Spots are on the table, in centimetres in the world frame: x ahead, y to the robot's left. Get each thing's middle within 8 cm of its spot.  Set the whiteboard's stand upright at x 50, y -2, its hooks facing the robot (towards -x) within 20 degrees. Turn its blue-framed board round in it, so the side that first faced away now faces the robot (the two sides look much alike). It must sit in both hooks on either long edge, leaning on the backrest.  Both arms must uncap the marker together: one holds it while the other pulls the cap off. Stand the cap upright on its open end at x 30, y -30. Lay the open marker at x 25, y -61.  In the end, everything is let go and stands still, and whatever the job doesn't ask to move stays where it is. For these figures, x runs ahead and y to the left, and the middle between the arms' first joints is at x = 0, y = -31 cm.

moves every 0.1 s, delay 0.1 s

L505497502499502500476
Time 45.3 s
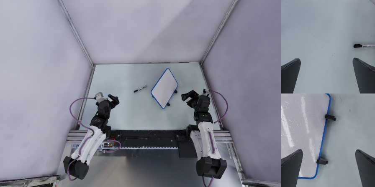C559 R587705360500545590579555472085 L444709359490535593583452527084

L511494504498505499476
L523487508496510498483
L535476513496515497500
L535469514498515496500
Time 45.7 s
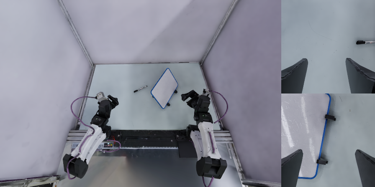C559 R587705360500545590579555472085 L446711359493540591585454527061

L538467515499515495500
L540468515499516495500
L543468515498517495500
L545468516498518495500
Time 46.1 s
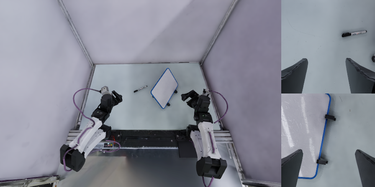C559 R587705360500545590579555472085 L456705363507545589587453517061

L546468515497518495500
L546469514497518495500
L548469513497519495500
L549471513497519495500
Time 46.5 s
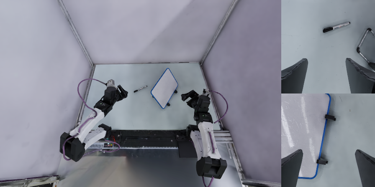C559 R587705360500545590579555472085 L468699368522550584587451507061

L549473511497519495500
L550472511498519495500
L551472511498520495500
L551473511498520496500
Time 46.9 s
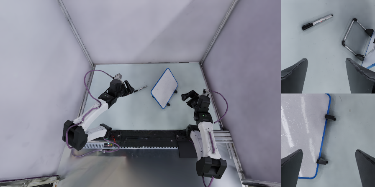C559 R587705360500545590579555472085 L481695372536554576585448496061

L551474510497520496500
L551475509498521496500
L551477507498521496500
L551478507498521496500
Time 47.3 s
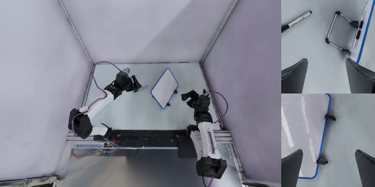C559 R587705360500545590579555472085 L495690377549557566582445486061

L552479506497521496500
L551479506498521495500
L538483502499516496500
L533485500499515496500
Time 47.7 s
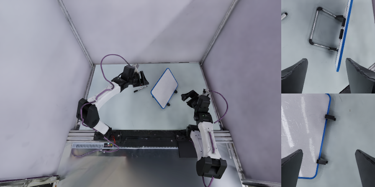C559 R587705360500545590579555472085 L509688381561558554577442476061

L530486499499514497500
L532484502500514496500
L529486501501513496500
L524487499501512497500
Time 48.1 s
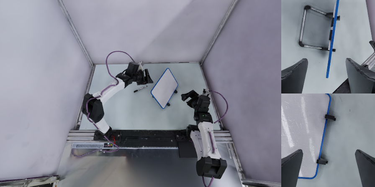C559 R587705360500545590579555472085 L517687383567559546574439470061

L520486498501510497500
L518485499502509497500
L517487498502509497500
L517488499502509497500
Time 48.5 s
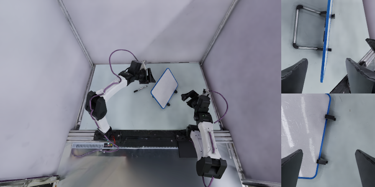C559 R587705360500545590579555472085 L521686384570559541571438467061

L517488499502508497500
L517488499502508497500
L514488498502507497500
L511488498502506497500
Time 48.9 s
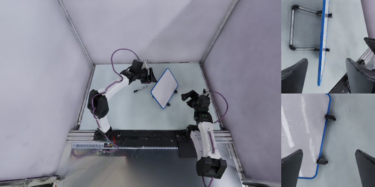C559 R587705360500545590579555472085 L524686384572558538570437466061

L508488498503505498500
L507488498503505498500
L507487498503505498500
L507487498503505498500
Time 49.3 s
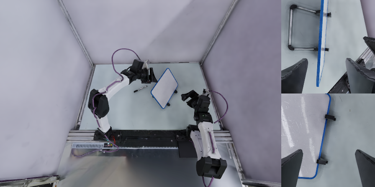C559 R587705360500545590579555472085 L525686384572559537569437465061

L507489498503504498500
L504495498502503499500
L502499498
hold
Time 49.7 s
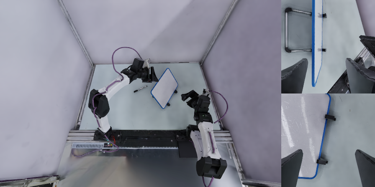C559 R587705360500545590579555472085 L526683384575556536567437461061

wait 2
L501505504
L503511507
L508521513500500499500
L513528519
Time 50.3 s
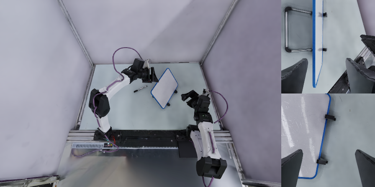C559 R587705360500545590579555472085 L527685384574557535567437461061

L518529521
L521528520
L525521518503500497500
L528513517504500496500
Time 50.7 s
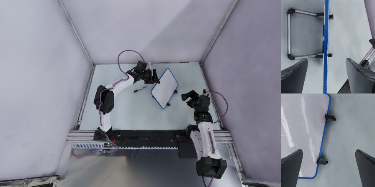C559 R587705360500545590579555472085 L531697389574559532567437462061

L529506517504499496500
L528504518504498496500
L521503516503497497500
L516502514502496498500
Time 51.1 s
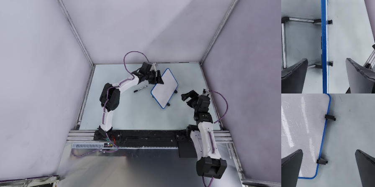C559 R587705360500545590579555472085 L540702392576557531565437458061

L508499511502496498500
L504496509502496498500
L502495507501496498500
L501495507501496498500
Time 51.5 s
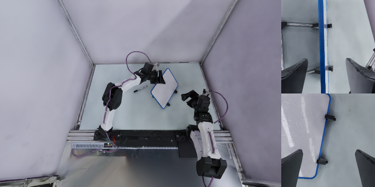C559 R587705360500545590579555472085 L542703393576557531565437458061

L501495507501496498460
L501495506501496498460
L501496506501496499460
L500497504501497499477
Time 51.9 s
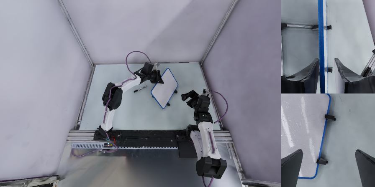C559 R587705360500545590579555472085 L543703394576556533565436459020

L500498502500498500483
L500498501
L500498501
L500498500
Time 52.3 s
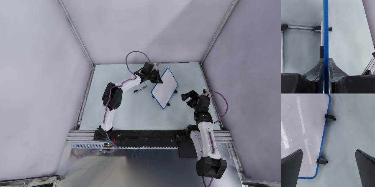C559 R587705360500545590579555472085 L543703395575556534566436460004

L499495501
L498493502
L495483504
L493474505
L493461504
L494453502
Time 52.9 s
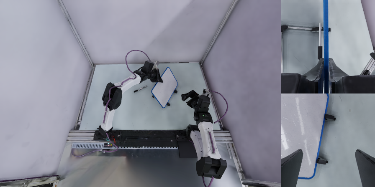C559 R587705360500545590579555472085 L543699395575556535566436460004

L494457500
L494465498
L493485496
L493499496497501502496
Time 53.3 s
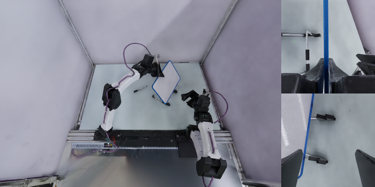C559 R587705360500545590579555472085 L543684397576553537565436458004

L494506497497501502496
L495504499
L495503499
L496503499
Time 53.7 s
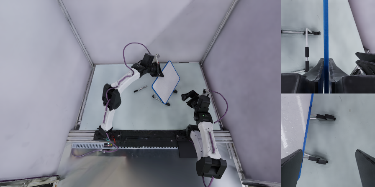C559 R587705360500545590579555472085 L543684396576555536565436460004

L496502500
L497502500
L498501499
L500501497
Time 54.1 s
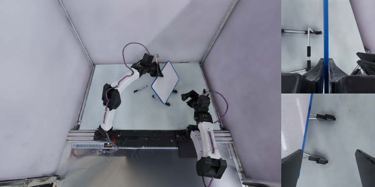C559 R587705360500545590579555472085 L541684396575555536566436461004

L501501496
L501501497
L501501497
L501501498
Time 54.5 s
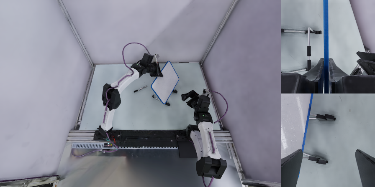C559 R587705360500545590579555472085 L541684396575555535566436460004

hold
hold
hold
hold
R497499502498499501461 L495494496501502499496
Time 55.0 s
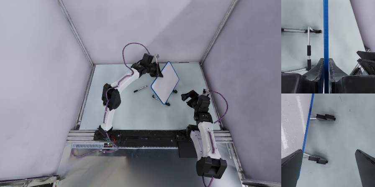C559 R587705360500545590579555472085 L541685396576556535566436460004

R495499504496497501461 L491489493501503498496
R490497508492495503472 L481479487503506497496
R486491512490493504500 L472463484507508494496
R484483515493492505500 L469451483509508492496
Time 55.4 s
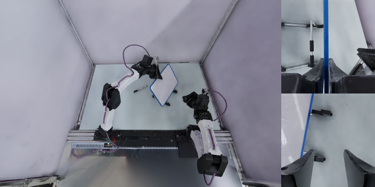C559 R586709360498552585578554469046 L539689394576558530565436460004

R482480517493492506500 L466445482512509491496
R480484515492492507500 L466449481513510491496
R479483516491492508500 L464458479513511493496
R483485512494494507500 L475470485510509494496
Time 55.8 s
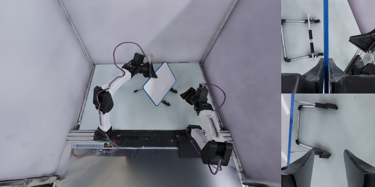C559 R582708364489562578578554468046 L528678389581551529559435451004

R483487512493495507500 L474473487511508495496
R481487512492495508500 L470475485512509495496
R478486517490494509500 L463476481513510495496
R483487514493496508500 L470474486512508495496
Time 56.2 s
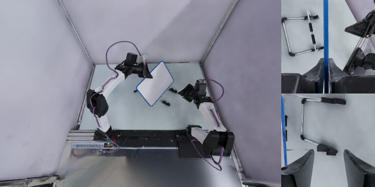C559 R578707368482569570577555466046 L519674385584547527553438443004

R481488513492496508500 L470474485514508495496
R479488513491496509500 L469478482515509495496
R475487518489495510500 L462485479515509496496
R480488514492497508500 L471484485513507496496
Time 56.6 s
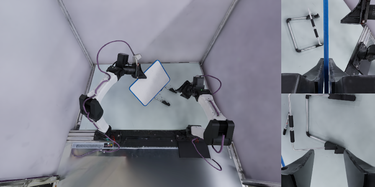C559 R573706373475574562575556463046 L508670381587542527548442434004

R479489513491497508500 L471483486515507496496
R476489513490496509500 L470486483516508496496
R471488520488495510500 L463491478517509496496
R477490515491496508500 L471490484514507496496
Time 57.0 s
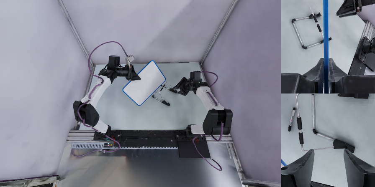C559 R568706378468578553572556460046 L498668378589536528544450425004

R476491512491497508500 L472489483515506496496
R474490511490497508500 L472492480516507496496
R469488517489496509500 L465497476516507497496
R474490513491496507500 L472494482514505497496
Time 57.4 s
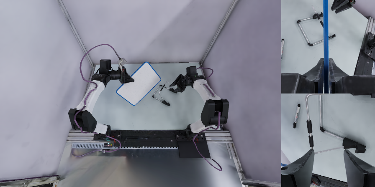C559 R562705383462581544571557458046 L487667374591530530541459418004

R480492506493497506500 L477494482514505497496
R486491501494498505500 L481498481511506497496
R487489502496499505500 L481501481509505497496
R487490504497499504500 L481498485509503497496
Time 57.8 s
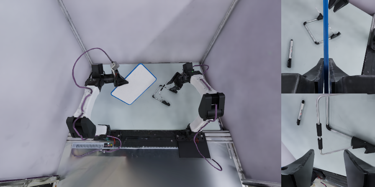C559 R557705386458582538570556456046 L478666370591525533539470413004

R488492502497499504500 L486499484507504497496
R489492502497499503500 L491499485505504497496
R491491502498499503500 L493500487503504498496
R492491501499499503500 L494501487502504498496
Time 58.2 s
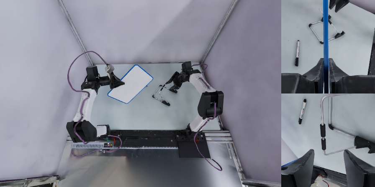C559 R555705387456582536569556455046 L473666368591520535539478411004

R493491500499499503500 L494501487501503498496
R494491500 L494501487501503497496
R494491500 L494501487500502497496
R494491500 L497500489500503497496
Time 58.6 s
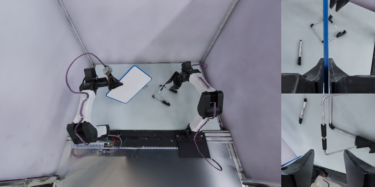C559 R555705387456582535569556455046 L470666367592519536539482410004

R495492501 L499500490498503497496
R496496500 L502500491498503497496
R498499499 L502500492497503497496
L502500492497502498496
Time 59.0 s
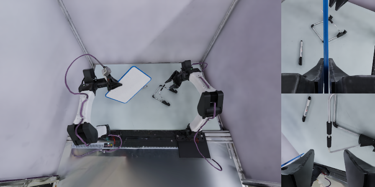C559 R554703388454582535568558455046 L469666366592518535538483409004

L502499493497502498496
L501499494497502498496
L501499495
L500499497
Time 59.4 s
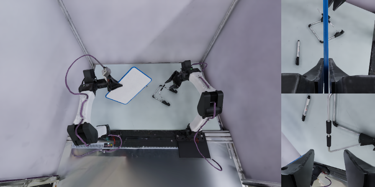C559 R554703387454582534568558455046 L470666364593517534537481409004

hold
hold
L500499501
L500498502
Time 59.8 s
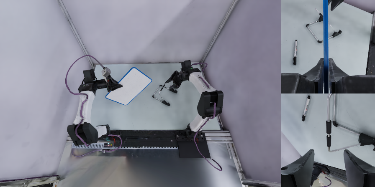C559 R554703387454582534568558455046 L470667363593517533536479409004

L500498502
L500498502
L500498502
L500498502
L500498502
L500498502
L500498502
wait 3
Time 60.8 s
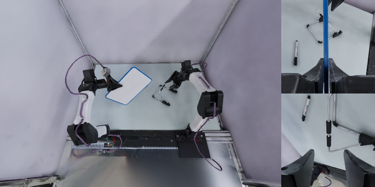C559 R554703387454582534568558455046 L470666364593517533536480409004

hold
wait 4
R498503502
R496507504
R491515508502501500500
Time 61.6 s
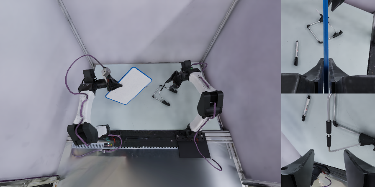C559 R553703387454582534568558455046 L470666364593517533536480409004

R487522511
R486527512502503500500
R487532511
R490531510500503500500
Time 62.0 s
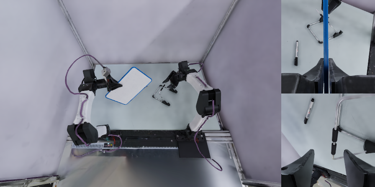C559 R549707390453580536568559457046 L470666364593517533536480409004

R492528510
R495523508
R497519505
R499514502
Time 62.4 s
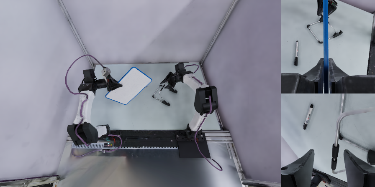C559 R546713394452580537567560457046 L470666364593517533536480409004

R501512499
R502511497498502499500
R502511496497502499500
R502512495497502499460
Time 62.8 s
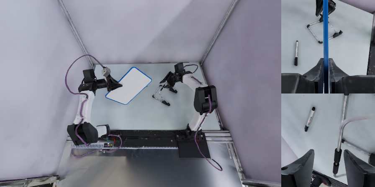C559 R545713395452579539567561458046 L470666364593517533536480409004

R503512495497501499460
R503511495497501499467
R501506497498501499491
R501506497498500499492
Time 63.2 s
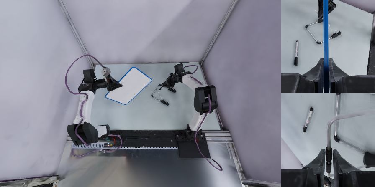C559 R545715395453580538567560456010 L470666364593517533536480409004

R501505497498500499491
R501500496
R501495496
R501485496
R501474496
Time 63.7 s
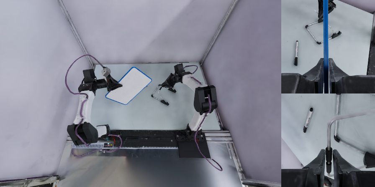C559 R545715395453580538567560456010 L470666364593517533536480409004

R501469497
R500466499
R499468503
R499472504504499501491
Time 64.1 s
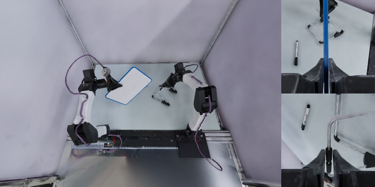C559 R546713393455582534567557453010 L470666364593517533536480409004

R498475505505499501491
R498476505505499501491
R498475506506500502491
R498475506506499502491
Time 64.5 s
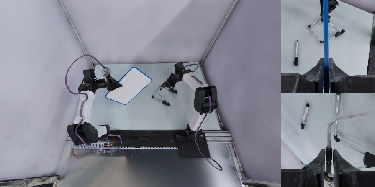C559 R546712392455583533568556452010 L470666364593517533536480409004

R498477506506499502491
R498479505505499502491
R498485502504500501491
R499490499
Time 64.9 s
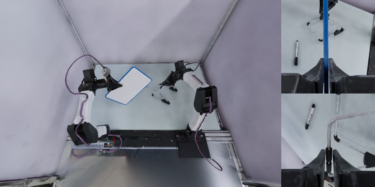C559 R546708394455582536567558454010 L470666364593517533536480409004

R499495499
hold
R499503499
R499503499
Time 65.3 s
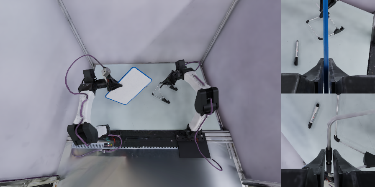C559 R546706394454581538567559455010 L470666364593517533536480409004

R499503500
R500503500
R500503500
R500503500
R500503500
R500503500
R500503500
R500503500
R500503500
R500503500
R500503500
R500503500499502500491
R500503500498505500491
R499503501498512499491
R498503501498518499491
R497503501498524498491
R497498502500529497491
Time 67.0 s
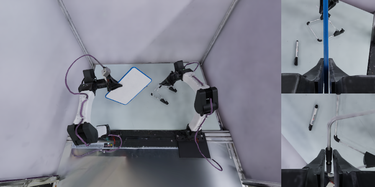C559 R544708393458582538563557447010 L470666364593517533536480409004

R496494505502531497491
R496494508504532498491
R498502509504529499491
R502508510503525499491
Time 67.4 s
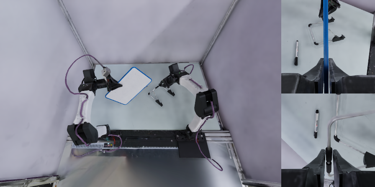C559 R539709392469584544551554433010 L470666364593517533536480409004

R506506510504519499491
R508505510504514499491
R508505509504510499491
R507506507504507499492
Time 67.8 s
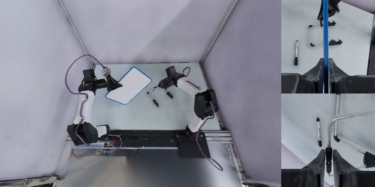C559 R539712393476584548541554426010 L470666364593517533536480409004

R506507506504505499491
R505506505503504498491
R505506505503503498491
R505508504503503498491
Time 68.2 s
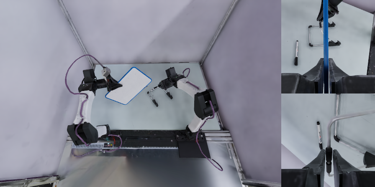C559 R539714393477584550539555426010 L470666364593517533536480409004

R505508503502503498491
R505507503502503498491
R506506501500503497491
R506506501500503497491
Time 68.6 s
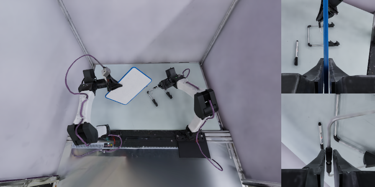C559 R539714394477582552538557427010 L470666364593517533536480409004

R506506501500503497491
R506506500500503497491
R505506500500502498491
R505506499
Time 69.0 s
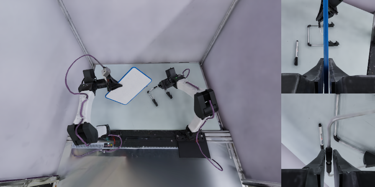C559 R539715394478582552538557427010 L470666364593517533536480409004

R504505499
R504504498
R504504497
R503504497
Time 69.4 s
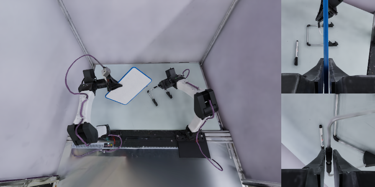C559 R539715395478582553537558427010 L470666364593517533536480409004

R503504497
R503504497
R503503498
R503503497
R502503497
R502503497
R501503497
R501503497
R501503497
R502503497
R502503498
R502503497
R501503497
R501503498
R501503498499500499537
R501502498499500499537
R500501499499500499532
R495490509504500502500
R493487513506499503500
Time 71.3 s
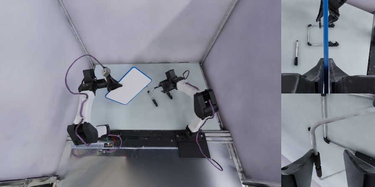C559 R542719391482586548539551423046 L470666364593517533536480409004

R493486513506499504500
R493487513506499504500
R493482510506499503500
R494478507505499503500
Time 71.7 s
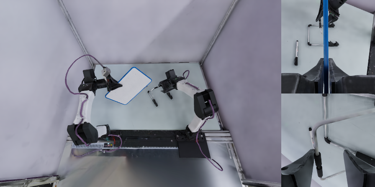C559 R541719392482585549539552424046 L470666364593517533536480409004

R498467498504499503500
R502459489503499502500
R502451484502496504515
R501445484502493505515
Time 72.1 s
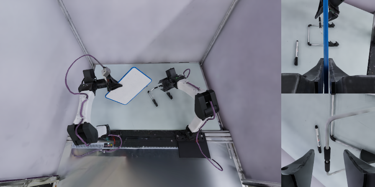C559 R541713392481584551538555425047 L470666364593517533536480409004

R497448492502487508511 L501502501502500501496
R493455497500482510500 L501502502505499503496
R491462500500479512500 L503505506510498506496
R486466501500476513500 L504507509515497509496
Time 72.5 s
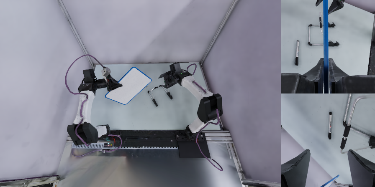C559 R541697393470579554540561432060 L469666365592517534537481409004

R483474500499475514500 L506510511520497511496
R481477499499474514500 L506513513523496513496
R480477498500474516500 L505514516525495514496
R480475497501474517500 L504512518527495514496
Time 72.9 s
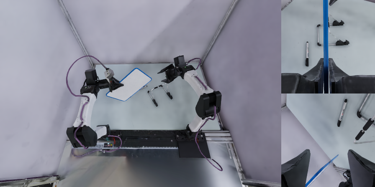C559 R538688397452573548544567441060 L472668366590520538539498408004

R480476496501474518500 L503510519529494514496
R481477495501475519500 L503508520530493514496
R481479494501475519500 L503507520531493514496
R481480492501475520500 L502504520531493514496
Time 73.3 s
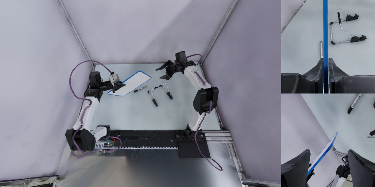C559 R533683400433564538544575451060 L474672369587522545540521411004

R482480490501475520500 L501502521532492514496
R483480488500475520500 L500501520532491514496
R485480486500475521500 L500499519533491514496
R487480485499475521500 L499497519534491513496
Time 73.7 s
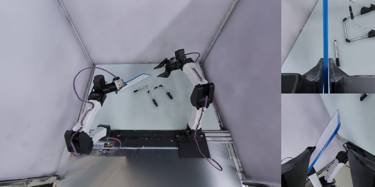C559 R529680401418552524541582460060 L477675372583522552539544419004

R489481483499476521500 L498495519534490513496
R491481482499478520500 L498493518533490512496
R494483481499483516500 L497489516529491510496
R497484482499486514500 L496486515530491510496
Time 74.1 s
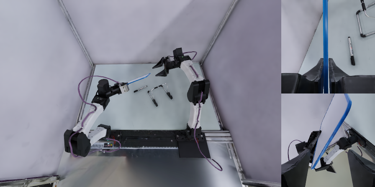C559 R525677400408539508535588468060 L478679374578520559535564432004

R498484484499488513500 L496485514532490510496
R498485487499491511500 L497487512533490510496
R499489489498493508500 L497486511533490510496
R500490490497495507500 L495482511529490508496
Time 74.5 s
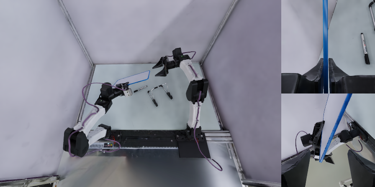C559 R525675398406533501532591472060 L480680376574515565531579447004

R500491491497496506500 L494479511526491506496
R500492492497496506500 L493480509521492504496
R499492493497496506500 L493484508516494502496
R500493493498497505500 L494487505512495501496
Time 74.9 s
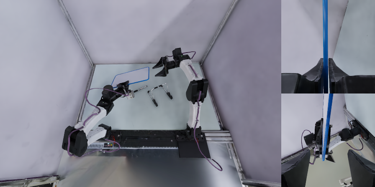C559 R525675397405531499530591472060 L480679378571509570527588461004

R500494496498498504500 L495489504510496501496
R500496497 L495490504509496500496
R500498498 L496490503508497500496
L498490502507498499496
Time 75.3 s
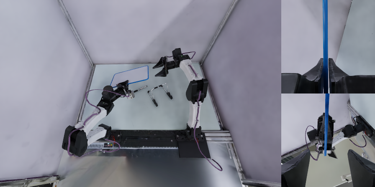C559 R524673396404527496527592471060 L479678379569507572527590465004

L499490501506499499496
L500493500504499499496
L500496500
hold
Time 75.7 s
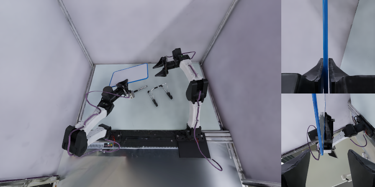C559 R524673396404527496527592471060 L478676379568503573528592471004

hold
hold
hold
hold
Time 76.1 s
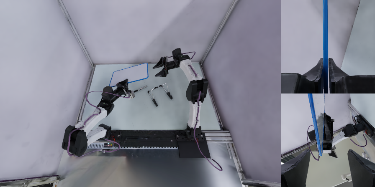C559 R524673396404527496527592470060 L478675379568502574528592472004

hold
hold
hold
R496497502
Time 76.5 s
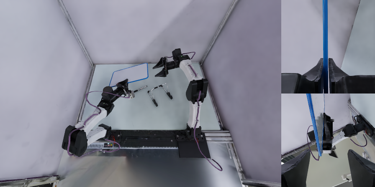C559 R524673396404527496527591470060 L478675379568502574528592472004

R492495504
R482493507502499500500
R474491510
R465492510503499501500
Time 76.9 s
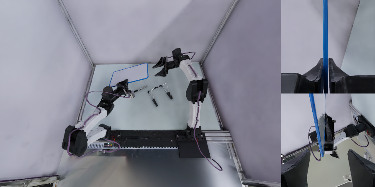C559 R523672397404526496526591469060 L478675379568502574528592472004

R459499509
R469506508
R473511508
R477516508
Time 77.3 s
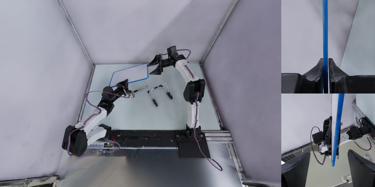C559 R514668397403524495525593473060 L478676379568503574528592471004

R477517507
R477515505
R478513504
R482513505
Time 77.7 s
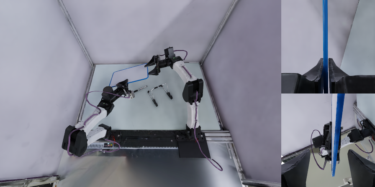C559 R509670397403525495525593472060 L478676379568503574528592471004

R484513505
R486513505
R485514504
R484514504
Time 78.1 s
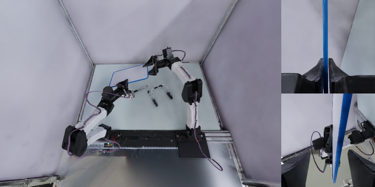C559 R506670397403525496525593472060 L478676379568503574528592471004

R486514504
R489513504
R492514505
R493514505
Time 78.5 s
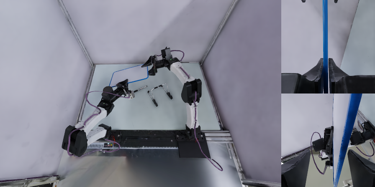C559 R504670397403524496525593472060 L478676379568503574528592471004

R493514504
R493514504499500498460
R494513504499500498460
R495511503499500498460
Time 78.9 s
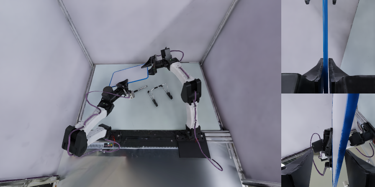C559 R503672398403525496525593472035 L478676379568503574528592471004

R498504502500500499479
R500496500502500500484
R501493499
R501493499
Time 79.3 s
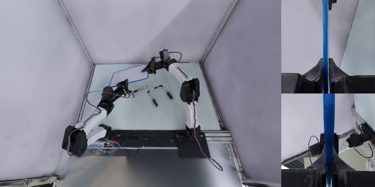C559 R502676399404527496527591470003 L478676379568503574528592471004

R501493499
R501493499
R501493499
R501494499
R501494499
R501495499
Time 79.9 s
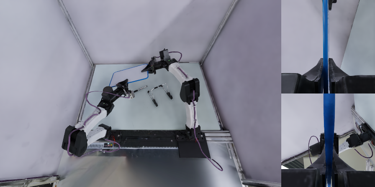C559 R502675399404527496527592470003 L478676379568503574528592471004

R501495499
R501496499
R501496499
R501496499
R501496499
R500496499
R500496499
R500496499
R501496499
R500497499
R500497499
R501497499
R501497499
R500497499
R500497499
R500498500
hold
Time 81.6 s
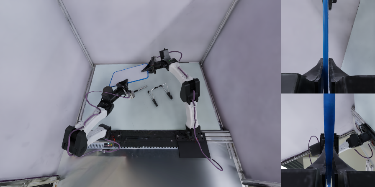C559 R502675398404527496527592471003 L478675379568502574528592472004

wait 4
L501502500499500500540
L501502500499500500540
L500502500499500500539
L500502500499501500509
L500502500499501500505
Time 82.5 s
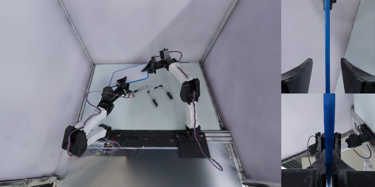C559 R502675398404527496527592473003 L478675379568502574528592472047

L500502500
L501502499
L501502499
L500500494
L498497489
L494492475
L490490465
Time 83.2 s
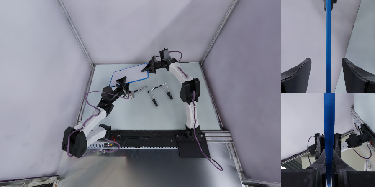C559 R502675398404527496527592472003 L478673377568501574528592473049

L491497470
L497506470494500502495
R500502501 L501511471491499503495
R501498503502502499498 L513512475488498503500
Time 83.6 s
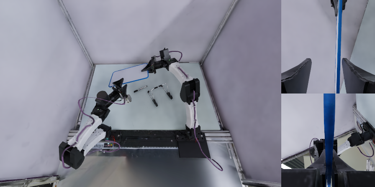C559 R502673398403526495526592471003 L476666367569496572530592476047

R501492505504503499498 L521509481486496503500
R502477508509506500498 L526508493485492504500
R502463510513508501498 L526517504482488506500
R502465508512508501498 L513521510485487506500
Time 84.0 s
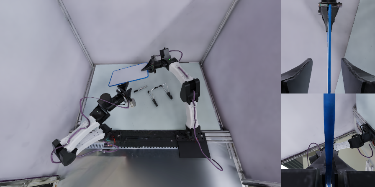C559 R502672399403526497526593473003 L486663358573502569528590468045

R502456506514508502498 L508520512487485506500
R501452504515509503498 L507516511489486506500
R501454505515509503498 L510510509491487505500
R500451504516510504498 L515509509491489505500
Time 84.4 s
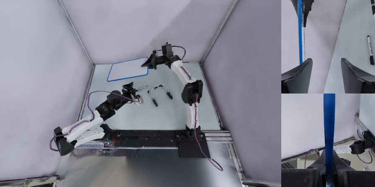C559 R502661400403524505522596483003 L492667361565516574525588459045

R500448504516511505498 L513516510491488506500
R500451504515511506498 L512516509491488506500
R499448503516511507498 L515516510492488507500
R498446502516510509498 L517515512492487507500
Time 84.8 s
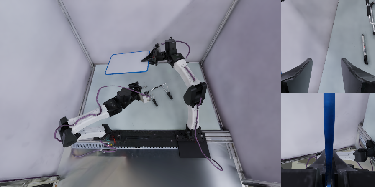C559 R503648400403518515517598494003 L499671364559526577523586454045

R497457503513509508498 L512513510493489506500
R496464503511507507498 L514518511493488507500
R496470503510507506498 L515521512492487507500
R496478505507506504498 L523523515492485508500
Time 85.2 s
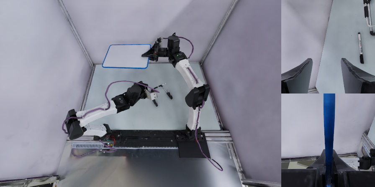C559 R503637399403510520511599504003 L506674367550534579522584450045

R496484505506506503498 L526528516491485509500
R497486504505505503498 L523531515492485509500
R497489504504505502498 L521530515492485509500
R498491504503505502498 L520530514493485508500
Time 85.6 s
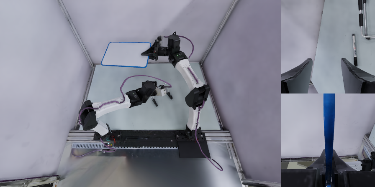C559 R503634399403508522509599506003 L517680373538544581522581446045

R498491504503505502498 L520531513493485508500
R498492503503504502498 L520534511493485508500
R499494502503503501498 L519535510493485508500
R500499502 L517535508494486508500
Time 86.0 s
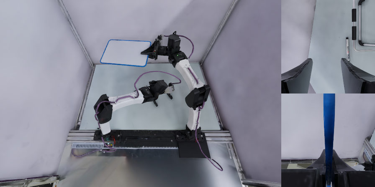C559 R502632399403506524508599509003 L527688379527551582524578443045

R500503502 L513533505494487508500
R500505503 L507527501495489507500
R499506502 L504522499496490506500
R499506502 L501518497497491506500
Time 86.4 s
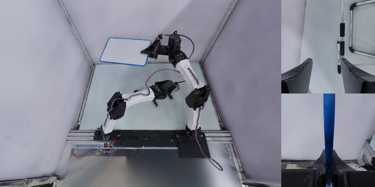C559 R502630399403504526507599510003 L535697382517557580527576441045

R499506502 L501516497498492506500
R499506502 L500517497498493506500
R499506502 L498516497498494506500
R499506502 L495513497499494506500
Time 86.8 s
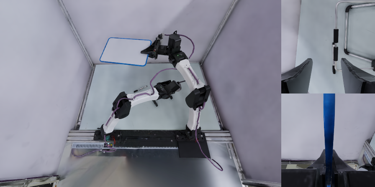C559 R502630399403504526507599510003 L539700383513559579530574440045

R499505502 L496511497499495506500
R499505501 L496510496500495506500
R499505501 L498511496500495506500
R499505502 L497511496500496506500
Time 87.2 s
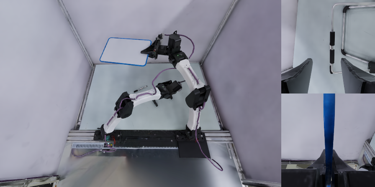C559 R502630399403504526507599510003 L540702383510561579531573440045

R500505502 L495509496500496506500
R500505502 L492507496500497505500
R500504502 L492505497501497505500
R500504502 L492504497501498505500
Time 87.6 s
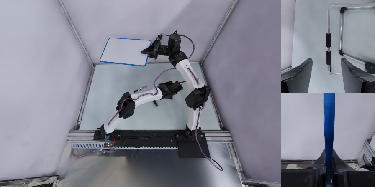C559 R502631399403505526508599510003 L541704383509561578531573439045

R500504502 L492504497501498505500
R500503502 L493505497501498505500
R499503502 L494505498500498504500
R500503502 L496505498500499503500
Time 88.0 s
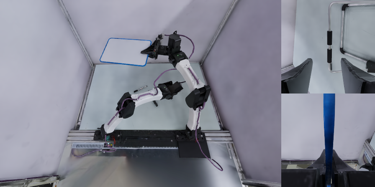C559 R502631399403505526508599510003 L540704382506561579531574441045

R500503502 L497505499
R500503502 L499502500
R500503502
R500502501 L500502500
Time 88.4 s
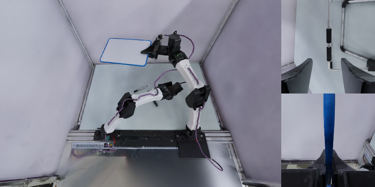C559 R502631399403505526508599509003 L539704382504561579530575441045

hold
hold
hold
hold
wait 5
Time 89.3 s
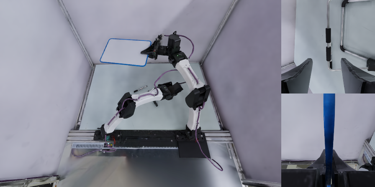C559 R502632400404505526508599509003 L539705382504561579529575441045

L501503504
L500506508
L501512516
L501517523500500499500
L501520529
L501520532
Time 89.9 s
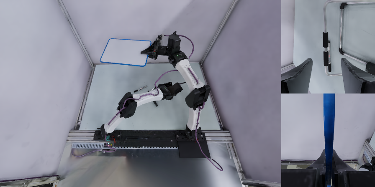C559 R502632400404505526508599509003 L539708385503561579530575441045

L503516529
L506512525
L508505519500502497500
L509498516501502496500
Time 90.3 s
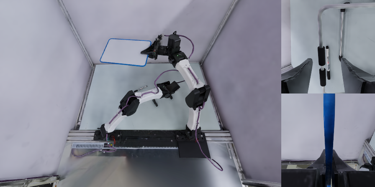C559 R502632400404505526508599509003 L538717392501562578529575440045

L509491513501502495500
L508487511502502495500
L508487509502502495500
L507487508502501496500
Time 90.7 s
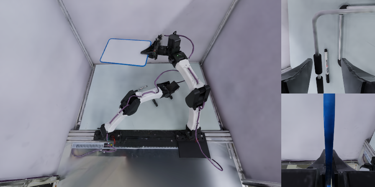C559 R502632400404505526508599509003 L538719394501562578528575440045

L506488508501501496460
L506488507501501496460
L505490506501501497468
L502498502499501499491
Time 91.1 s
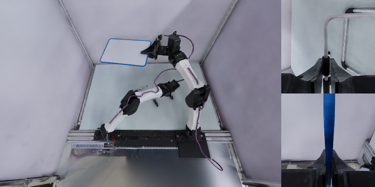C559 R502632400404505526508599509003 L539716395503561579530575441009

L502497501500501500491
L501497501500500499491
L500493500
L499488500
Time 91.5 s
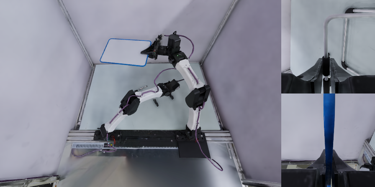C559 R502632400404505526508599509003 L540716395505562579530574440009

L499478501
L499470501
L498472500
L496478499
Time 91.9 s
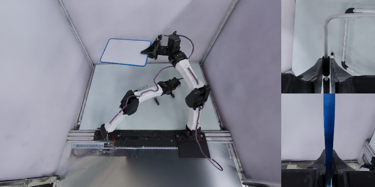C559 R502632400404505526508599509003 L541709396506561579532574441009

L493492498499499503491
L493499497499499504491
L494502498499499503491
L496501499
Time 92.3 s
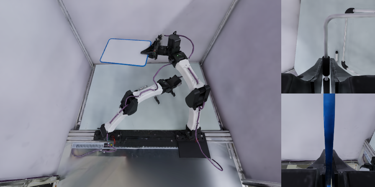C559 R502632400404505526508599509003 L541705396506561579531574441009

L497501500
L497500500
L498499500
L498498500
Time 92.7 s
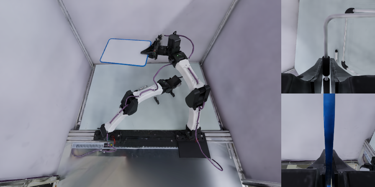C559 R502632400404505526508599509003 L540706396505562579530574440009

L498498500
L498498501
L499498501
L499498501
L499498501
L499498500
L499498500
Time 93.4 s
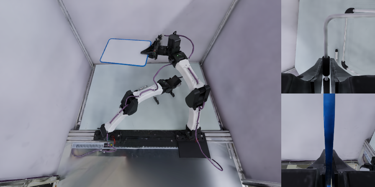C559 R502632400404505526508599509003 L540706396504562579530574440009

hold
hold
L495499505
L490499511500500501491
L479500521500499503491
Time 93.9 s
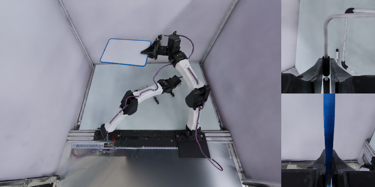C559 R502632400404505526508599509003 L540706396504561579530575441009

L471500528500499504491
L471500527499500504491
L470496527499502504491
L473490525500503502491
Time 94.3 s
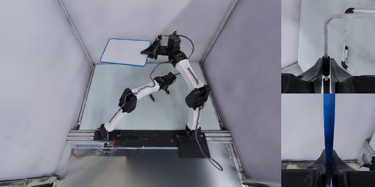C559 R502632400404506526508599509003 L530709405496562578529576441009

L473488525500504501491
L484485517500505499491
L482483518500505499491
L480484518500506499491
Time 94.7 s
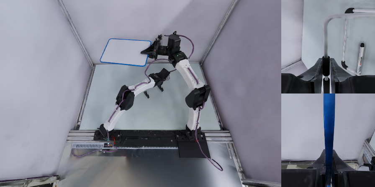C559 R502632400404506526508599509003 L519709413492563577526576441009

L473486520499506500491
L469486522499506500491
L465485524499506500491
L466485523499507499491
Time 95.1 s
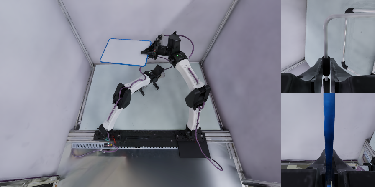C559 R502632400404506526508599509003 L509709420490564576523576439009

L482486513499508498491
L483485512499509498491
L481486512499510498491
L474487513499511498491
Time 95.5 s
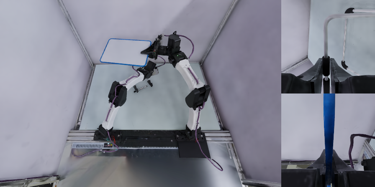C559 R502632400404506526508599509003 L498708426490566574521575437009

L467486514499512498491
L463484516500512497491
L465483515500514496491
L484485509501513496491
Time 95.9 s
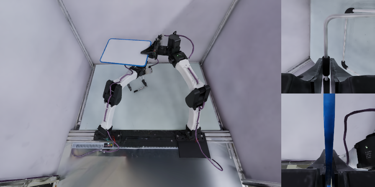C559 R502632400404506526508599509003 L484708430492569572517572433009

L486487506501515496491
L483489505501516495491
L476490504500518495491
L468488504501519494491
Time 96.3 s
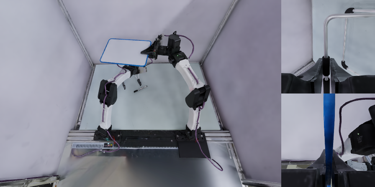C559 R502632400404506526508599509003 L474707432499571570512570430009

L465486503502520493491
L469488499503522493491
L476491494504525491491
L479494491505527490491
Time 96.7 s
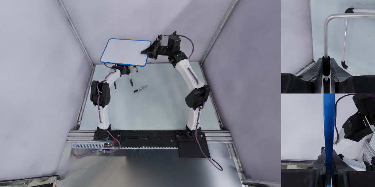C559 R502632400404506526508599509003 L456707432507573568508568427009

L482495489505527490491
L484495486507527489491
L488496484509527488491
L493497481509526488491
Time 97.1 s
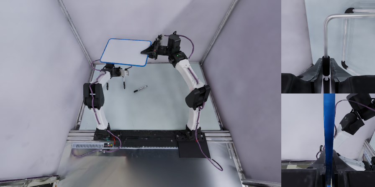C559 R502632400404506526508599509003 L442710428522572566501567426009

L500498484510524489491
L507498488510521490491
L512498490509519491491
L515496492508516492491
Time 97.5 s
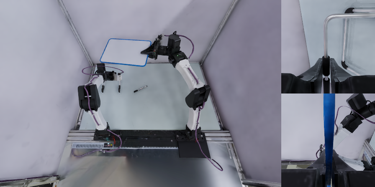C559 R502632400404506526508599509003 L434714423535568564497569428009

L517495495507513493491
L517497496507511494491
L516499497506509495491
L515501496505508495491
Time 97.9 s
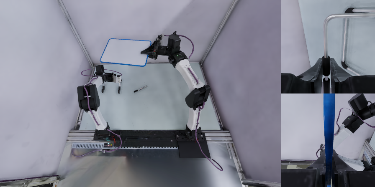C559 R502632400404506526508599509003 L435716423540565564494572431009

L514502496503507495491
L513504495502507495491
L513507494502507495491
L513506494502507495491
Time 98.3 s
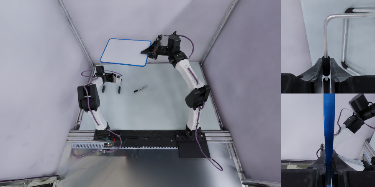C559 R502632400404506526508599509003 L436716423541564565493574433009

L513506494501506495491
L513506493500506495491
L513506493500506495491
L513506493499506495491
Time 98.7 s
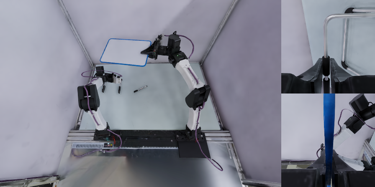C559 R502632400404506526508599509003 L436716423541563566493575434009

L513506493499506495491
L512505493499506496491
L510505494499505496491
L507505495498503497491
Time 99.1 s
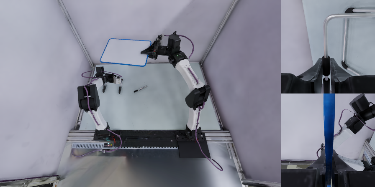C559 R502632400404506526508599509003 L437716423545561566493576435009

L505505495498502498491
L503504496497501498491
L502504496
L502504496497500499491
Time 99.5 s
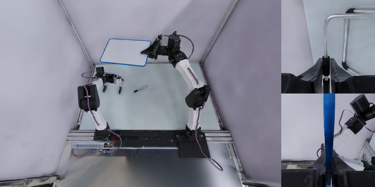C559 R502632400404506526508599509003 L438716423547560565491576436009

L501504496
L501504497
L500504497
L501504497
L500504497
L500504497
L499504497
L500503498
L500503498
L500503498
L499503498
L499503498
L499503498498499500536
L499503499499499500536
L499502500500499500531
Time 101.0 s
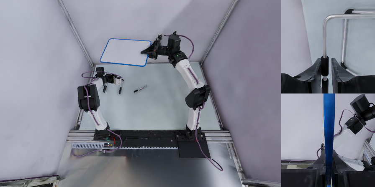C559 R502632400404506526508599509003 L439718421548562562493573432028

L498493509506500502500
L498490511508500502500
L497491511507500502500
L497491511507500502500
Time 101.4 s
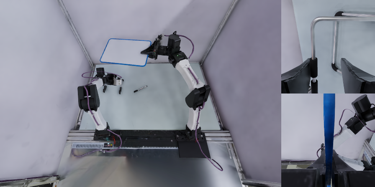C559 R502632400404506526508599509003 L439720419549564560494571430044

L495485508507500502500
L494481503506500502500
L490473493504500502500
L485463484503500501500
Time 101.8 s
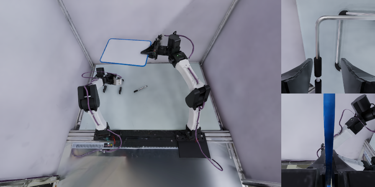C559 R502632400404506526508599509003 L439718420548562562494573431044

L491460475501500497490
L500464469499500494490
L521481466494501487493
L535497466489500482500
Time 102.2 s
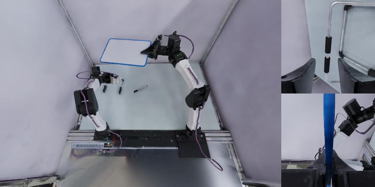C559 R502632400404506526508599509003 L435709415547560564497574433035

L532502474489499483500
L538502477488499482500
L539499479489498480500
L532495482492498483500
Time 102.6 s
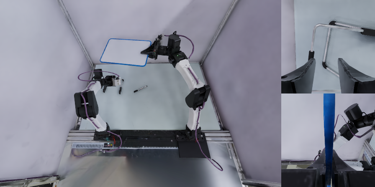C559 R502632400404506526508599509003 L443713407555561558509564424035

L536495483491497481500
L538495486491497480500
L532493490494498483500
L535496489492498482500
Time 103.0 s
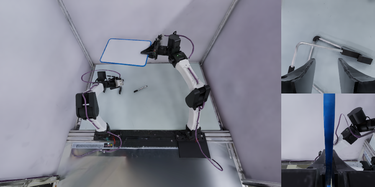C559 R502632400404506526508599509003 L453716401562558553522552417035

L537496491491497480500
L544501490488496477500
L548505490487497475500
L547508494486496475500
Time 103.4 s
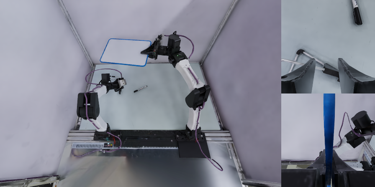C559 R502632400404506526508599509003 L463719398569553549533537413035

L543510497486496477500
L535505499490497481500
L530500501493498483500
L525497502495498485500
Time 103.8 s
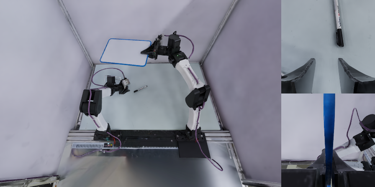C559 R502632400404506526508599509003 L474725395576546545543517411035

L523498502496499487500
L521498501496500489500
L518497500497501491500
L514496501499501493500
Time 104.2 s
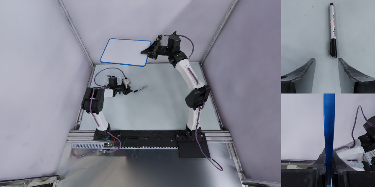C559 R502632400404506526508599509003 L479727395580541545547506412035

L513497500499501494500
L513499499499501494500
L514500498498501494500
L513499498499501494500
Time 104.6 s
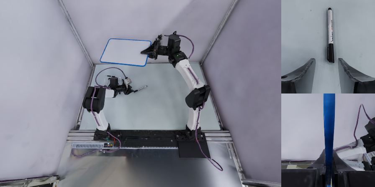C559 R502632400404506526508599509003 L482728395581538545548501412035

L511497499500502496500
L508495500501502497500
L506494501502502498500
L506495501502502498500
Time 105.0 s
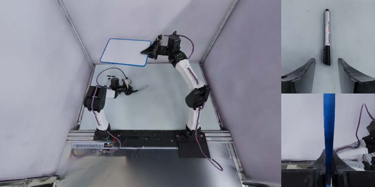C559 R502632400404506526508599509003 L483729395582537544549497413035

L505495501502502498500
L505495501502502499500
L505496500502502499500
L504497501
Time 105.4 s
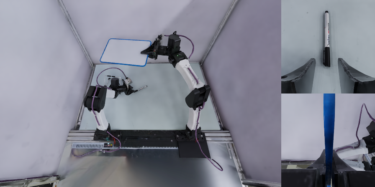C559 R502632400404506526508599509003 L484728395582536544548497412035

L502497501
L500498502
hold
hold
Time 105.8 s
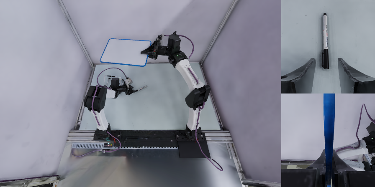C559 R502632400404506526508599509003 L485727395583535543547498412035

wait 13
L501502500
L502504500
L503506501
L505506502
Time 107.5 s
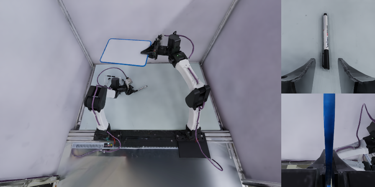C559 R502632400404506526508599509003 L485728395583535543547498412035

L506505503
L506502504
L506502504502498500500
L506502505502497500500
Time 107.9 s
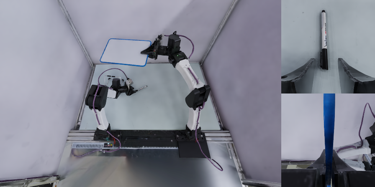C559 R502632400404506526508599509003 L486731395583536542546497411035

L507504505502497500500
L506506504501497500500
L505507504
L504506504501497500500
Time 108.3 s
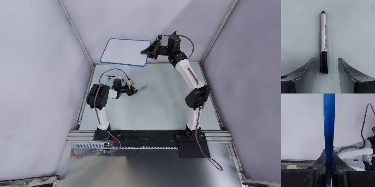C559 R502632400404506526508599509003 L488732395583535543546497411035

L505506504501497500500
L505505504
L503506504
L502506504
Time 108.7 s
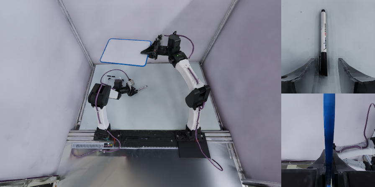C559 R502632400404506526508599509003 L489735396583536543547497412035

L502507504
L502506503
L502506503
L502506503
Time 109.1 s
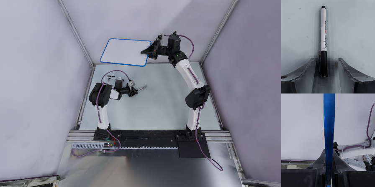C559 R502632400404506526508599509003 L489738396583535543547497412035

L501508502
L501510500
L500513499
L500516498498498501500
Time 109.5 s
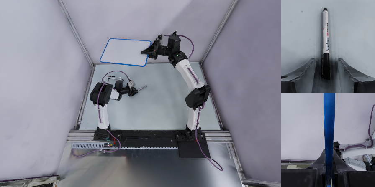C559 R502632400404506526508599509003 L490738398583533545547500412035

L500500500500500500500
L500500500500500500500
hold
hold
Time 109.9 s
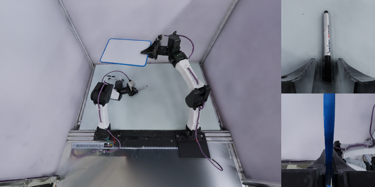C559 R502632400404506526508599509003 L490738398584531545547501412035

L499502499
L499503498
L499503499499500500465
L499503499499500500465
L499503499499500500478
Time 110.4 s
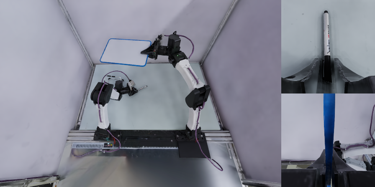C559 R502632400404506526508599509003 L490738398584531545547501412017

L500503499499500501489
L500503499499500501489
L500503499499500500489
L499499499
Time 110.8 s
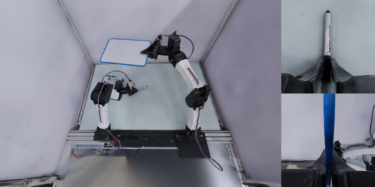C559 R502632400404506526508599509003 L490738398584531544547501412011

L499495499
L500486498
L500477498
L500468498
L500460501
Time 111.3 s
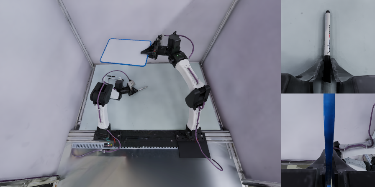C559 R502632400404506526508599509003 L490737397584533544546499411011

L500462503
L500467503503499500490
L500478501
L500485501
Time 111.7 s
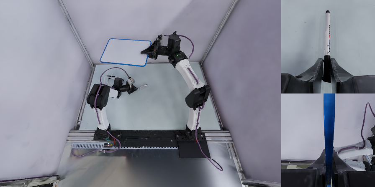C559 R502632400404506526508599509003 L490729397584533543547498411011

L500486503503499500490
L500485504504499499490
L501484505505499499490
L501484505505499499490
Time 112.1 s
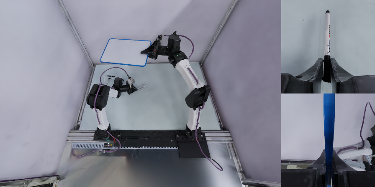C559 R502632400404506526508599509003 L490729397584534543547497412011

L501485505505499499490
L501488504504500500490
L501493503
L501497503
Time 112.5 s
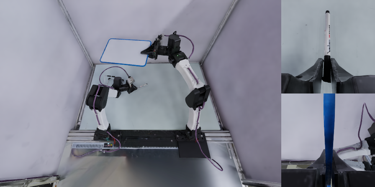C559 R502632400404506526508599509003 L490726398584532544547499412011

L500500501
hold
L500502499
L500502499
L500502499
L500502499
L500502499
hold
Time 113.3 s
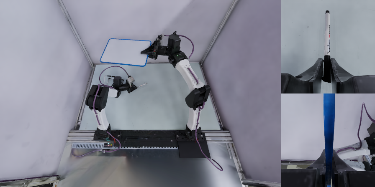C559 R502632400404506526508599509003 L490725398584532545547500412011

hold
hold
L500499493501502501490
L499497485501504502490
R497505504501500500498 L497493471502508505490
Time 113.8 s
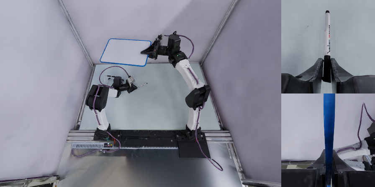C559 R502632400404506526508599509003 L490725398584533544547501411011

R493510507502501499498 L496490457502512507490
R492512509503501499498 L496495452500513508490
R485522514506500498498 L496500447498516508490
R478532520509500497498 L495507443497517509490
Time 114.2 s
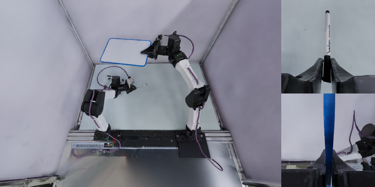C559 R502632400404505526508599510003 L489717391585534541540511409011

R472542525510500496498 L494510437495518510490
R468550528511499496498 L494511436496517509490
R467552528512499496498 L495511438496517508490
R468548525514498497498 L495514439495516508490
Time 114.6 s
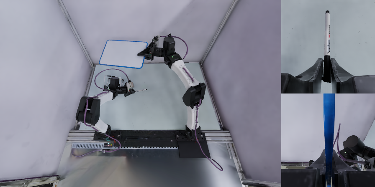C559 R496641405404506526511598518003 L487714379586541531526517405011

R476534519513498498498 L496516451494513506490
R475531515514497499498 L497517459493511505490
R474530513516496500498 L498517465493509503490
R470531512519495501498 L498517466493508503490
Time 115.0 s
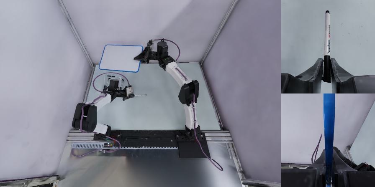C559 R489653410403507524514596526003 L486714369585547523515521403011

R474526510516496501498 L499514471494507501490
R473528508516495501498 L500512476494505500490
R474527507518495501498 L500512481493504499490
R472529507521494502498 L501513483493503499490
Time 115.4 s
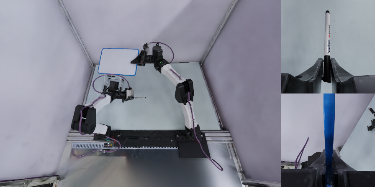C559 R482664412402506521513592536003 L485715365585550520510521403011

R476523506517495502498 L501512484493503499490
R475528504517495501498 L501511485493503499490
R476529502518494501498 L501510487494502499490
R474532501521494502498 L501507491496502499490
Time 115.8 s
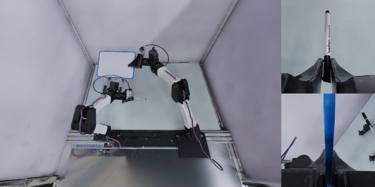C559 R476674414402504518512588547003 L485716363585550517509518402011

R478525500517494502498 L501504494497501499490
R478530499517495501498 L501502498
R478532499518496501498
R477535501520497502498
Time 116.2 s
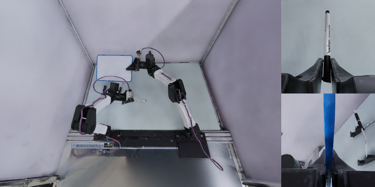C559 R471684414401503514511581557003 L485717361586550515508516402011

R481529501517497502498
R482531501516498501498
R484528501515499501498
R486524502515500501498
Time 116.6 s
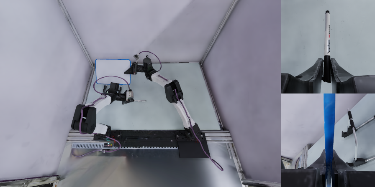C559 R466694413401502512509574567003 L485718361586550514508515401011

R486522502514500501498
R487522502511501501498
R489521502509501500498
R491519503508502500498
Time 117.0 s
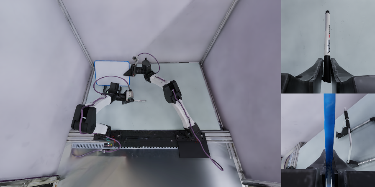C559 R464698413401500511508567574003 L485718361586550514508515401011

R492517503507502500498
R492518503507502501498
R492521502506501500498
R491525501505501499498
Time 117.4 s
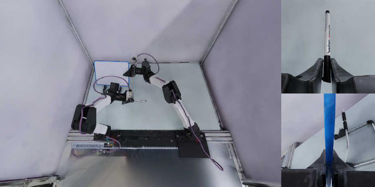C559 R463699414401499512509563577003 L485718361586550514508515401011

R492524500503501499498
R493520500
R494516500
R495515501
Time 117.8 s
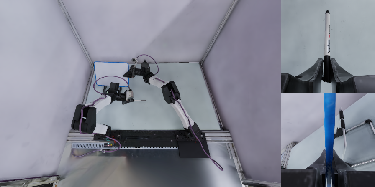C559 R462702414401499512509561579003 L485718361586550514508515401011

R495516501
R495516501
R496515500
R497509500
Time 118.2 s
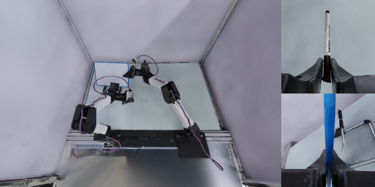C559 R461704414401499513510560579003 L485718361586550514508515401011

R498501500
R500495500
R500494501
R500495501
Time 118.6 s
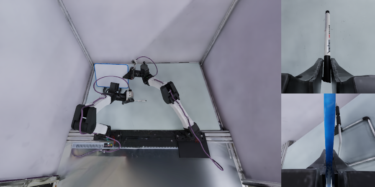C559 R461707414401500513510560579003 L485718361586550514508515401011

R501496500
R500496500
R500496500
R500496500
R500496500
R500496500
R500497500
R500497500
R500497500
R500497500
R500497500
R500497500
R500497500
R500497500
R500500499500500501498
R500502498501500502498
R499509495501500505498
R499515493500500506498
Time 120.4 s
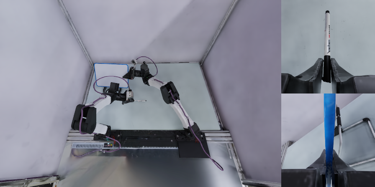C559 R461706414401499513510559580003 L485718361586550514508515401011

R499521492498500505498
R499529491496500504498
R499533492494500503498
R499537493493500502498
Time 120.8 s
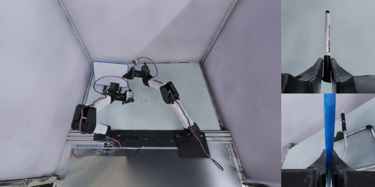C559 R460704412401491512505556583003 L485718361586550514508515401011

R500538495492501500498
R500538496492501499498
R500537496491501499498
R500535497492501499498
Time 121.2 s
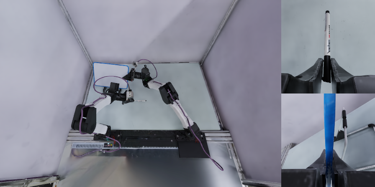C559 R460707411401488511503556582003 L485718361586550514508515401011

R500535497491501498498
R500535497491501498498
R500532497492501498498
R500530498492501498498
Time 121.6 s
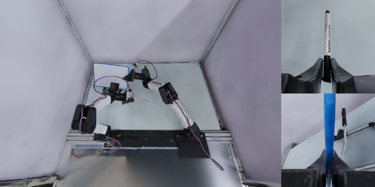C559 R460708411401487511502558582003 L485718361586550514508515401011

R500530498492502497498
R500529498492502497498
R501529498493502497498
R501527498494501497498
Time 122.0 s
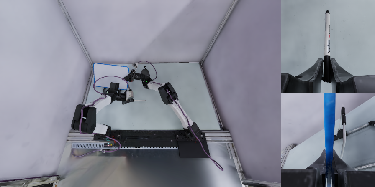C559 R460710411402488512502559581003 L485718361586550514508515401011

R501520499495501498498
R500509500
hold
R500495500
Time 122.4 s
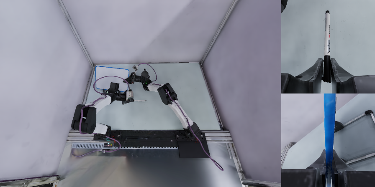C559 R460717410401491514505564577003 L485718361586550514508515401011

R500496499
R500496499
R500496499
R500496499
R500496499
R500496499
R500496499
R500496500
R500496500
R500496500
R500497500
R500496500
R500497500
R500497500
R500497500
R500497500501499500540 L504499500500502500490
R500497500501499500540 L507498499500504501490
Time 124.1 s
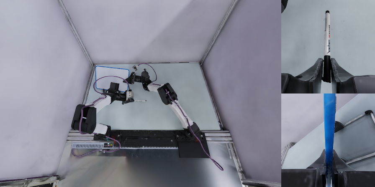C559 R460717410401491514505564577006 L485718361586550514508515401011

R504494499501499500540 L516495498499508502490
R508493499499500499516 L523491499500512503490
R520488498499500499512 L528487500501514504490
R532485497498500499505 L528488498501515505490
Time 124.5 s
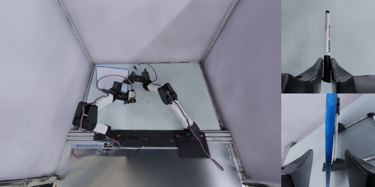C559 R460715409401489513503562578052 L491718360586551506500512401011

R542487495 L520491496501512505490
R550491498499500498500 L514494496501510504490
R540499500 L505496498501506503490
R537506491499498495481 L502497500501504502490
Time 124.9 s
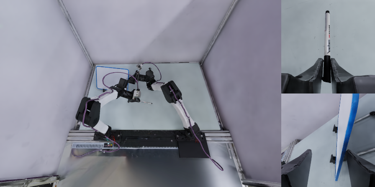C559 R471710407401489512503561579055 L498716359584555496487511401011

R534511481499496493481 L500496501
R531514476498495492486 L500495502
R531509473501494491500 L501494503
R532506470503493490500 L501494503
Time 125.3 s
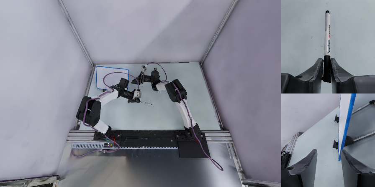C559 R481710402401493509503562578036 L498716358583556494486510402011

R537509468503493489500 L501494503
R539511468502493488500 L501497501
R538515467500493488500
R538520465498493488500
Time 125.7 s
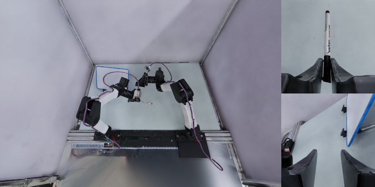C559 R490706393400499503502555583036 L498715359583556494485512402011

R539523463496493488500
R539524461496493489500
R539523461496493490500
R538524459496493491500
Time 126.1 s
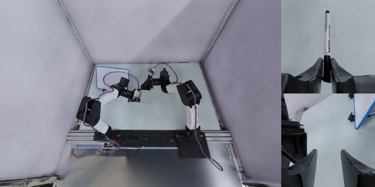C559 R500706383400506497501552585036 L498715359583556494484512402011

R538526458495493491500
R536528458494493492500
R527526467493495493500
R524528469493496494500
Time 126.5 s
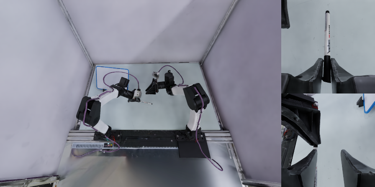C559 R510707374401511493499549587036 L498715359583556494484512402011

R522529471493496494500
R522529470492496494500
R521526473492497494500
R518523474492497495500
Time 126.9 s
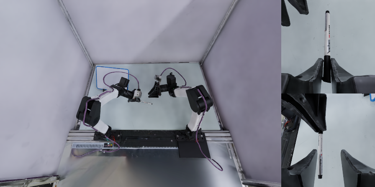C559 R514710368401514491499547588036 L498715359583556494484512402011

R516522476492497496500
R514521478491497496500
R513521479491497496500
R513520480490498497500
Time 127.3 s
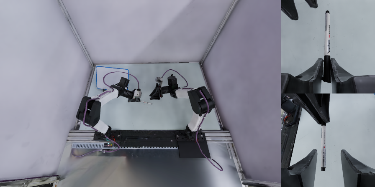C559 R517712365402516490499545589036 L498715359583556494484512402011

R513520479490498497500
R513520479490498497500
R511517482491498497500
R509515483491498498500
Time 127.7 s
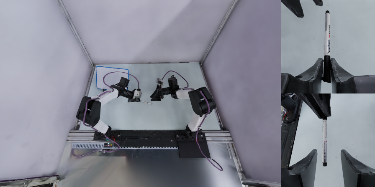C559 R519714363402517490499545589036 L498715359583556494484512402011

R508514484490498498500
R508514485490498498500
R508513486490498498500
R508513486490498498500
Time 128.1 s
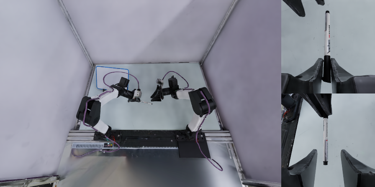C559 R519714363402518490499545589036 L498715359583556494484512402011

R507512487490498498500
R505510489492499498500
R502507493494499499500
R501505496496500499500
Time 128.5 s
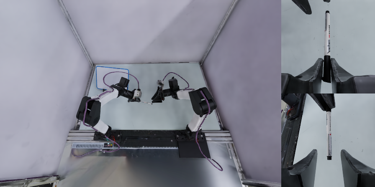C559 R521716360402518488499550586036 L498715359583556494484512402011

R500503499
R500503500
R500502501
R500502501
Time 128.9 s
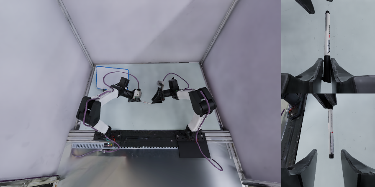C559 R521717359403519487499552585036 L498715359583556494484512402011

R500502501
R500502501
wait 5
R497502500
R494504499501499500500
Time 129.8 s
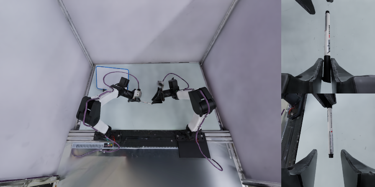C559 R521717359403519487499553585036 L498715359583556494484512402011

R487509496501498500500
R482512494502497500500
R475515492502496500500
R473515492503497500500
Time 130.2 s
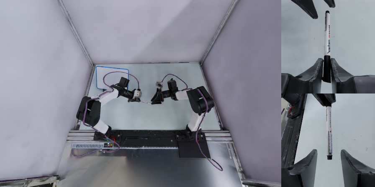C559 R519720358403518485497554584036 L498715359583556494484512402011

R479511497504499500500
R481507500504500501500
R482504502505501501500
R481504502504501501500
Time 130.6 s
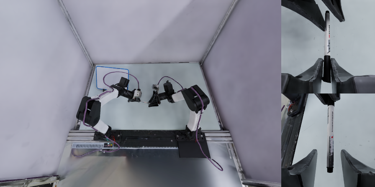C559 R513725355403518481493554584036 L498715359583556494484512402011

R485503501504501500500
R486501502503502500500
R487500503503502500500
R486501502503502500500
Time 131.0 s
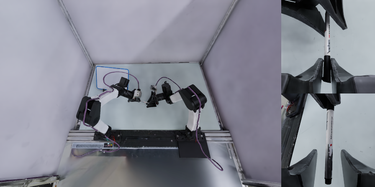C559 R510726354404518480492553585036 L498715359583556494484512402011

R486502501
R486500502503502500500
R487499503503502500500
R490499503503502500500
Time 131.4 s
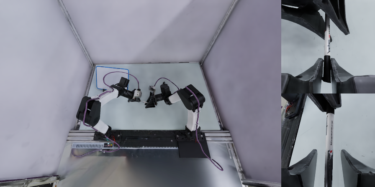C559 R507727354404518480492553585036 L498715359583556494484512402011

R492498504503502500500
R493498505503502500500
R494498505503502500500
R494498504503502500464
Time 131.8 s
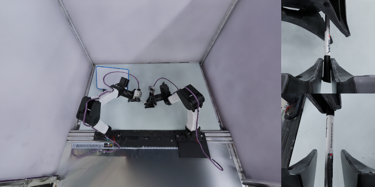C559 R506727353404518481493553585036 L498715359583556494484512402011

R494498504503501500464
R494497504503501500478
R495497503503500501494
R496497503502500501494
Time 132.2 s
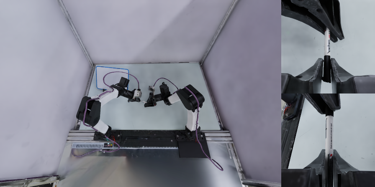C559 R506727354403519482494553585007 L498715359582556494485513402011

R496497503502500501494
R496497503
R496497502
R497496503
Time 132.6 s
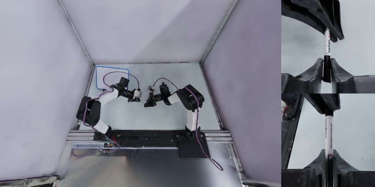C559 R506727354403519482494552585007 L498715359582557494485512402011

R497496503
R498496503 L502499500
R498496502
R498496502 L502499499
R498496502 L502499499
R498496502502500501516 L502499499
R498496502502500501516 L502499499
R498496502501500501514 L502499499
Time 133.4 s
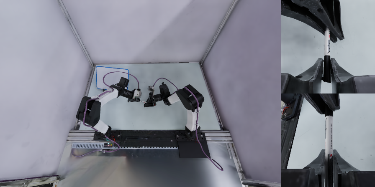C559 R505727354403519482494551586014 L498715359582557495485512402011

R503500501
R506502500
R506503499
R505503498
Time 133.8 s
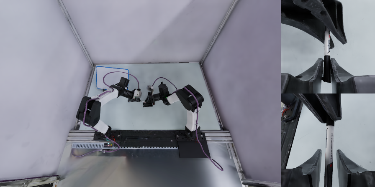C559 R503726354403518482493549587022 L498715359583556494484513402011

R506500499
R506498500
R507492502
R507486504
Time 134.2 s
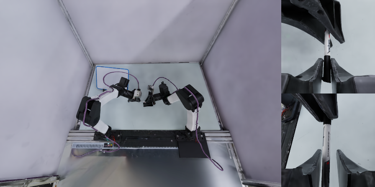C559 R504726355403518483494550586022 L498715359583556494484512402011

R505482505
R503479506502498501500
R502482503503497501500
R501487500503497501500
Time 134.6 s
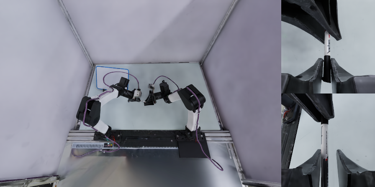C559 R506724357403519484496553585022 L498715359583556494484513402011

R501490499503497501500
R501491498503497502500
R500490499503498502479
R500489499503498502478
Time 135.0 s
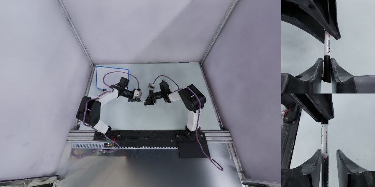C559 R506724357404520482496554584018 L498715359583556494484513402011

R500491501503499502486
R499493503504500501493 L499501498
R499494503504500501493 L499502499
R499494503504500501493 L498502499
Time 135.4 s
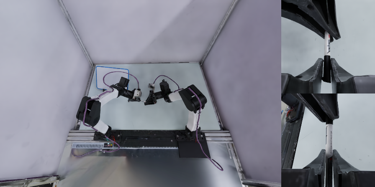C559 R506723356404519481494554584008 L498714359583555494484513402011

R498495503503500502493 L498503499
R498495503 L498503498
R498496502 L498503498
R498496502 L498503498
R498496502 L498503498
R498496502 L498503498
R498496502 L498503498
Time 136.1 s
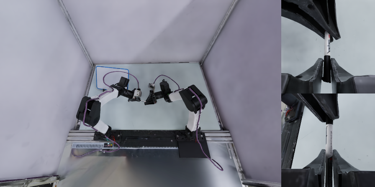C559 R506722357404520482495553585008 L499714359583555494484514402011

R498497502 L498504498
R499497501 L498504497
R499498501 L499505497
L499505496
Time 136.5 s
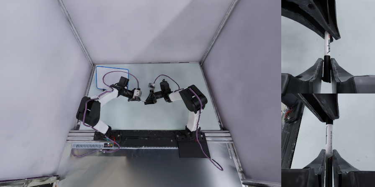C559 R506722357403519482495552585008 L498714360584555495485514402011

L499506496
L499506496
L499506496
L499506496
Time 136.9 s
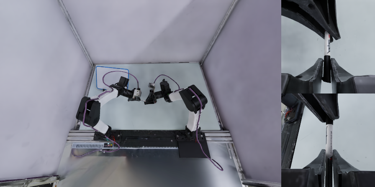C559 R506721357403519482494551586008 L498713360584555495485515402011

R500501499 L498507496
R501502498499499499493 L496507497498499502490
R504504497497500498493 L493508498498498503490
R506507495495500498493 L489509500498497505490
R509510494493500497493 L485510501498496506490
R511513492491500496493 L482510502499496507490
R514516490489501495493 L479511504499494508490
R516519489487501494493 L475512505499493509490
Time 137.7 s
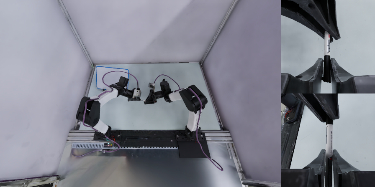C559 R506721358403518483494551586008 L498713360584554495485515402011

R519521487485501493493 L472513506498492510490
R521524486484501492493 L470513507498491511490
R521525485483501492493 L469514507498491512490
R520525483483501492493 L472515506499492512490
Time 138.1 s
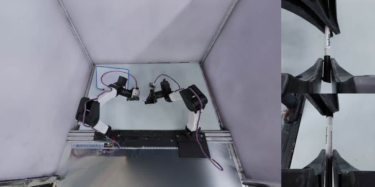C559 R508722358403519483495552585008 L495713361584554497487515402011

R517525480483501492493 L477516505499493512490
R516525479484500492493 L480514505500494511490
R515525479484500493493 L483511505501495509490
R515528478484501491493 L488506507503497505490
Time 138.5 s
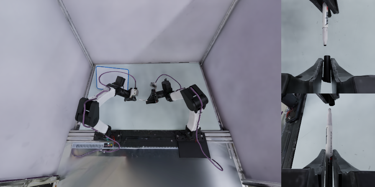C559 R510722358403518483495555584009 L489716361579562500492510401011

R514529479484501491493 L492503508504498503490
R513529479484502490493 L494502508504499502490
R513529479484502490493 L497501507504499501490
R513529479484502490493 L498500508504499501490
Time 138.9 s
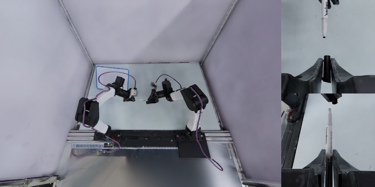C559 R510721358403518482494555584009 L487717361577564500493509401011

R513529479484502490493 L498500508505499501490
R513530479484502490493 L498500508505499500490
R512528481485502491493 L499499508504499500490
R510523485487502492493 L500499507504500500490
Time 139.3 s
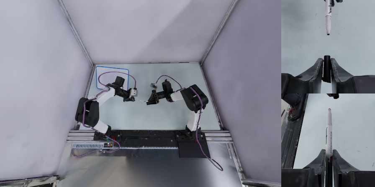C559 R511724356404519481495557582008 L487717362576565501493509401011

R507517490489502493493 L500499504503500500490
R505513494491501494493 L500499503
R503511495493501495493 L500500501
R502507497495501497493
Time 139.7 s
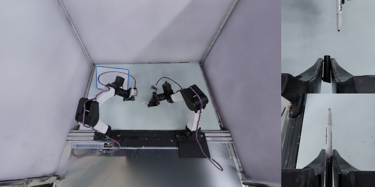C559 R513727354404522481499563578008 L487717363576565503493512401011

R500503499
hold
hold
hold
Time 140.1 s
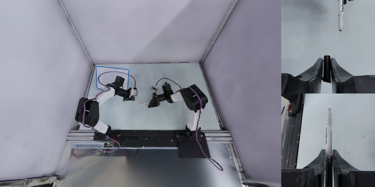C559 R513729353405524481501565576008 L487717363576565503493513401011

hold
hold
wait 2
R506499501502501499493 L503500500501501502490
R512500502503503498493 L505501501501503504490
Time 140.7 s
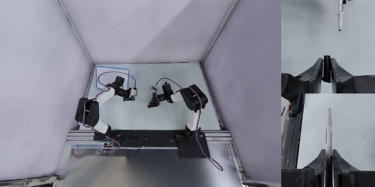C559 R513729353405524481501566575008 L487717363576565503493512401011

R526501505506507495493 L510503503503506510490
R538500508510511493493 L515504506504508515490
R532495508511509494493 L515503507504507513490
R534493509513509493493 L514505509504507515490
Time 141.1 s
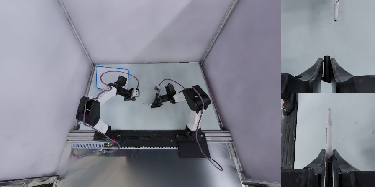C559 R521731354405528489511565576008 L489718364571570502487515402011

R536496508513509492493 L511508508504506517490
R537499504511509491493 L513507509504507517490
R542498506511510490493 L515507508504507518490
R543497507512510490493 L513508508504507519490
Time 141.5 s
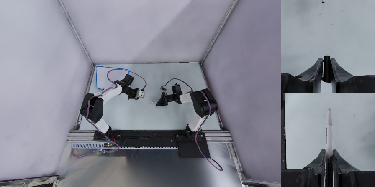C559 R531730357406535503523556580008 L494719365561579500478517404011

R540498504511509490493 L512507508504506518490
R542499503511509489493 L512508506505507519490
R543498502511509489493 L511509506505507520490
R540498501510508489493 L511508506505506519490
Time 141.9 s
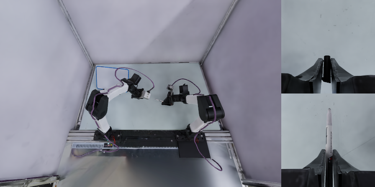C559 R544729360411541518537545581008 L498721367547588500468517407011

R543499500510509489493 L511508506506506519490
R543500498510509488493 L510509505506506520490
R540501497509508489493 L509508505506506519490
R543501497510509488493 L510508504507507519490
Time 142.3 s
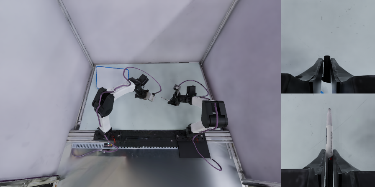C559 R557728362418547533551533579008 L503723369533594502459516410011

R543502496510508488493 L508508503507507520490
R540503494509507488493 L507507503507506519490
R541504493508508487493 L507507504507507519490
R541505491508508487493 L505507503507507520490
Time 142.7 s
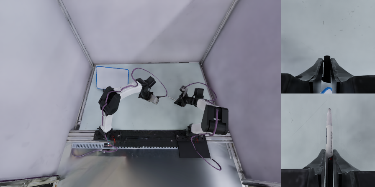C559 R571729363428551547564520575008 L507726369518598506451514414011

R536505490507507488493 L504506503507507519490
R533509490507506488493 L504506502508509521490
R526512491506504489493 L503506501508509522490
R519512492504502492493 L501504501507508519490
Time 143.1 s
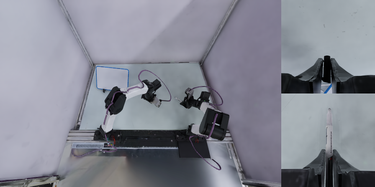C559 R582731361439555558573509568008 L509728370503599512442511419011

R514512497504501493493 L500504501507509519490
R509511502505499494493 L498503501507509519490
R505513502504498496493 L499502503507509518490
R504511501503499497493 L500505501505508516490
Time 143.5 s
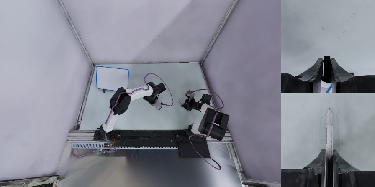C559 R586735359443557560575505566008 L510730369490598517435507425011

R504506503504499497493 L498507501504506513490
R503503503504499497493 L498507501504505512490
R503502503503499497493 L499506502504505510490
R502502502502499498493 L500507501503504508490
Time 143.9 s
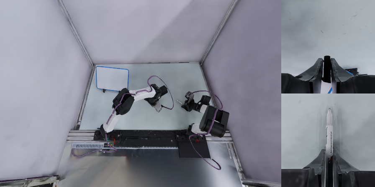C559 R586738359443556560575504566008 L510732370482596521431503428011

R502501501502499498493 L500508500502503507490
L500508501502502505490
L500507500502502505490
L500506500501502505490
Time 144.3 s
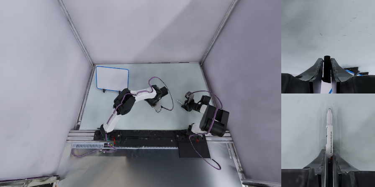C559 R586738359444556561575503566008 L510733370480595522430502429011

L500505499501502505490
L500506499501502505490
L500505499501502505490
L500505499501502505490
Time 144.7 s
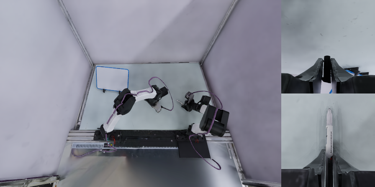C559 R587739359444556561574501567008 L510733370479595523429502429011

L500504499501502504490
hold
L501496501
L501496502
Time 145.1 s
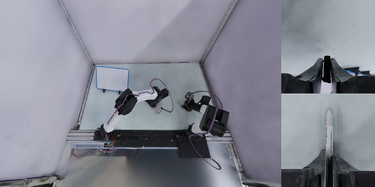C559 R587739359444556561574501567008 L510735369476594524428499430011

L500496501
L500498500
hold
hold
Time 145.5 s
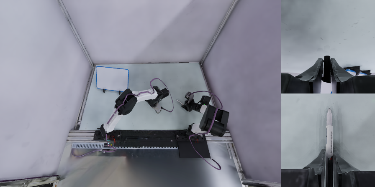C559 R587739359444556561574501567008 L511735370476594525428500431011

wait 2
L500500500
L500501500
L500504500
L500506500
L500509500
L500512500
L499512499
L498515499
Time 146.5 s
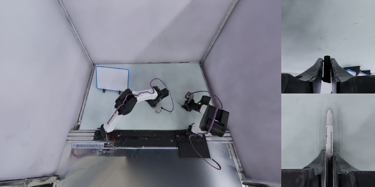C559 R587739359444556561574501567008 L511735370477594525428500431011

L497517498
L496517497
L495520497
L495521497
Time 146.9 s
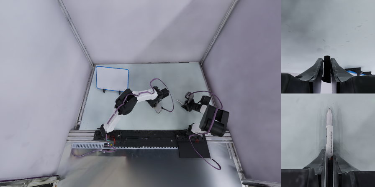C559 R587739359444556561574501567008 L511736370478594525428502431011

L495519497
L496520497
L496520497
L496519497
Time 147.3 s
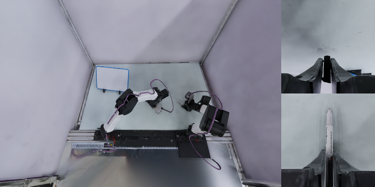C559 R587739359444556561574501567008 L511738370478594525428502431011

L495520497
L495519497
L495518497
L495518497
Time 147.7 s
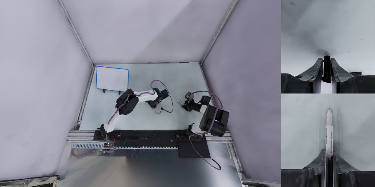C559 R587739359444556561574501567008 L512740370478594525428502431011

L495516496
L495515496
L495515496
L495515496
L495515496
L500500500500500500490
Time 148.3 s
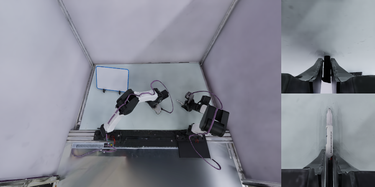C559 R587738359444556561574501567008 L511740371477594527428502431011

L500500500500500500490
L501500499
L501499499
hold
R500499500500500500523 L500499499499499499529
R500500500500500500523 L500499500499499499529
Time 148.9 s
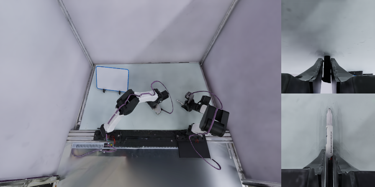C559 R587738359444556561574501567009 L511740371476593528427502432012

R500500500500500500520 L500499499499499499526
hold
hold
hold
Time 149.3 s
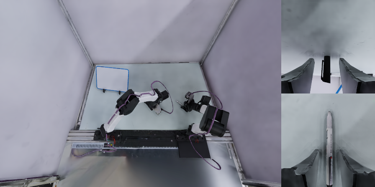C559 R587738359444556561574501567030 L512740371477593528427502431039

hold
R500495500 L500495500
R500490500 L501492500
R500476501 L502484499
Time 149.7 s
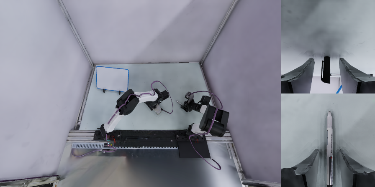C559 R587738359444556561574501567030 L512741370477593527427502431039

R501464502 L503476498
R502454505 L505462498
R502451505 L506450497
R500464501 L506448496
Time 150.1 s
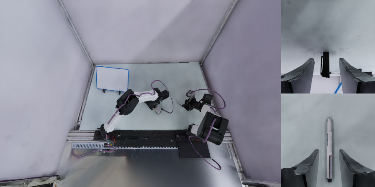C559 R587729360445556562574499567030 L512737370475593526427500431039

R498478498496499502500 L504451494
R498488498496499502500 L502457494
R499490500 L501463495
R501488503 L500468495
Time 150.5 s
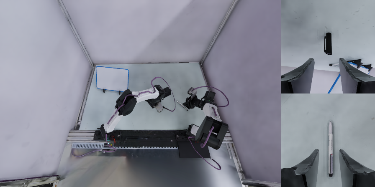C559 R586723358444557560574502567030 L513728370476593526427500432039

R502488505 L501471496
R503489507 L502473496
R503489507503500499500 L503472497502500497500
R503489508503500498500 L504471498502500497500
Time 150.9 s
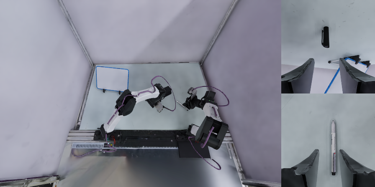C559 R586722358443557559574504567030 L513725369474593525427499432039

R503489508503500498500 L503471498502500497500
R503490508503500498500 L503474498502500497500
R504491507503500498500 L502479497502500497500
R503495504 L502481497502499497500
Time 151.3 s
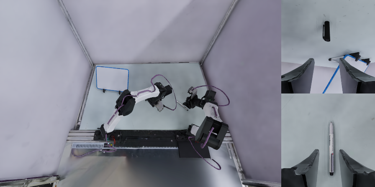C559 R586721359444557560574503567030 L513722369474593526427499432039

R502497502 L503482498502500496500
L503482498503499496500
L503482499503500496500
L503483499503500496500
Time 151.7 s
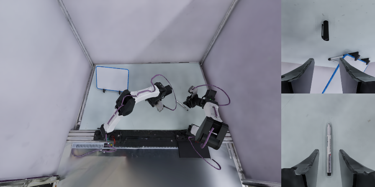C559 R587720360444556561574501567030 L513721369475593525427499432039

L502488499502500497500
L501494500
hold
L500503500
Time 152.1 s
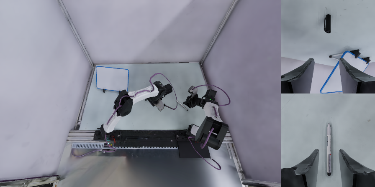C559 R587720360444557561574501567030 L514716368478594528427503432039

L500504500
L500504500
L500504500
L500504500
L500504500
L500504500
L500504500
L500503500
L500503500
L500503500
L500503500
L500503500
L500503500
L500503500
L500502500
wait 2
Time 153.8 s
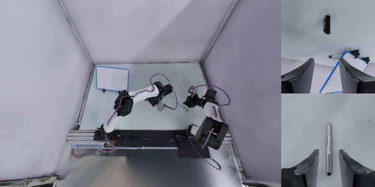C559 R587720360444557561574501567030 L514717368477594527427502431039

hold
hold
hold
hold
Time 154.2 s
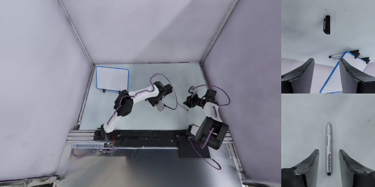C559 R587720360444557561574501567030 L514717368477594527427502431039

hold
hold
hold
hold
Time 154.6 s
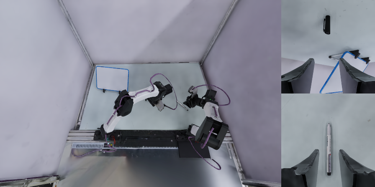C559 R587720360444557561574501567030 L514717368477594527427502431039

hold
hold
hold
hold
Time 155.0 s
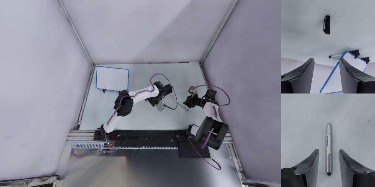C559 R587720360444557561574501567030 L514717368477594527427502431039

done
